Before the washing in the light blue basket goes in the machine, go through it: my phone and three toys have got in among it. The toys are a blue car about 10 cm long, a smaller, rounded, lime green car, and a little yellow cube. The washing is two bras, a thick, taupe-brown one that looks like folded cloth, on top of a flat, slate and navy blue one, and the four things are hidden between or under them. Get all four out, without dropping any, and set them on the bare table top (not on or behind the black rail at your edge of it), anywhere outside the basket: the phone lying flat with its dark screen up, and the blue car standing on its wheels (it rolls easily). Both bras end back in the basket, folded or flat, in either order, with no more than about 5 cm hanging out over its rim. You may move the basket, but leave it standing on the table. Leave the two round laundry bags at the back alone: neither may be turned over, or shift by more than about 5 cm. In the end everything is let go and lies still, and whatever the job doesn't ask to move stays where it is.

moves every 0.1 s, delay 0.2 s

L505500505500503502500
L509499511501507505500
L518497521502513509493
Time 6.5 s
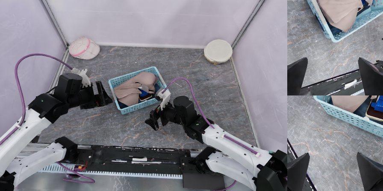C560 R509680329424547545559520578085 L456664337542569559589455489085

L526491530504518512493
L532482538507522512490
L534479541509524512495
L534477541511525512492
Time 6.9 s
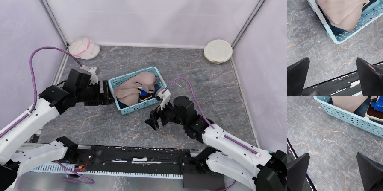C560 R509680329424547545559520578085 L461668342539577549592466480077

L535479540510526512495
L535483538508527513492
L532485536507527515495
L531487533506527515492
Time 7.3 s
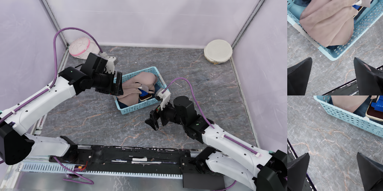C560 R509680329424547545559520578085 L471665355540579546588479458068

L530488531505527516495
L529489530504526516492
L526490528503525516495
L517493519503519513500
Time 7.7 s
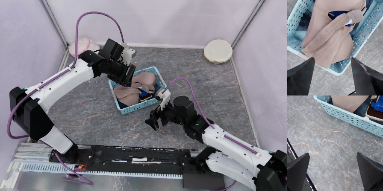C560 R509680329424547545559520578085 L483662368539584539576495435058

L512494513502517512500
L508494509502514510500
L511491512502513509500
L510493511502512508500
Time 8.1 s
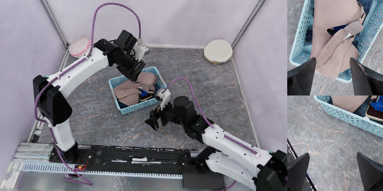C560 R509680329424547545559520578085 L488662373536587534565503424056

L507495507501510507500
L505496504501508506494
L505495503501507505494
L506494505501507504495
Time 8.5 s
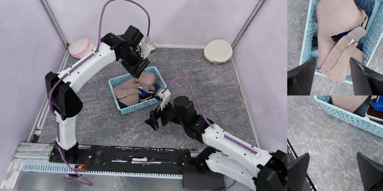C560 R509680329424547545559520578085 L491662377533589533558508419053

L507494506501507504500
L506495505501507504500
L504496502501505503500
L502496499500504503500
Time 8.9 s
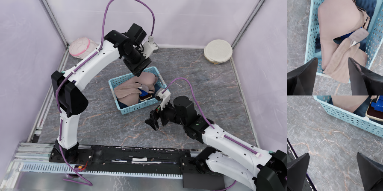C560 R509680329424547545559520578085 L493661379532589532554510417050

L502495498501503502500
L502494499
L502495499
L502495499
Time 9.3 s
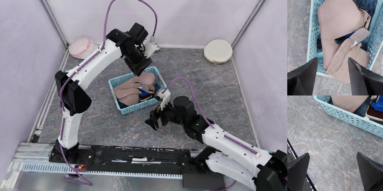C560 R509680329424547545559520578085 L492661379531590531552511416050

L502495499
L502496500
hold
hold
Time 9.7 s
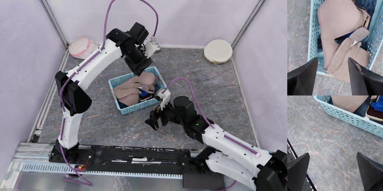C560 R509680329424547545559520578085 L493660379531590531551512415050

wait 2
L500510501497499501500
L499520502495499503500
L498535502492499505500
L497545501489499507500
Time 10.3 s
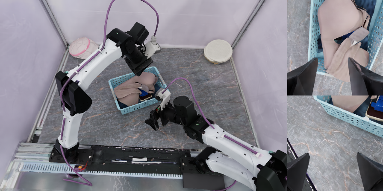C560 R509680329424547545559520578085 L493661379530590531551512415050

L496535500491499506500
L495531499493499504500
L495525500495500502500
L495523501
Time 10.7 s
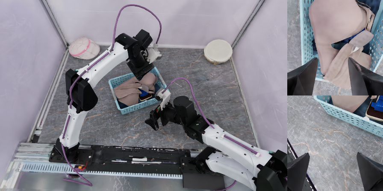C560 R509680329424547545559520578085 L494674379523595522550508414050

L496528501498500501500
L496529501
L496524501
L495520501
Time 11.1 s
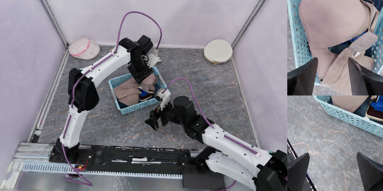C560 R509680329424547545559520578085 L492681378520596519549507413050

L494515500502499497500
L494510500502499497500
L495509501
L495509501
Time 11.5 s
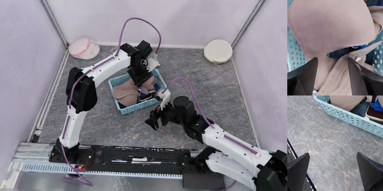C560 R509680329424547545559520578085 L492685378522595520549507413050

L494509500
L494509500
L494509500
L494509500498499500460
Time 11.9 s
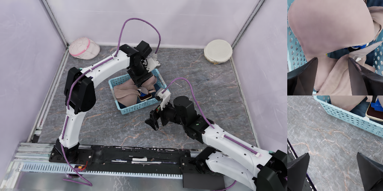C560 R509680329424547545559520578085 L492685378522595521549508413050

L494509500498499500460
L494509500498499500461
L494509500498498500488
L494508500498498500491
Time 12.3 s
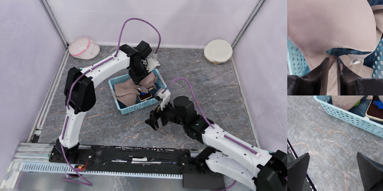C560 R509680329424547545559520578085 L492685378522595521549508413010

L494506499498499500492
L495505498498499500492
L498493500
L501482503
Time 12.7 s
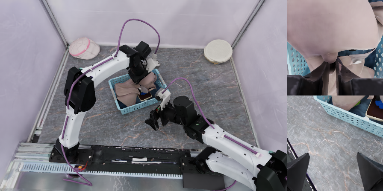C560 R509680329424547545559520578085 L492686378523595521549507413009

L504460504501499498492
L506442504504499496492
L500427497508499493492
L496419492511499491492
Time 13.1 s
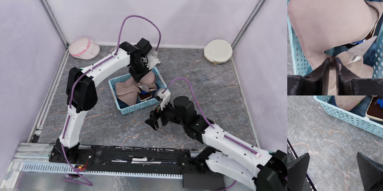C560 R509680329424547545559520578085 L494680381524594523550508414009

L486419485511500491492
L487429486510500492492
L482421486512499491492
L481429487511499492492
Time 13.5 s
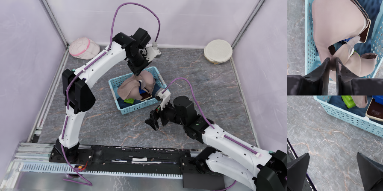C560 R509680329424547545559520578085 L492662379530590530550512415009

L479435488509500493492
L484448491508500494492
L490459493507500495492
L495469493505501496492
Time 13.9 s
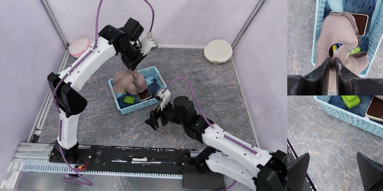C560 R509680329424547545559520578085 L488652378533588535552514416009

L498474493504501496492
L498475494504501496492
L499474495505501496492
L499475496505501496492
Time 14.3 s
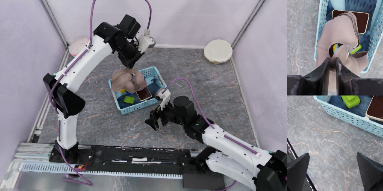C560 R509680329424547545559520578085 L487650377533588535552514416009

L500478496504501496492
L500486497503500497492
L501497499
L502506500
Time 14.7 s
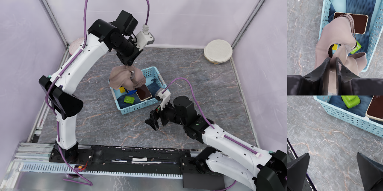C560 R509680329424547545559520578085 L486642376537584540552517416009

L502510501
L502510502
L502510501
L502509502
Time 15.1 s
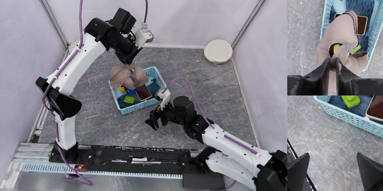C560 R509680329424547545559520578085 L486642376537584540552517416009

L503507502
L503504503
L503502503
L502502503
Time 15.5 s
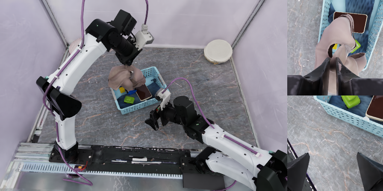C560 R509680329424547545559520578085 L486643376536585539552516416009

L501503503
L501503502
L501503501
L501503501
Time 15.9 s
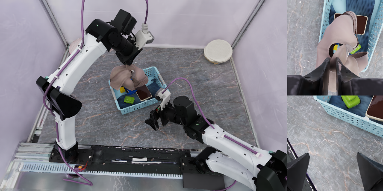C560 R509680329424547545559520578085 L486643376537584540552517416009

hold
hold
hold
L499497499
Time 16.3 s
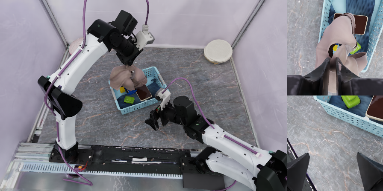C560 R509680329424547545559520578085 L486644376536585539552516416009

L499498499
L499498499
L499498499
L499498500
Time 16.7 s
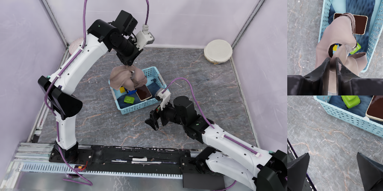C560 R509680329424547545559520578085 L486644376536585539552516416009

L499498500
L499498500
L500498499
L500498499
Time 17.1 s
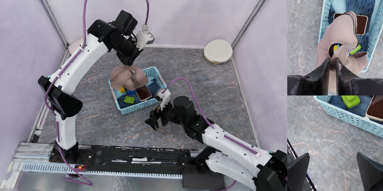C560 R509680329424547545559520578085 L486644376536585539552516416009

L500498499
L499498500
L499498500
L499498500
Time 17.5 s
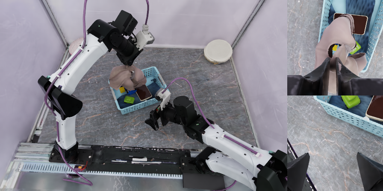C560 R509680329424547545559520578085 L486644376536585539552516416009

hold
L499498499
hold
hold
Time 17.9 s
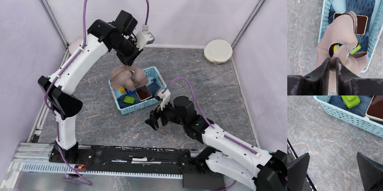C560 R509680329424547545559520578085 L486644376536585539552516416009

hold
hold
hold
hold
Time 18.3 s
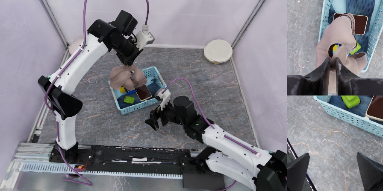C560 R509680329424547545559520578085 L486644376536585539552516416009

hold
hold
hold
hold
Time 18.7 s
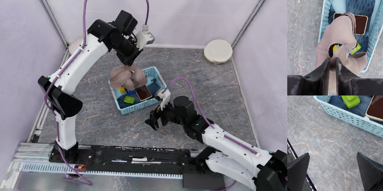C560 R509680329424547545559520578085 L486644376536585539552516416009

hold
hold
hold
hold
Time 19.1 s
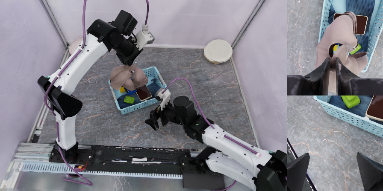C560 R509680329424547545559520578085 L486644376536584539552516416009

hold
hold
hold
hold
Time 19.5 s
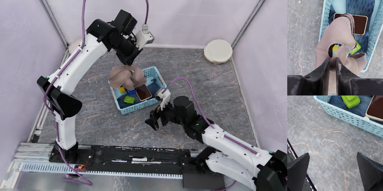C560 R509680329424547545559520578085 L486644376537584539552516416009

hold
hold
hold
hold
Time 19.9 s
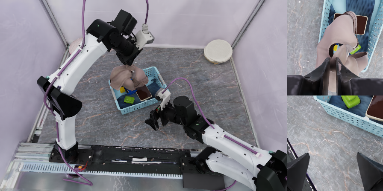C560 R509680329424547545559520578085 L486644376537584539552516416009

hold
hold
hold
hold
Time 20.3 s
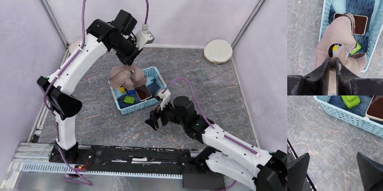C560 R509680329424547545559520578085 L486644376537584539552516416009

hold
hold
hold
hold
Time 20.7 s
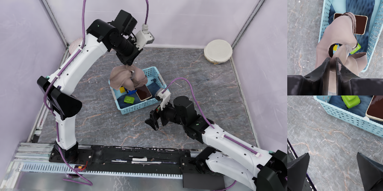C560 R509680329424547545559520578085 L486644376536585539552516416009

hold
hold
hold
hold
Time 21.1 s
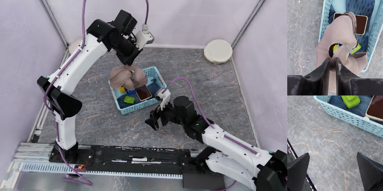C560 R509680329424547545559520578085 L486644376536585539552516416009

hold
hold
hold
hold
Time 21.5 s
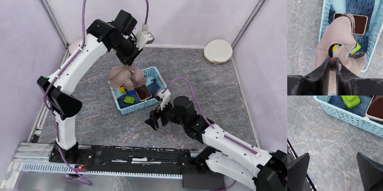C560 R509680329424547545559520578085 L486644376536585539552516416009

hold
hold
L488501501499498500492
L476501502498495501492
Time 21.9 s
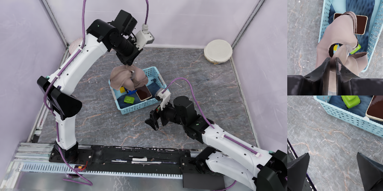C560 R509680329424547545559520578085 L486644376536585539552516416009

L462499502498492500492
L453493504499490499492
L449490503499489498492
L466489502501493497492
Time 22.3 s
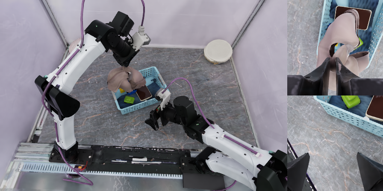C560 R509680329424547545559520578085 L475646377531587538559514420009

L468493501500494498492
L468498499498494498492
L461499501497493498492
L466497502498494498492
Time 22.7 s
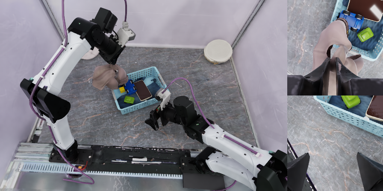C560 R509680329424547545559520578085 L464645378527587541566514426009

L465496500498494498492
L465497497497495498492
L459499495496494498492
L465498496497495499492
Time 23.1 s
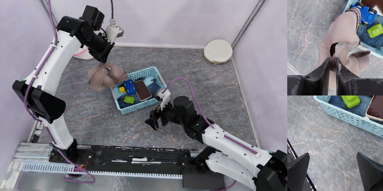C560 R509680329424547545559520578085 L452644380524587542573513433009

R497500503500499498500 L466499495497495499492
R494500506499498496500 L467499495496496498492
R492500509499497494500 L459500495496494498492
R492495510501497495500 L465499495496495498492
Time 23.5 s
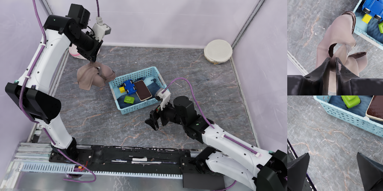C560 R509681329425549544560521577085 L442644381520588543578512438009

R488490513502495493495 L466499495496495499492
R485491515502493491495 L468499495496496498492
R481492519501492488500 L461498496496494498492
R485495514501493490500 L467497498497495498492
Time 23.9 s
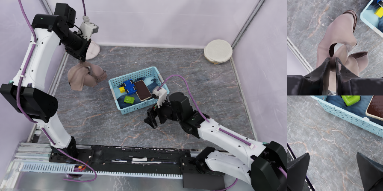C560 R507681333427555541559519578081 L430645381516590542583511445009

R486497512501492488500 L468503500497495498492
R486498512501491487500 L471512502496496498492
R482497516500490485500 L466521502494495497492
R486497512500492488500 L472521502494496497492
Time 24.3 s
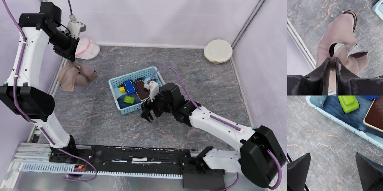C560 R503681338431563536556514582081 L418644381512590542588510453009

R488499510500492487493 L480534503493498497492
R489499509499491486493 L488543506493500497492
R484498514499490484494 L488551507493500496492
R487499511500492487500 L489537508496500497492
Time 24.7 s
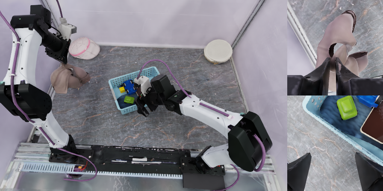C560 R498680343437571531552509585075 L410651380509592537591508458009

R490501508499492486500 L492536510498500497492
R491502507498491485500 L498540511498501497492
R486499512498490484500 L501551509497502497492
R489500510499492487500 L501541508497502497492
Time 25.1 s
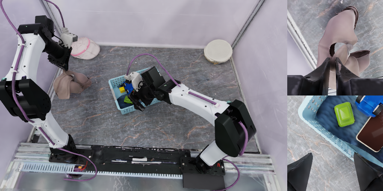C560 R494680348444579526547505588074 L407662380509594533591505460009

R491502507498491485493 L500540509498502497492
R491502507497490483493 L500541511499502497492
R486499512498490483494 L500548508497502497492
R484501514497488480495 L501551506496501497492
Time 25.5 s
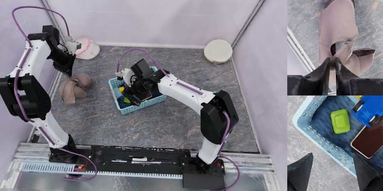C560 R488679356453586521541500591067 L407674380509595529591503459009

R486503513496487477500 L501549507498501497492
R491509509494489478500 L500546507499501497492
R500518500492491479500 L500543507500501497492
R513518488492494483500 L500532507
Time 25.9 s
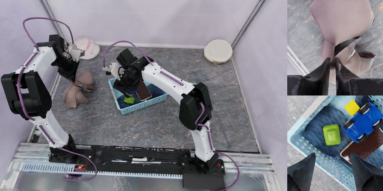C560 R479680365464592516533496594063 L407687380510596527591502459009

R514510486494495487500 L500522506
R511501487496496492500 L500514505499501497492
R505497491498497496500 L501513502498501497492
R502497493499497498500 L501513500497501497540
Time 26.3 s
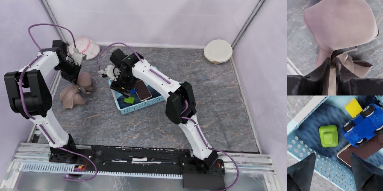C560 R482684363474596510530498595063 L407690381510595529591503459008

R501499494499497498500 L501512499497501497540
R501499494499497498500 L500509498497501498540
R500499496 L501503498499501499540
L501499499500501500536
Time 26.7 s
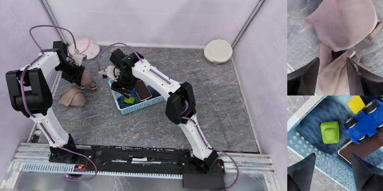C560 R482683362475596508528499596063 L406694382512596526591500459054

L502497499500500500524
R500502501 L502499498499500500510
R500502501 L501499497499500500508
L501499497499500500508
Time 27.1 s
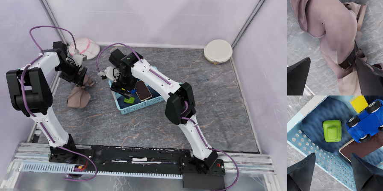C560 R482683361476597508527499596063 L407694382513595527591500458076

L502499497499500500508
L501499497499500500508
L501499497499500500508
L501490496499499500508
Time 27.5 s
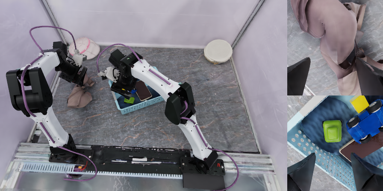C560 R482683361476597508527499596063 L407694382513595527591500458076

L501482496499500500508
L501467495499500500508
L500454496501500501508
L499453500503500501508
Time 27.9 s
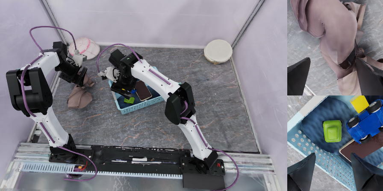C560 R482683361476597508527499596063 L407693380513596523591498458076

L499451503505500501506
L499453502505499501506
L499456502505499501506
L499459502505500501506
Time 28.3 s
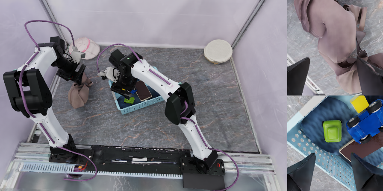C560 R482683361476597508527499596063 L407683379513597522591497458078

L499463502505500501506
L499466502506500501506
L499469503506500501506
L499471503506500501506
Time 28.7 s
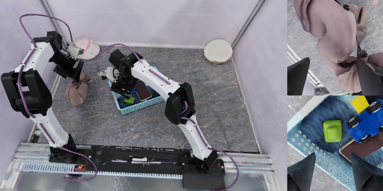C560 R482683361476597508527499596063 L407678378514597521591496458078

L498470505507500501506
L498470506507500502506
L498471506507500502506
L498474506507499501506
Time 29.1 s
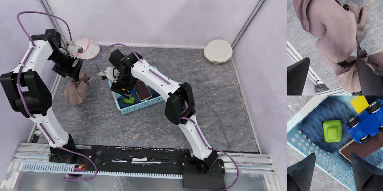C560 R482683361476597508527499596063 L407675378514597520591496458078

L498478506507499501506
L498480506507500501506
L498481507507500502506
L498481507507500502506
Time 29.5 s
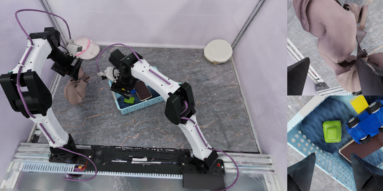C560 R482683361476597508527499596063 L407673378514597520591496458078

L498482507507500501506
L499486505506500501506
L499493503503500501506
L499499501501500500506
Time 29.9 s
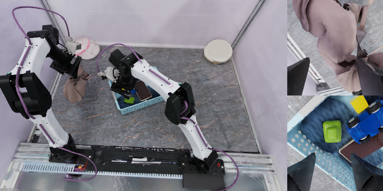C560 R482683361476597508527499596063 L407669379513596525591499458078

L499503502499500500506
L499504502499500500506
L499504501499500500506
L499505501499500500506
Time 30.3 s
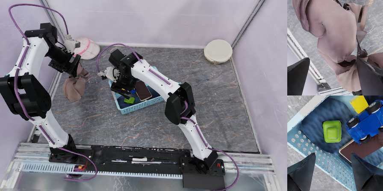C560 R482683361476597508527499596063 L407667379513595527591500458078

L499505500499500500506
L500505501499500500506
L500505500499500500506
L500505500499500500506
L499505500499500500506
L500505500499500500506
L500504500499500500506
L500504500499500500506
L500503500499500500506
L500502500499500500506
L500502499499500500506
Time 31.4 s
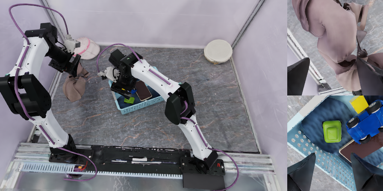C560 R482683361476597508527499596063 L407668379513596527591500458078

L500501499500500500506
L500500499500500500506
L500500499500500500506
L500499499500500500506
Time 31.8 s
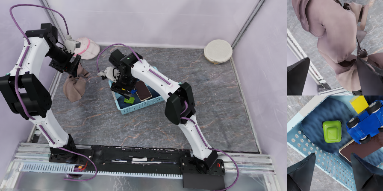C560 R482683361476597508527499596063 L407669379513596526591499458078

L500499499500500500506
R502510500499500497500 L500499499500500500506
R503521499497500495500 L500499499500500500506
R504531498496500493494 L500499499500500500506
R505539498495500491494 L500499499500500500506
R505537498496500492500 L500499499500500500506
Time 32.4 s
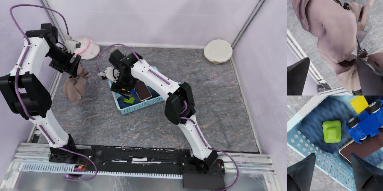C560 R482686361477597507527499596062 L407669379513596526591499458078

R504532497497500494500 L500499499500500500506
R503526497498500496500 L500499499500500500506
R502524497 L500499499500500500506
R501525497 L500499499500500500506
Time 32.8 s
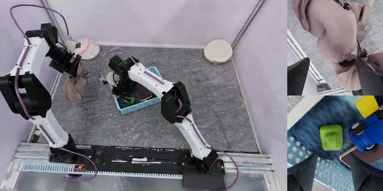C560 R483695361483598504527501596058 L407669379513596526591499458078

R501527497 L500499499500500500506
R501521497 L500499500500500500506
R501514497 L500499500500500500506
R501510497 L500499500500500500506
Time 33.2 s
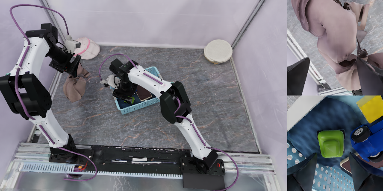C560 R483700361483599504527501596058 L407669379513596526591499458078

R502509496 L500499500500500500506
R503508496 L500499500500500500506
R503508495 L500499500500500500506
R503507495499500498460 L500500499500500500506
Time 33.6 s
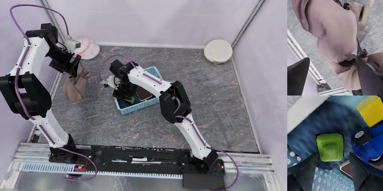C560 R483701362483598504527501596058 L407669379513596526591499458078

R502506496499500499460 L500499499500500500506
R500502498500500499460 L500499500500500500506
R500501498500500500460 L500499500500500500506
R500501498500500500460 L500499500500500500506
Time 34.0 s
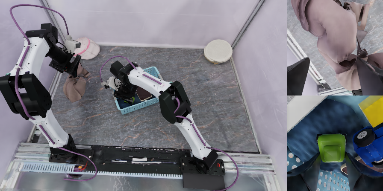C560 R484702361484599504527501596045 L407669379513596526591499458078

R500501498500500500460 L500499500500500500506
R500492498 L500500500500500500506
R500483498 L500499500500500500506
R500467498501500501490 L500499500500500500506
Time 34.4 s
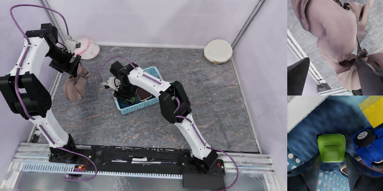C560 R484702361484599504527501596045 L407669379513596526591499458078

R498451499503500503490 L500499500500500500506
R497438500506500507490 L500499501501500500506
R498430501508500509490 L500499501501500500506
R499431500508500510490 L500499501501500500506
R499431501509500511490 L500499501501500500506
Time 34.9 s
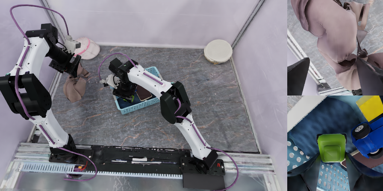C560 R483695361483598505527500596045 L407669379513596526591499458078

R498443502508500510490 L500499501501500500506
R498457502506500508490 L500499501501500500506
R498468502504500506490 L500499501501500500506
R498474501503500504490 L500499501501500500506
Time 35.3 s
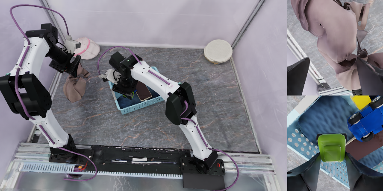C560 R484684361478597510527496596045 L407669379513596526591499458078

R498474501503500504490 L500500501501500500506
R498474502504500505490 L500500501501500500506
R498478502503500504490 L500500501501500500506
R499484500502500503490 L500500501500500500506
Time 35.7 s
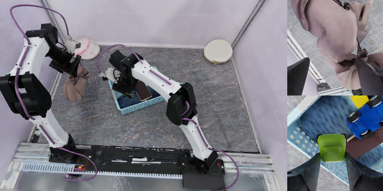C560 R483682361477597511527496596045 L407669379513596526591499458078

R499488500502500503490 L500500500500500500506
R499493500 L500500500500500500506
R500497500 L500500500500500500506
R500503500 L500500500500500500506
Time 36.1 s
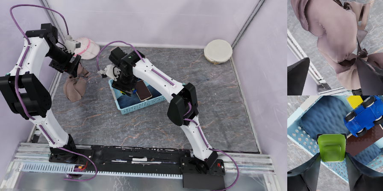C560 R483676361474596514527494596045 L407669379513596526591499458078

R500507500 L500500500500500500506
R500508500 L500500500500500500506
R499507500 L500500500500500500506
R499505501 L500500500500500500506
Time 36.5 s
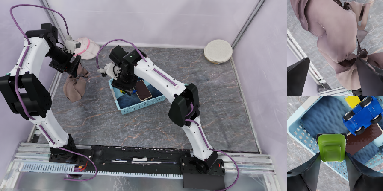C560 R483676361474596514527494596045 L407669379513596526591499458078

R499504501 L500500500500500500506
R499504501 L500500500500500500506
R500504500 L500500500500500500506
R500503500 L500500500500500500506
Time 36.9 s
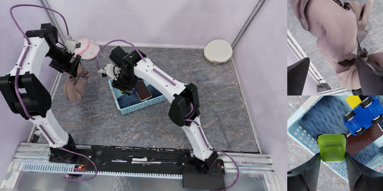C560 R483677361474596514527494596045 L407669379513596526591499458078

R500503500 L500500500500500500506
R500502500 L500500500500500500506
L500500500500500500506
hold
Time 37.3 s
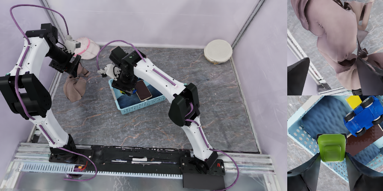C560 R483677361474596513527494596045 L407669379513596526591499458080

hold
hold
hold
hold
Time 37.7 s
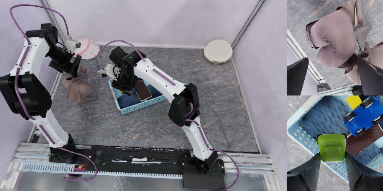C560 R483677361474596513527494596045 L407669379513596526591499458081

hold
hold
hold
hold
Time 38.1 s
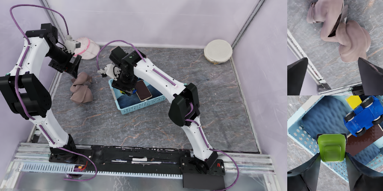C560 R483677361474596513527494596045 L407669379513596526591499458084

hold
hold
hold
hold
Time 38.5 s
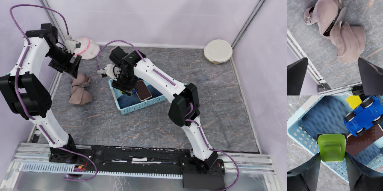C560 R483678361474596513527494596045 L407669379513596526591499458084

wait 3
R509498494499502499490
R517498487498504498490
R529498478497507497490
R537492473498509498490
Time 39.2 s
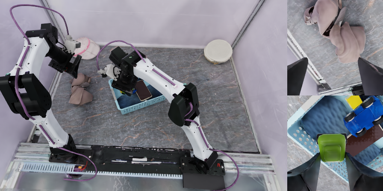C560 R485680359477597510529497596045 L407669379513596526591499458084

R535482476501510501490
R534477478503510503490
R534481479503511502490
R538489478502511500490
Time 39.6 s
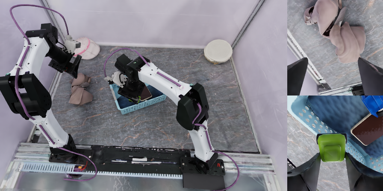C560 R495678348480598507536500593045 L407669379513596526591499458084

R540494477501512498490
R541496476501512498490
R540496477501512498490
R537507479501511498490
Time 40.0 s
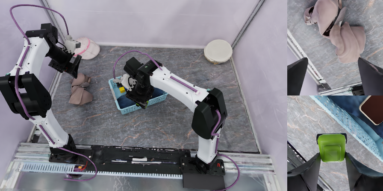C560 R504677341482598506544502590045 L407669379513596526591499458084

R533518481501510498490
R529526484501509498490
R520535491502506499490
R511539499503504500490
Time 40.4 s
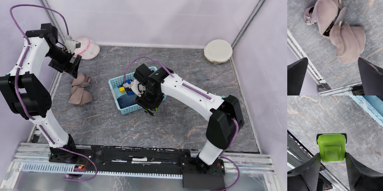C560 R514681332486599505552503586045 L407669379513596526591499458084

R505541504505503502490
R502541506505502502490
R501543507505502502490
R501537507504501501490
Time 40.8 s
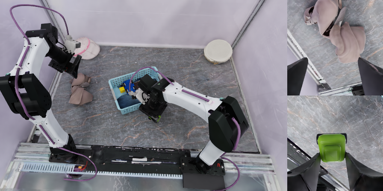C560 R517694330486599505554504584045 L407669379513596526591499458084

R501532507504501500490
R502527506503501499490
R503524504503501499490
R505518502
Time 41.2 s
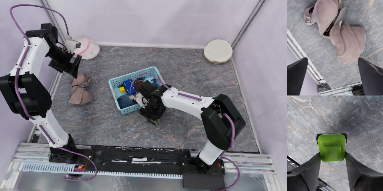C560 R516701331484599506554503584045 L407669379513596526591499458084

R507514500
R508509500 L512502500500504500500
R508508500 L524504500500508500500
R509508499 L539506500500513500489
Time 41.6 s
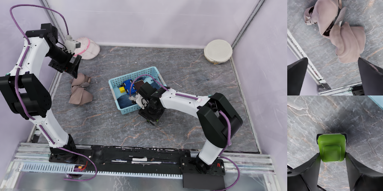C560 R515704332483598508554503584045 L407669379513596526591499458084

R510508498 L549508500500517500489
R509507498 L553509501500518500492
R506504499 L538508502501513500500
R502501501501500500514 L536508502501513500493
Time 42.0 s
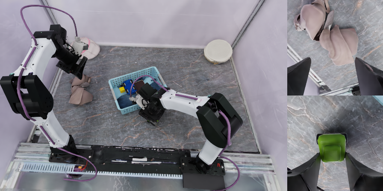C560 R517706331485599508555502584045 L418670378516596523584499446073

R500499501501500501513 L538508502501514500493
R500499501500500501513 L546508502501516500494
L541508502501514500500
R500492499 L541510501500514500492
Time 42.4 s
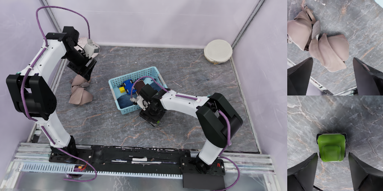C560 R518707332486599508555501583057 L431671378519596522575500434066

R499487499 L541513501499514500492
R499481499 L547515501498517500494
R498480500 L541515501498515500500
R497469501 L542518503497515500493
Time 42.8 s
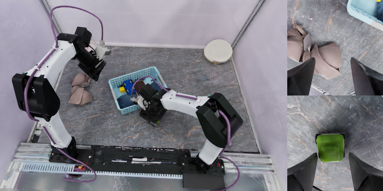C560 R518706332486599508556501583057 L440671377522595521567501426059

R496461502 L542517506498515500493
R496454502 L549516507499516499494
R497460501 L544512507500514499500
R499461499 L544513506500515499492
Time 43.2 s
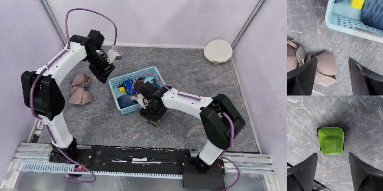C560 R517699332486599509556501583057 L451675376523596516556500417052

R502464496 L541513506500513499493
R502463496 L541514507499513499495
R501464497 L539515505499513499500
R501469497 L533514504499511499500
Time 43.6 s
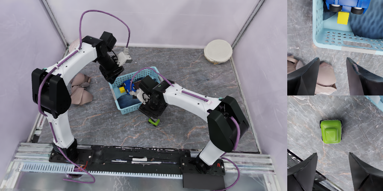C560 R517691333486599508556501583057 L461677377525596514546501411044

R501474497 L522516503499507499500
R501478497 L516517504499505499500
R500479498 L513518505499504499500
R500479499 L512522503498503499500
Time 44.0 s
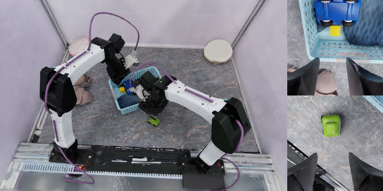C560 R517685333486599508556501583057 L467679377526596513539501408044

R499480499 L511524500497503500500
R499480499 L510527498496503500500
R499480499 L510528497496503501500
R499482499 L510526497496503501500
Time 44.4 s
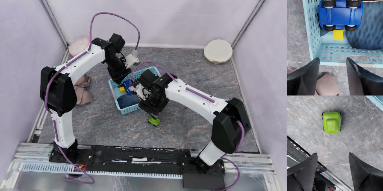C560 R517683332487599508556501583057 L468680378527595514539502408044

R499484499 L510523497496503500500
R499486499 L509520497496503500500
R498486500 L508519497496503501500
R498488501 L508518496496503501500
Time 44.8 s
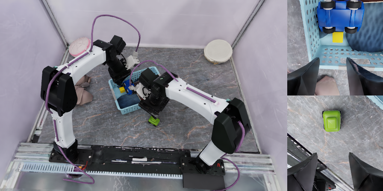C560 R518682332487599507556501583057 L468682378528595514539502408044

R499492500 L508518496496503501500
R500498499 L507516496496502501500
L505511496497502500500
R499502499 L502504498
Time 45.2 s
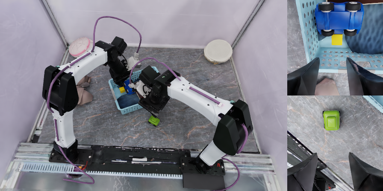C560 R517678332485598509556500583057 L470686378527596511537500407044

R499502500
R499502500 L500497501
R499502500 L499497501
R499502500 L499498501
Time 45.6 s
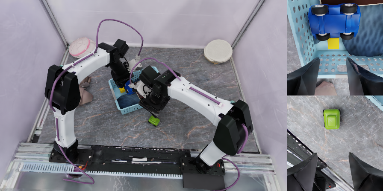C560 R518678332486599509556500583057 L470687377527596509536499407044

L499498501
L499498501
L499498501
L499498501
L499498501
L499498500
L500498500
L500498500
L500498500
L500498500
hold
L500498500
L500498500
L499498500
L499508500
L498517500500499500500
L499525499
L499530499
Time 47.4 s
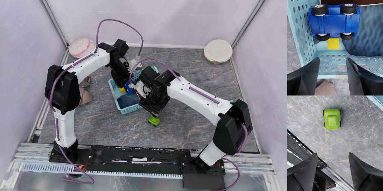C560 R517678332486599509555501583057 L470689377527596509536499407044

L500528501
L501525503
L501524503
L501524503
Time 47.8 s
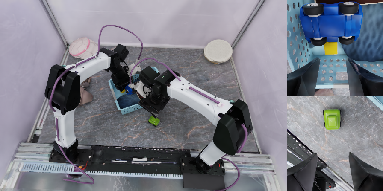C560 R517678332486599509555501583057 L470694376527596509536498407044

L500526502
L500528501
L500525500
L499521500
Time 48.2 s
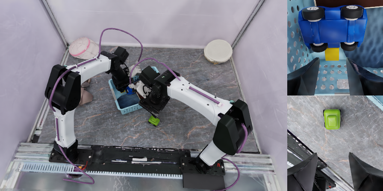C560 R517678332486599509555501583057 L470698377528595511536500407044

L499516500
L499514499
L498514498
L498514498
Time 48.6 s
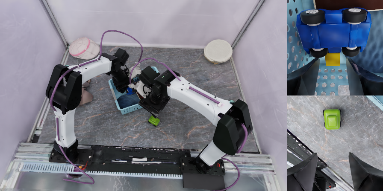C560 R517678332486599509555501583057 L471700377529595511536500407044

L498513497498499501460
L498509498499499501460
L499504499500499501468
L499501500500499501477
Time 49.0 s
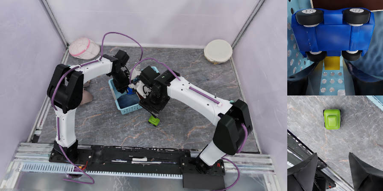C560 R517678332486599509555501583057 L470703377528596510536499407024

L499501500500499501477
L499501500500499501477
L499492500
L499484500
L499467500
L499451500
L499436501
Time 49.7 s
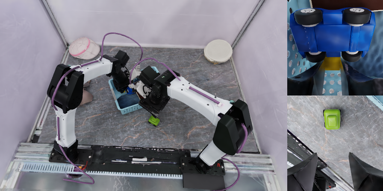C560 R517678332486599509555501583057 L470703376527596509536499407024

L499428501
L497434497
L496441494
L495456492
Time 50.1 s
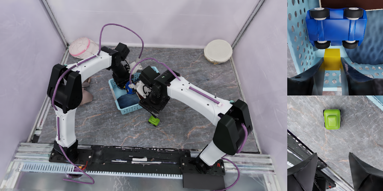C560 R517678332486599509555501583057 L471688379527596510536499407024

L495466492
L495474494
L496476496
L498476499504500499490
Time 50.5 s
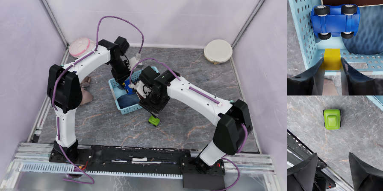C560 R517678332486599509555501583057 L470684377526596507536497407024

L500480501504500498490
L500488501503500499490
L500498502
L500505500
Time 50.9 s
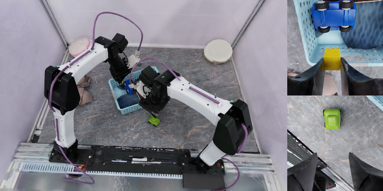C560 R517678332486599509555501583057 L470677377528596511537500407024

L500506501
L501506501
L501506501
L501506501
L500506501
L500506501
L500506501
L501506501
L501504500
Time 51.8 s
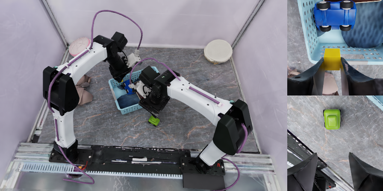C560 R517678332486599509555501583057 L470677377527596511537500407024

L501502501
hold
hold
hold
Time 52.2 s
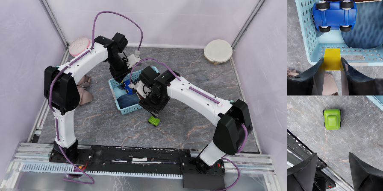C560 R517678332486599509555501583057 L470678377527596510537499407024

L493499492500497499490
L486499484500494499490
L478498472500491499490
L471490464502488499490
L470481468505486498490
L469480470506485498490
L470486470505485498490
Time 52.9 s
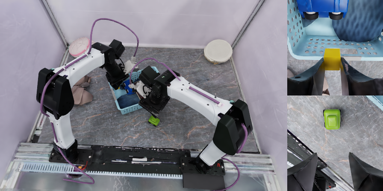C560 R517678332486599509555501583057 L463680366524597508544496410024

L468494467503485499490
L470506467502486499490
L472516471502486499490
L476522475503488499490
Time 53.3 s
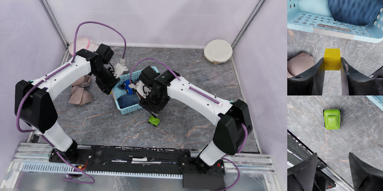C560 R517678332486599509555501583057 L454678356524596514556498417024

L484531486503491499490
L491536496504494499490
L497540503505496499490
L498543505505497499490
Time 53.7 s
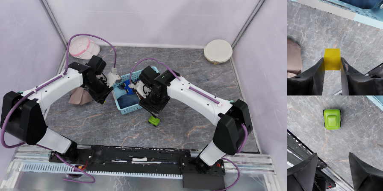C560 R517678332486599509555501583057 L448688349522597514563497422024

L499545506504498499490
L499539507503499499490
L500531507503499499490
L500522507504499499490
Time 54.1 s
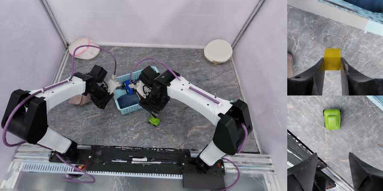C560 R517678332486599509555501583057 L447702348521596515564498423024

L499519505504499499490
L497515502
L497511500
L497507499
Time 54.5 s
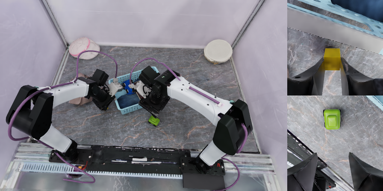C560 R517678332486599509555501583057 L448706350523596518564500423024

L496505499
L496505497
L495506496
L495505496499499501523
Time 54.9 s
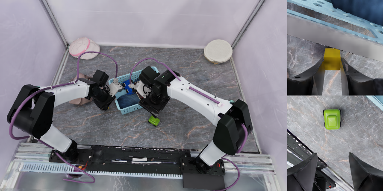C560 R517678332486599509555501583057 L448707351523595520564500423024

L496503497499499500523
L498501499499499500522
hold
hold
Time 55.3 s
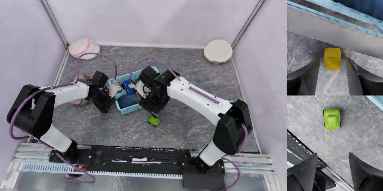C560 R517678332486599509555501583057 L447708350522596519565500424046

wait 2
R494500508502503500500 L501487500
R487500515504506501500 L501475500
R479500525506510502506 L501461500
R472497533508513503506 L502447503
R468494539510515505500 L502438503503500499500
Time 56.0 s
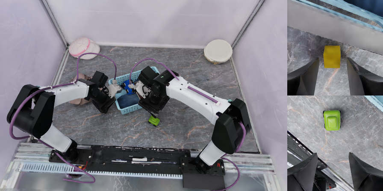C560 R515680335486599509558501581060 L447704349521596517565499424046

R475492530509512504500 L501452499
R475493530509513504500 L493457499500497500500
R472493533510514504500 L486460500498493501500
R468493538511516504500 L482455505498491500500
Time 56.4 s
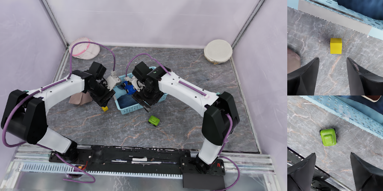C560 R509681343485598516566498575062 L447692351522596520566500425046

R464494541512517504508 L478459512500487500510
R464494540512518504508 L473469512500484500510
R465492539512517505506 L472478510499483500508
R466492540512518505500 L471482513499482501507
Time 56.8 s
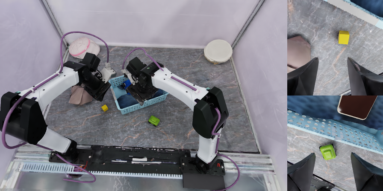C560 R500682354486596525576494565069 L441682356520595523576500434055

R466491540512518505500 L472482517499482501507
R467491539512518505500 L474483518499483501505
R467494538512518504507 L471483518499482501507
R468496537511518503507 L470482518499480500507
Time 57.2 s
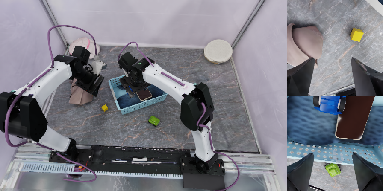C560 R491682366487593536584492553070 L432679362515596525586500450063

R473496533510517502505 L473483517500482500505
R484505521506513500500 L471482519500480500507
R495512508502509497500 L470482519500480501507
R501511502501506497500 L474483516500483501505
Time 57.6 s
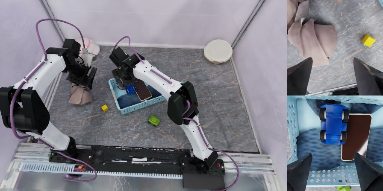C560 R483683376488589543590491543076 L425676368511595528594499465070

R500505502502505498500 L475484514500484501507
R499498502503504499500 L479486510499486501506
R498496502503503499500 L481486510499487501505
R498496502503503499500 L483487510499488501500
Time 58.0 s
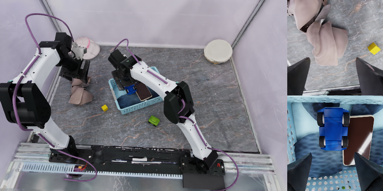C560 R483687376492590542591490540076 L417673373506595529598500481081

R498496502503503499500 L487488507499490501500
R498495502503503500500 L489489505500492500500
R498494501503502500500 L490490503500493500500
R499495501 L491490503500494501500
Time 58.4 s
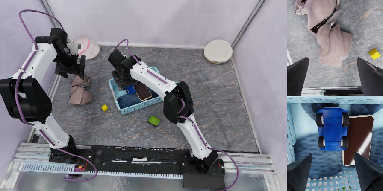C560 R483687376493590543592489539076 L413671377503596529600499492081

R499495501 L491490505500494501500
R500496501 L491490506500495501500
R500497501 L492490504500495501500
L494491502500496501500
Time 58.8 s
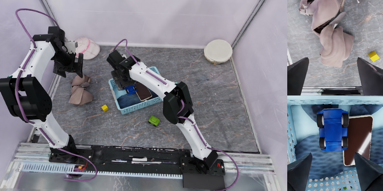C560 R483686376494589545592488537076 L411671379502596529600499497081

L496491500
L498492499
L498492500
L498492500
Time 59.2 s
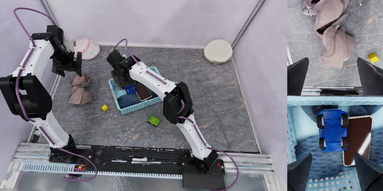C560 R483686376494589545592488537076 L410670379501596528600499500081

L498493501
L499496500
hold
hold
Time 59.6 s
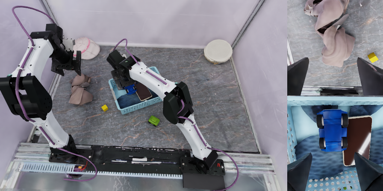C560 R483686376494589545592488537076 L410668379500596529600500500081

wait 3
R501507500498500499500
R501516500497500497500
R502522500496500497500
R502527500496499496500
R503530500496499496500
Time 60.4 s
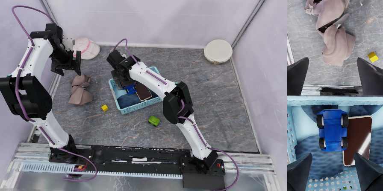C560 R483687376494589544592488537076 L410668379500596529600500500081

R503532501496500496500
R504534501496500497500
R504536502496500497500
R505537501496500497500
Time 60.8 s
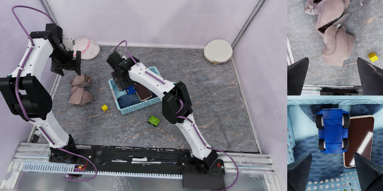C560 R483691376495590543592487538076 L410668379500596529600500500081

R504535502496499497500
R503530502497499498500
R502525501497499498500
R503522501497499498500
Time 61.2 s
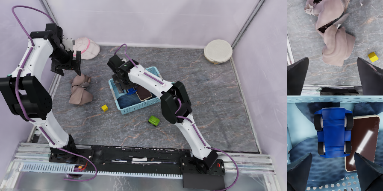C560 R483695376496590542592486538076 L410668379500596529600500500081

R503519501497499498500
R503519501497499498500
R503519500497499498500
R504518500497500498460
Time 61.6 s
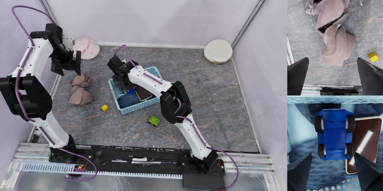C560 R483696376496591542591486538076 L410668379500596529600500500081

R503513499498500498460
R502506500499500499460
R501503500499500500460
R501503499499500500460
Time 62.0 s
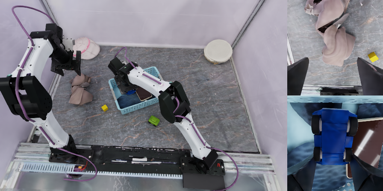C560 R484699376497591541591486539058 L410668379500596529600500500081

R501503499499500500460
R501495498
R501488497
R501479497499500501490
R500470496498500503490
R500461496498500508490
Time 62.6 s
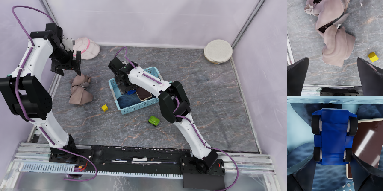C560 R484699376497592540591486539058 L410668379500596529600500500081

R498454498499500512490
R500446496501500513490
R501434494503500514490
R504420491505500512490
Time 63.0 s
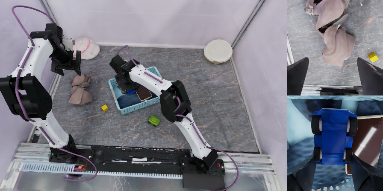C560 R485697376493593535592492539058 L410668379500596529600500500081

R502429492506500510490
R505428490506500508490
R505434490506500506490
R506434490506500506490
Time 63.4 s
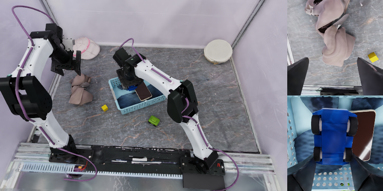C560 R486684374486592537592498539058 L410668379500596529600500500081

R503440493507500506490
R502447495507501506490
R500455497506501506490
R500461498506501505490
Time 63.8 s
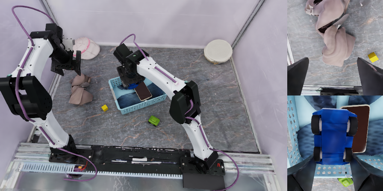C560 R487678372486592537592498539058 L410668379500596529600500500081

R500463499506501505490
R499464498506500505490
R500465500506501505490
R500471500505501505490
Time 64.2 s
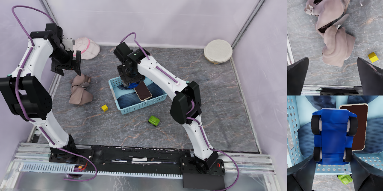C560 R488676372485591538592498539058 L410668379500596529600500500081

R499483500503501503490
R500499500
R499510501
R500513501498500498490
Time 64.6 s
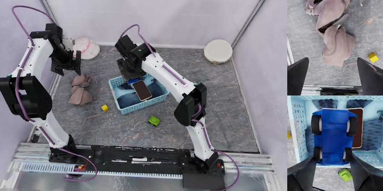C560 R488665372480588544592501539058 L410668379500596529600500500081

R499513501
R499512501
R499512501
R499512501
R499510501
R500506500
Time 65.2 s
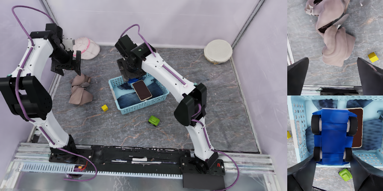C560 R488666372481588543592501539058 L410668379500596529600500500081

R500503500
hold
hold
R499498501
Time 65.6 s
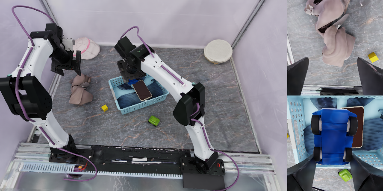C560 R488668372482589542592501539058 L410668379500596529600500500081

R500498501
R500498500
hold
hold
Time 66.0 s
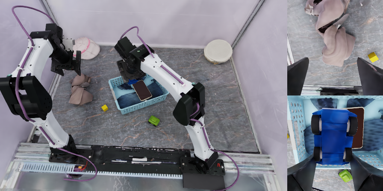C560 R487668372482589542592501539058 L410669379500596529600500500081

R500498499499501503490 L506499499501500496500
R500498499498501507490 L512499499501500492500
R499497499496501515490 L522498498502500484500
R496490497495502522490 L532495498503500477500
R494479500495503529490 L539494497503499472500
R489470502497503534490 L543490497504499469500
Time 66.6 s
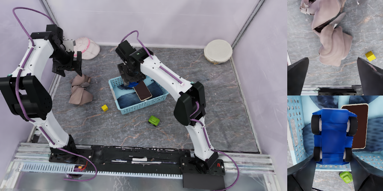C560 R489676370478591536593508537058 L414671378510596527599489501081

R485469501497502536490 L546487498506499468500
R482473499496501536490 L548483499507499467500
R481474499495500536490 L548479499508499467500
R480475499495500536490 L548476500509499466500
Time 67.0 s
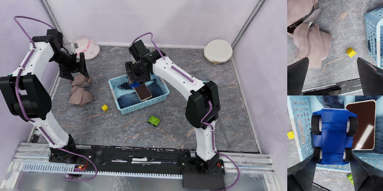C560 R490674370460585534590530531058 L423673376531592525594467504081

R482473499495500536490 L548475501509499466500
R482470499496500536490 L548475501509499466500
R482467499496499537490 L547474502509499466500
R483465499497499537490 L548473502509499465500
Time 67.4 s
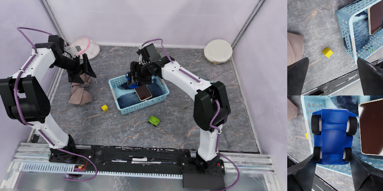C560 R489676370440574531580555523058 L435673374554579528581442507081

R484465499497499537490 L549471502510500465500
R485464499497499537490 L548470502511500465500
R486462499498499537490 L550468502511501465500
R487461499498498537490 L550466502512502465500
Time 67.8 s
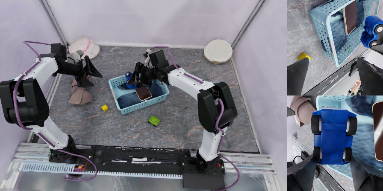C560 R486677370422555530561578514058 L446674372574559532559420511081

R488459498499498537490 L548464503512502465500
R489458498500498535490 L544463503513503467500
R491462499501497528490 L534462503513503474500
R493468499501497524490 L529460503514504477500
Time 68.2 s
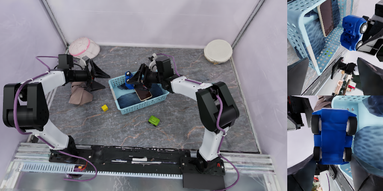C560 R484673370411532532536593508058 L458674371586536536534407513081

R494476499501497521490 L525463503513504480500
R497485497499497518490 L523470500511504482500
R498490497499497515490 L522478497508505485500
R499488497500497513490 L517481497507505488500
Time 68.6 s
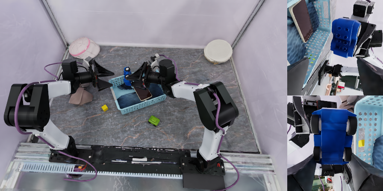C560 R482668370407518533521597507058 L464669373590520540518402507081

R499487498501497512490 L516481496507504489500
R500488498501497511490 L515483495507504490500
R500491498500497510490 L516486494506504490500
R500494497500497509490 L515488495505504491500
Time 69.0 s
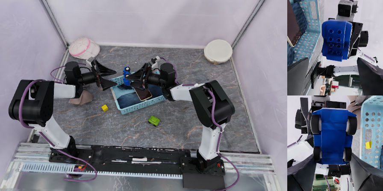C560 R482667370406509533511599506058 L467666373591510540508400506081

R501495496500497507490 L511488496505503494500
R501495496501497505490 L508488497505502496500
R501495497501496503490 L505489498505502498500
R501496497501496502490 L505492498505502499500
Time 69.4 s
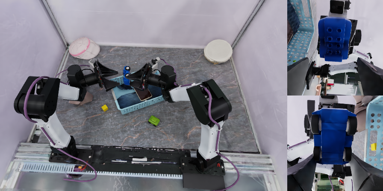C560 R482666370406503534505600505058 L470666372592503538501400505081

R501497497501496502490 L505494498504502499500
R500497498501497501490 L505495498503502499500
R500498499 L504496498503502500500
R499498500 L503498499
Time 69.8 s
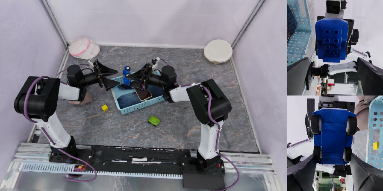C560 R482666369405502531504600505058 L470664372593501538500400503081

R499498501
R499498502
R500498502
R500497502
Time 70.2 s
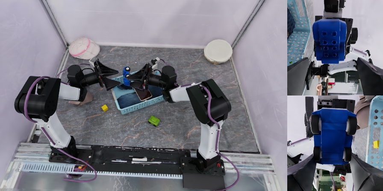C560 R482666369405502530503600505058 L471664371593501537500400502081

R500497502
R499497502
R499497502
R500499501
R500500501
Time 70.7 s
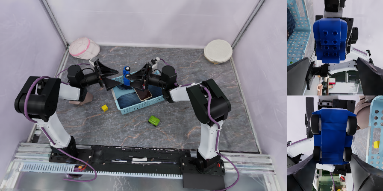C560 R482665369405501530503600506058 L471664371593501537500400501081

hold
hold
hold
hold
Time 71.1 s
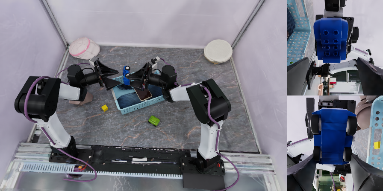C560 R482665369405501530503600506058 L471663371593501537500400500081

hold
L508501503
L515501505
L520502508
L519503510
L514503512498496500500
L508502512499495500500
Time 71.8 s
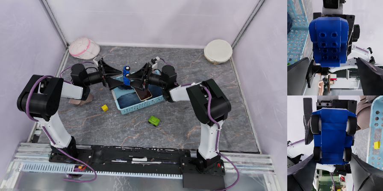C560 R482665369405501530503600506058 L477664371595500532500400500081

L506502511499495500500
L505502511499495500500
L506502510499495500500
L507502510499496500500
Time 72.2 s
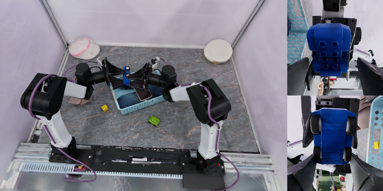C560 R482665369405502530503600506058 L480664372594501533501400500081

L507501509499496500500
L505501509499496499500
L503501508499496499500
L500501507499496499500
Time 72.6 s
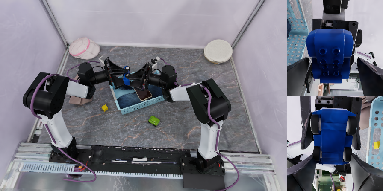C560 R482665369405502530503600506058 L483664373594501533501400501081

L499499506500496499500
L498497506500497499500
L498497506500497499500
L499497505
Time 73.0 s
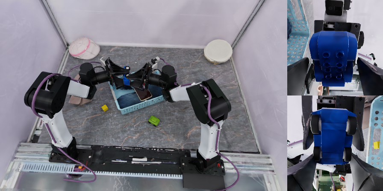C560 R482665369405502530503600506058 L483665374594501534501400502081

L499498504500498499460
L499499502501499500460
L499499501501499500460
L499499500501499500460
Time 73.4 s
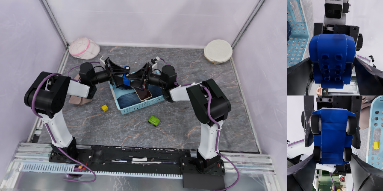C560 R482665369405502530503600506058 L483665375593501536500400502057

L499499500501499500460
L499499500501500500460
hold
hold
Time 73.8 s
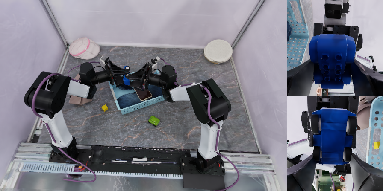C560 R482665369405502530503600506058 L483665375593501536500400502057

hold
hold
R500500499500500501528
R500500499500500500528
R500500499500500500527
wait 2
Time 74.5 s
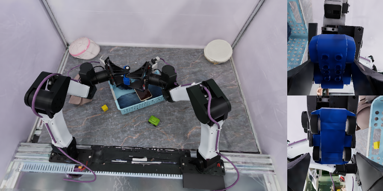C560 R482665369405502530503600506084 L483664375593500536500400501057

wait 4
R511500496 L490501494499500501490
R522500493 L480502489500500503490
R526504494502499493500 L472504481500501510490
R525504494504496486500 L468505473500503518490
R516504496506493480500 L469504467500505523490
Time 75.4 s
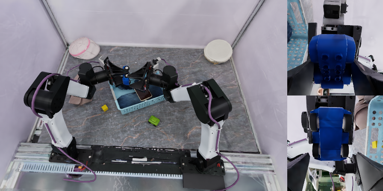C560 R486667370405503532505600504084 L480665375593503538502400501057

R509509496505491475500 L471510462498507527490
R506514498504491473500 L471520461495507529490
R507521497503491471500 L470524462493507529490
R509525494501491469500 L469523459493507530490
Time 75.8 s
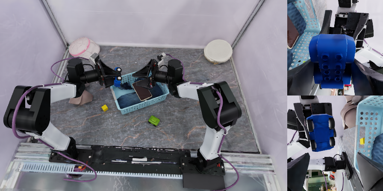C560 R490666372406518530523597513084 L470663369590520538524403493057

R511525495501492469500 L467521457494507530490
R511524495501492468500 L467519457494506531490
R511529493501492468500 L467519457494506530490
R510534491499492467500 L467521458495505530490
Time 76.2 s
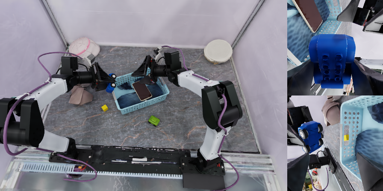C560 R493667375413542526548585521084 L461667360581548534553416491057

R511539490498492466500 L467522458495505530490
R512538491497492466500 L466523460496505530490
R513534492498492467500 L466523463497505530490
R514531493499493467500 L467524465497505530490
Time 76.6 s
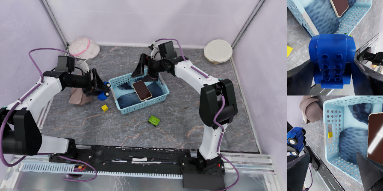C560 R494672376425561524566571526084 L453672352568566531572431489057

R515530492499493467500 L469526465497504530490
R516529492499493467500 L469529463497504530490
R516528493500493467500 L470533460496505530490
R517531493500493467500 L469536459494504530490
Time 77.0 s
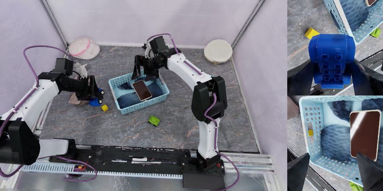C560 R496676379445580523582547533084 L443678346546583533589457484057

R517534493500493466500 L468535461494503531490
R515541493499494467500 L467537462495503531490
R514546493500494467500 L466538462496503531490
R514544492499495471500 L471544470496501524490
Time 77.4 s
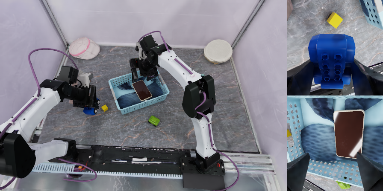C560 R497682380464590524589525538084 L437686338526591531596480480057

R513537493499496475500 L478548480497500517490
R512524494499497482500 L485539490498499510490
R511512496499498488500 L492531496499500506490
R509506494498499492500 L497524500500500503490
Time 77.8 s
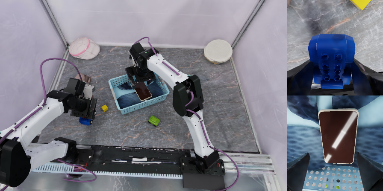C560 R498693380483596522590506542084 L430698331509595528598497479057

R507504493498499494500 L498524499
R506505493497499495500 L498526495
R505506492497499495500 L498520493
R505506491497499495500 L498514493
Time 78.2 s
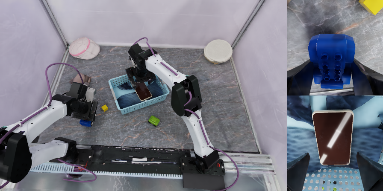C560 R499693380486596524591503542084 L430704332508595530598499479057

R504506492497499496500 L498509493
R502505494497499497500 L498508492497500502490
R501504496 L498508490496500502490
R500502498 L497508489496500502490
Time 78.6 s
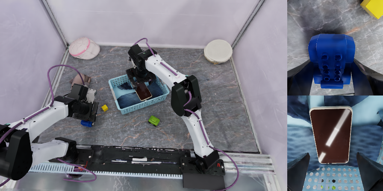C560 R500694378489597521590501543084 L430705333508594532598499479057

L498508489496500501519
R499498501 L498505492497500501519
R499498501 L499502496498500500518
R499498501 L500501498
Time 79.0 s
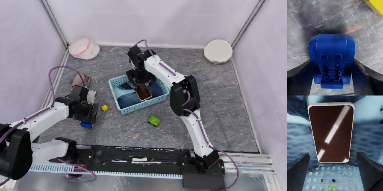C560 R501695378490598520590500543084 L429707331507595530598500479073

R499498501
R499498501
R499498501
R499498501
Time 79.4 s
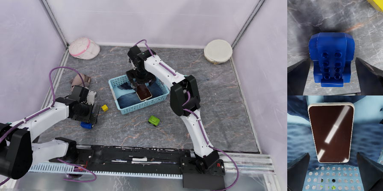C560 R501695378490598520590500543084 L429707331507595529598500479075

R499498501
R499498501 L500489499
R499498501 L500478499
R499498501 L498463503
R499498501 L498449512
R499498501 L496447516504500500500
R499498501 L492450515
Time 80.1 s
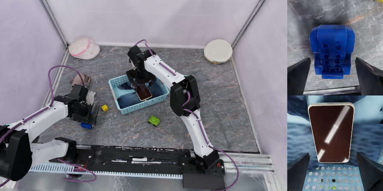C560 R501695378490598520590500543084 L429701331506596527598500478075

R499498501 L488454514
L487453516
L486458524499499499500
L486463527498498499500
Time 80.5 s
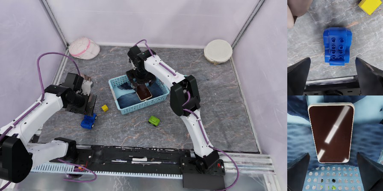C560 R501695378490598520590500543084 L426685338505595530598502479075

L485468530498498498500
L485473534499497498500
L484477538501496498500
L484480541501495498500
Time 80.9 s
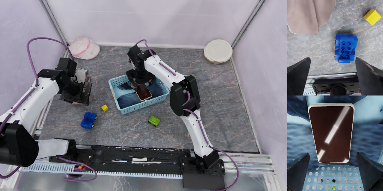C560 R500695378490597520590501543084 L422678346503596528598502483075

L483483542502495498506
L483482544502494498506
L482483544503494498505
L483482543503494498500
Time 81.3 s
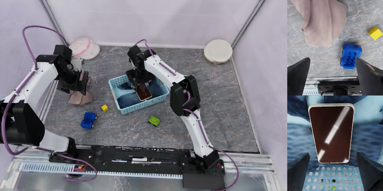C560 R500695378490597520590501543084 L418675359501596527599502489080

L484484538502494498500
L486485532502495498500
L488487525502495498500
L491488519502496498500
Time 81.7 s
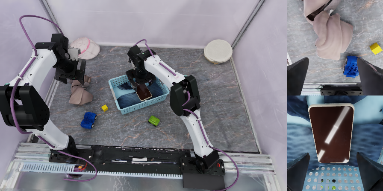C560 R500695378490597520590501543084 L413672373500596528600502494081

L492488516502496498500
L493488515502496498500
L493489513502496498500
L493490512502496498500
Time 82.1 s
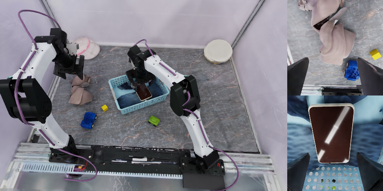C560 R500695378490597520590501543084 L412671377500596528600502496081

L493491511502496498500
L493490512502496498500
L494490512502496499500
L495491509502496498500
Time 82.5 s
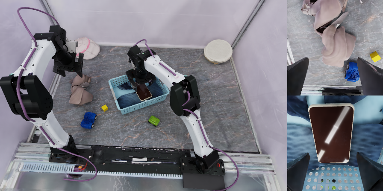C560 R500695378490597520590501543084 L411671379499596527600502497081

L496491506503496499500
L496492503502497499500
L496492504503497499500
L496492504503497499500
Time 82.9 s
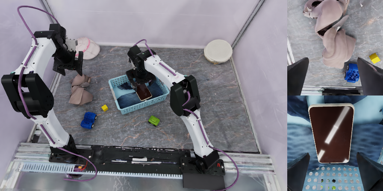C560 R500695378490597520590501543084 L411670381499596527600501498081

L496492504503497499500
L496492504503497499500
L498493503502498499500
L500495502
L502498500
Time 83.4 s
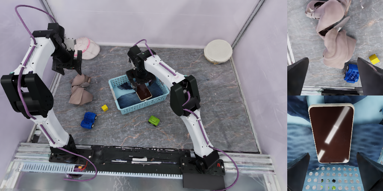C560 R500695378490597520590501543084 L409669381499596529600501501081

hold
L501502499
hold
hold
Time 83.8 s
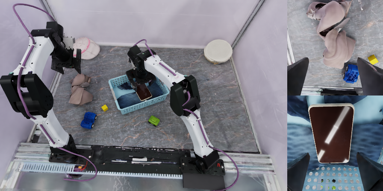C560 R500695378490597520590501543084 L409668382499596529600501501081

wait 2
L500512497
L500522494499499500500
L500536489498498500500
L500541488499497500500
L499531494502497501500
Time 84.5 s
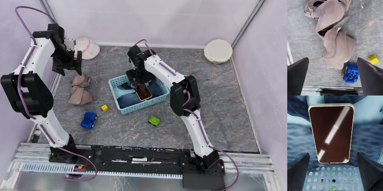C560 R500695378490597520590501543084 L410677378500597522600500501081

L498527498505497501500
L497526500506496502500
L497521500506497502500
R500509499 L497519502506497502500
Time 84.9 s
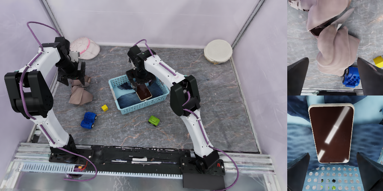C560 R500695378490597520590501543084 L411689374500598518600499503081

R499518499500499500500 L496517506507498502500
R499523498 L496521506507498502500
R501527496 L496524504505498502500
R501527496 L496522503505499502500
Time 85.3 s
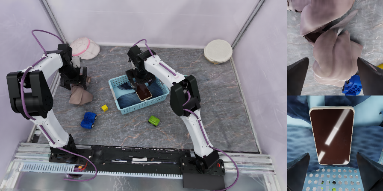C560 R500697379489597521590501543084 L411696373500598520600499504081

R501525497 L497521501504499502500
R501524497 L497523497503499502500
R502524496 L498524493
R502521495 L499521492
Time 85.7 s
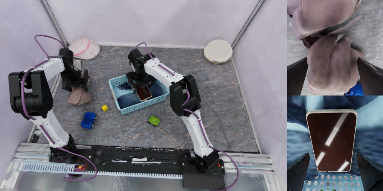C560 R500701379488597522590501543084 L410700374499597524600500505082

R503518494498499498500 L501516491
R503515495498499498500 L501515489497500500500
R503515494498499497500 L501514488496500500500
R504514493497499497500 L501513487496500500500
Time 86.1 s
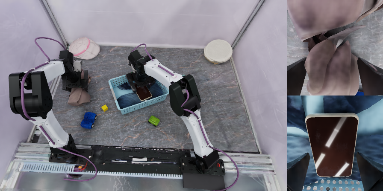C560 R499703379488597523590501543084 L410702375499596528600500505082

R504514493497499497500 L501513487496500500500
R504513493497499497474 L501513487496500500460
R503510495498499498474 L501513487495500500460
R502507497498499499480 L501513487495500500460
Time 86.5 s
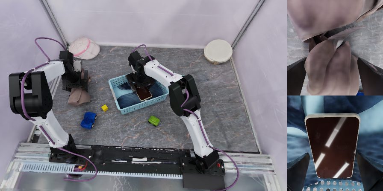C560 R500704379489597522590500544078 L410702375499596528600500505074

R501507497498499499486 L501513487495500500460
R501507497498499499486 L501513487495500500460
R501507497498499499486 L501513487495500500460
R501498497499499499490 L501504490495500500490
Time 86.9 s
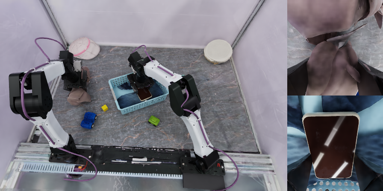C560 R500704379489597522590500544073 L410702375499596528600500505069

R501489497500499500490 L500495493495500500490
R501472497501499501490 L500477495495500500490
R501455497502500502490 L500459497496500501490
R501439498504500503490 L499443500
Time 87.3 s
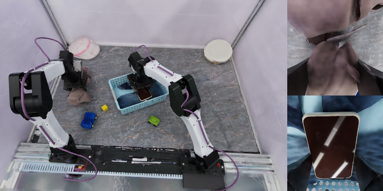C560 R500704379489597522590500544073 L410701374499597525600499505069

R500423499506500505490 L500435498
R497427504508500506490 L500451493
R495428508510500508490 L501452490
R495433507510501508490 L501453488
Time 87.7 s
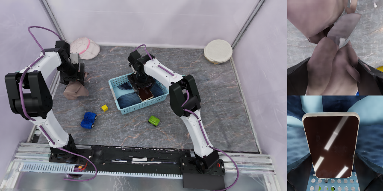C560 R501697376491598519589499545073 L409685377499597525600500505069

R496440506508501507490 L501451491
R496447506508501506490 L501450494
R496452506508501506490 L501456492
R496459506507501506490 L501463491
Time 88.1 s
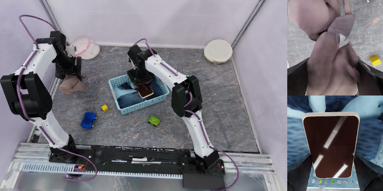C560 R501691377490597521589500545073 L409674377499597525600500505069

R497462505507501506490 L501469492
R496462506508501506490 L501476493
R495462508508501506490 L501481494
R495463508508501506490 L501486495
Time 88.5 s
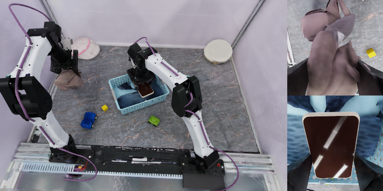C560 R501690376490597520589500545073 L409664376499597526600500505069

R496469507507501505490 L501489496
R498482503504501503490 L501491497
R500497501 L500490498
R500508500 L500490500
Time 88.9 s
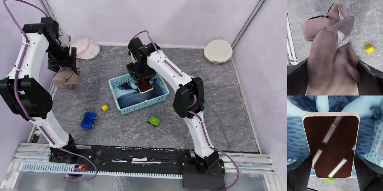C560 R500679378484595529589501545073 L410660375499597525600500505069

R500512500 L500492500
R500512501 L500495500
R499511501 L501498499
R499511501
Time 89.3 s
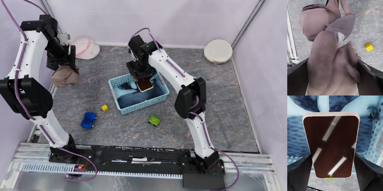C560 R500678378484594529589501545073 L410657375499597524600500505069

R499511501 L500498501
R499510501 L500498501
R499506501 L500498502
hold
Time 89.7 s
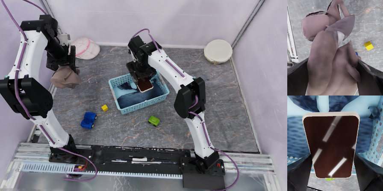C560 R500680378486595527589501545073 L410657375499597524600500505069

R499498501
R499498501
R499498501
R499498501
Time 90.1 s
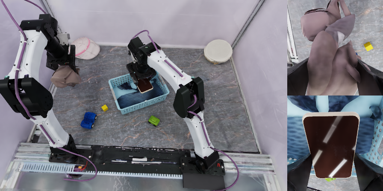C560 R500681378486595527590501545073 L410657375499597524600500506069

R500498501
R500498501
R500498501
R500498501
hold
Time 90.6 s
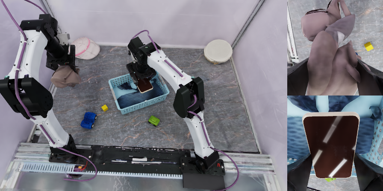C560 R500681378486595527590501545073 L409657375499597524600500506069

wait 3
R511498503 L510495500501504500490
R522498505500502500490 L519491501502507500490
R536498508499503500490 L530484501504512499490
R548495509498503499490 L536480501505515499490
R553489511499503499490 L536478499506515499490
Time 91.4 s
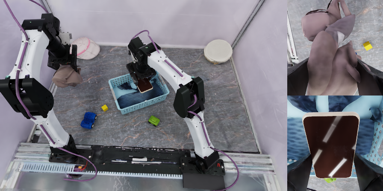C560 R504683379486596525590502543073 L415655376500597526600500499069

R552486511 L536478498506516500490
R550487507500501499490 L537478498506517499490
R549490504 L538476498507518499490
R548491504498500499490 L539478498508518499490
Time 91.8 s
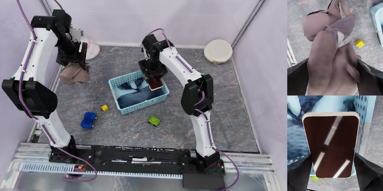C560 R520681384489596526593501537073 L427650376504595530599501484069

R548494502 L539483498507519498490
R549493502497500499490 L540486498506519498490
R551494501497500498490 L540486500508519498490
R551493500496500498490 L541488501509519497490
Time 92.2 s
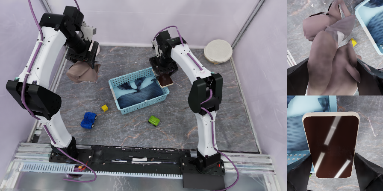C560 R534681388490596526594501534073 L439647375509594533594502467069

R551493498496500498490 L542492502508519497490
R546503497496499499490 L543493504509519496490
R542512498496499499490 L544494506510520496490
R536520498497498499490 L543494507510519496490
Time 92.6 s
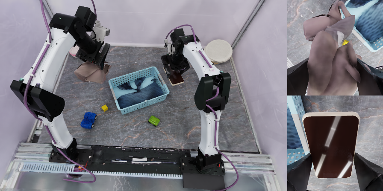C560 R549681390493597524595500530073 L451645374515592535587504452069

R523532495497498500490 L543495508509519496490
R513540495498497500490 L543496508509519496490
R505544496499497501490 L545497509509519496490
R500540498501497501490 L549497511510521495490
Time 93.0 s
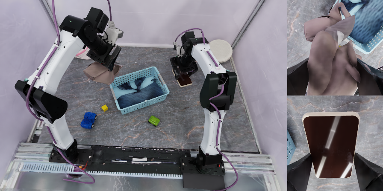C560 R558692389494598520596500529073 L462645373522590536578506438069

R499537501502497502490 L553495512510522495490
R500532501502498501490 L548494512510520495490
R500526500 L549493512510520495490
R501524498 L549495510510521495490
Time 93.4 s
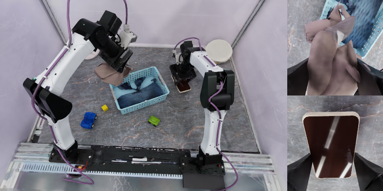C560 R557701389493597523596500530073 L475646373530588536565509425069

R501522496 L546494510509520495490
R502523493497498500490 L540508509506517496490
R502525491496498500490 L533521508503514498490
R502526490495498500490 L527531507500512499490
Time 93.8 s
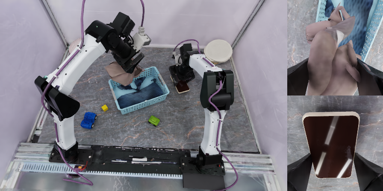C560 R557704391493596526596499530073 L487647374536587535553512416069

R502524489495498500490 L520542506497509501490
R502521489494498500490 L515549505495507502490
R502519489494498500490 L510552505494505503490
R502518489494498500490 L509536505496504500490
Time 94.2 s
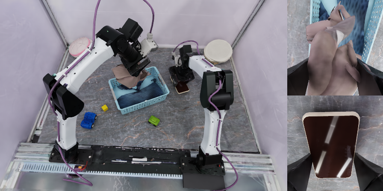C560 R557706391493596527595499530073 L490657374534589529548511413069

R502517489494498500490 L509535505497504500490
R502516489495499500490 L508537504496504500490
R502514490495499500490 L507546503494503502490
R502511491496499500490 L506539502495503501490
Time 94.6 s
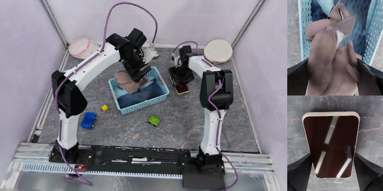C560 R557707391493596525595499531073 L491667375530592525547508412069

R502505495 L506541501495503501490
R501504496 L504543499495503501490
R501504496498500500514 L502550497494503501490
R500504496498500500513 L503554497495503501490
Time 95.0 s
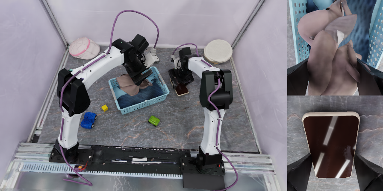C560 R557709390492597524595500531073 L491678376527594521546506411069

R501504496498500500512 L503549498497503499490
R501504496 L506540501500503497490
R501492496 L507526503501503496490
R501479496 L506518502501503496490
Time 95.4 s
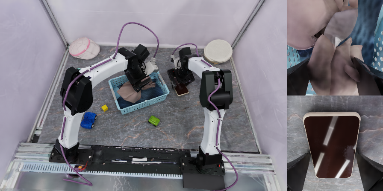C560 R557709390492597523595500532084 L490690374524596517546504411068

R502465495 L505515500500503497490
R502450496 L504515499499503497490
R502438500 L503514499499503497490
R502445501503501500500 L503514499499503497490
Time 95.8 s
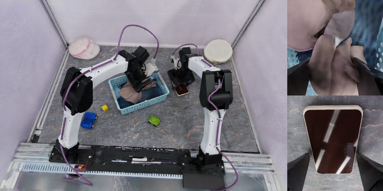C560 R557707387492598519595501532084 L491691375525595518546505411068

R510447490506504501500 L503514498499503498490
R517451479507507501500 L503514498499503498490
R524451470508509502500 L503514498499503498490
R519459480508508501500 L503514498499503498490
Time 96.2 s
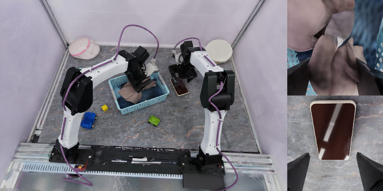C560 R559695384492598520595501530084 L491691375525595518546505411068

R516465484509509502500 L503514499499503498518
R514472484509509502500 L503515498499503498518
R510482485506507502500 L503514499499503498517
R506481494506506501500 L502514498498503498500
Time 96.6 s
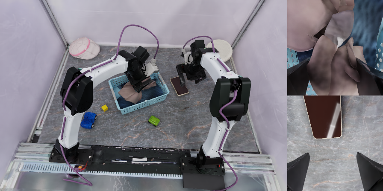C560 R565688376493597525597501524084 L491692375526595519546505411083

R502481505507504501500 L501500497498502498500
R500486506506504501500 L500485497
R500487505505503501500 L497468497
R500487504505503501500 L495454496
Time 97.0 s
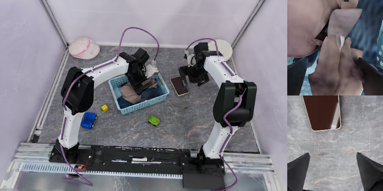C560 R566687375493596526597501523084 L492694375527595517544503410084

R500487503504503501500 L495447497
R500489503504502500500 L493441495
R500493502 L489440491
R500498502 L487439489
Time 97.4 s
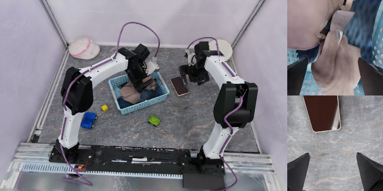C560 R566684375493595530598501520084 L493684375528595517544503410084

L479440485
L470443481
R501502500 L466448478
R501502500 L458448478
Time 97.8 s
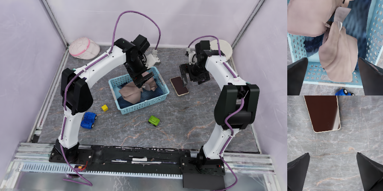C560 R566683376493595531598501520084 L491675373527595516543503410084

L454450479
L453456478
L453464476
L458472478
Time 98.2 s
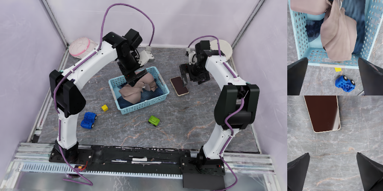C560 R566683376493595531598501520084 L479663369528595517544503410084

L464478480
L468481481
L474482483
L477482483
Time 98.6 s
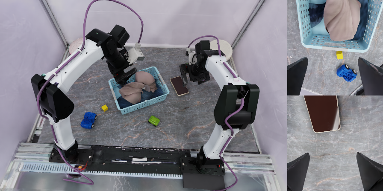C560 R566683376493595531598501520084 L471659367527595517544503410084

L479482485
L480484485
L481484486
L481485486
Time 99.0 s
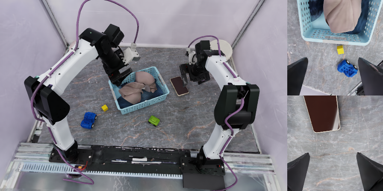C560 R566683376493595531598500520084 L468658365528595516543503410084

L482484485
L483485486
L486486487
L488487488
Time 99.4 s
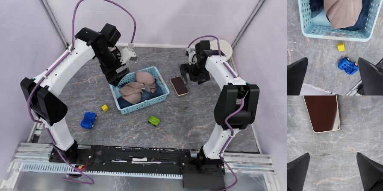C560 R566683376493595531598500520084 L465657364528595516543503410084

L489489489
L489489489
L490489489
L491489490
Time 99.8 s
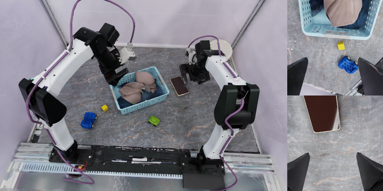C560 R566683376493595531598500520084 L464656364528595516543503410084

L494492493
L498498496
L500502499
L501503501
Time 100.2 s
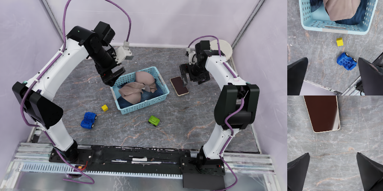C560 R566683376493595531598500520084 L462653361528594517544503410084

L501503502
L501503502
L501503502
L501503502
L501503502
L501503502
L501503502
L501503502
L501503502
L501502502
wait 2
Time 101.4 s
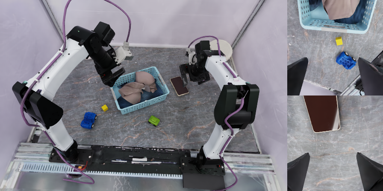C560 R566684376493595531598501520084 L462653361528595516544502410084

hold
hold
hold
hold
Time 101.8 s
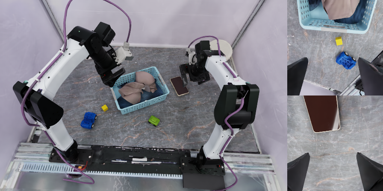C560 R566684376493595531598501520084 L462654361528595516544502410084

hold
hold
hold
hold
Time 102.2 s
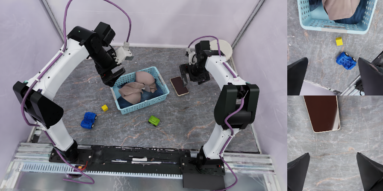C560 R566684376493595531598501520084 L462654362528595516544502410084

hold
hold
hold
hold
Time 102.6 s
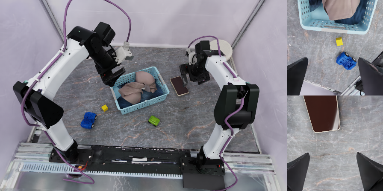C560 R566684376493595531598501520084 L462654362528595516544502410084

done
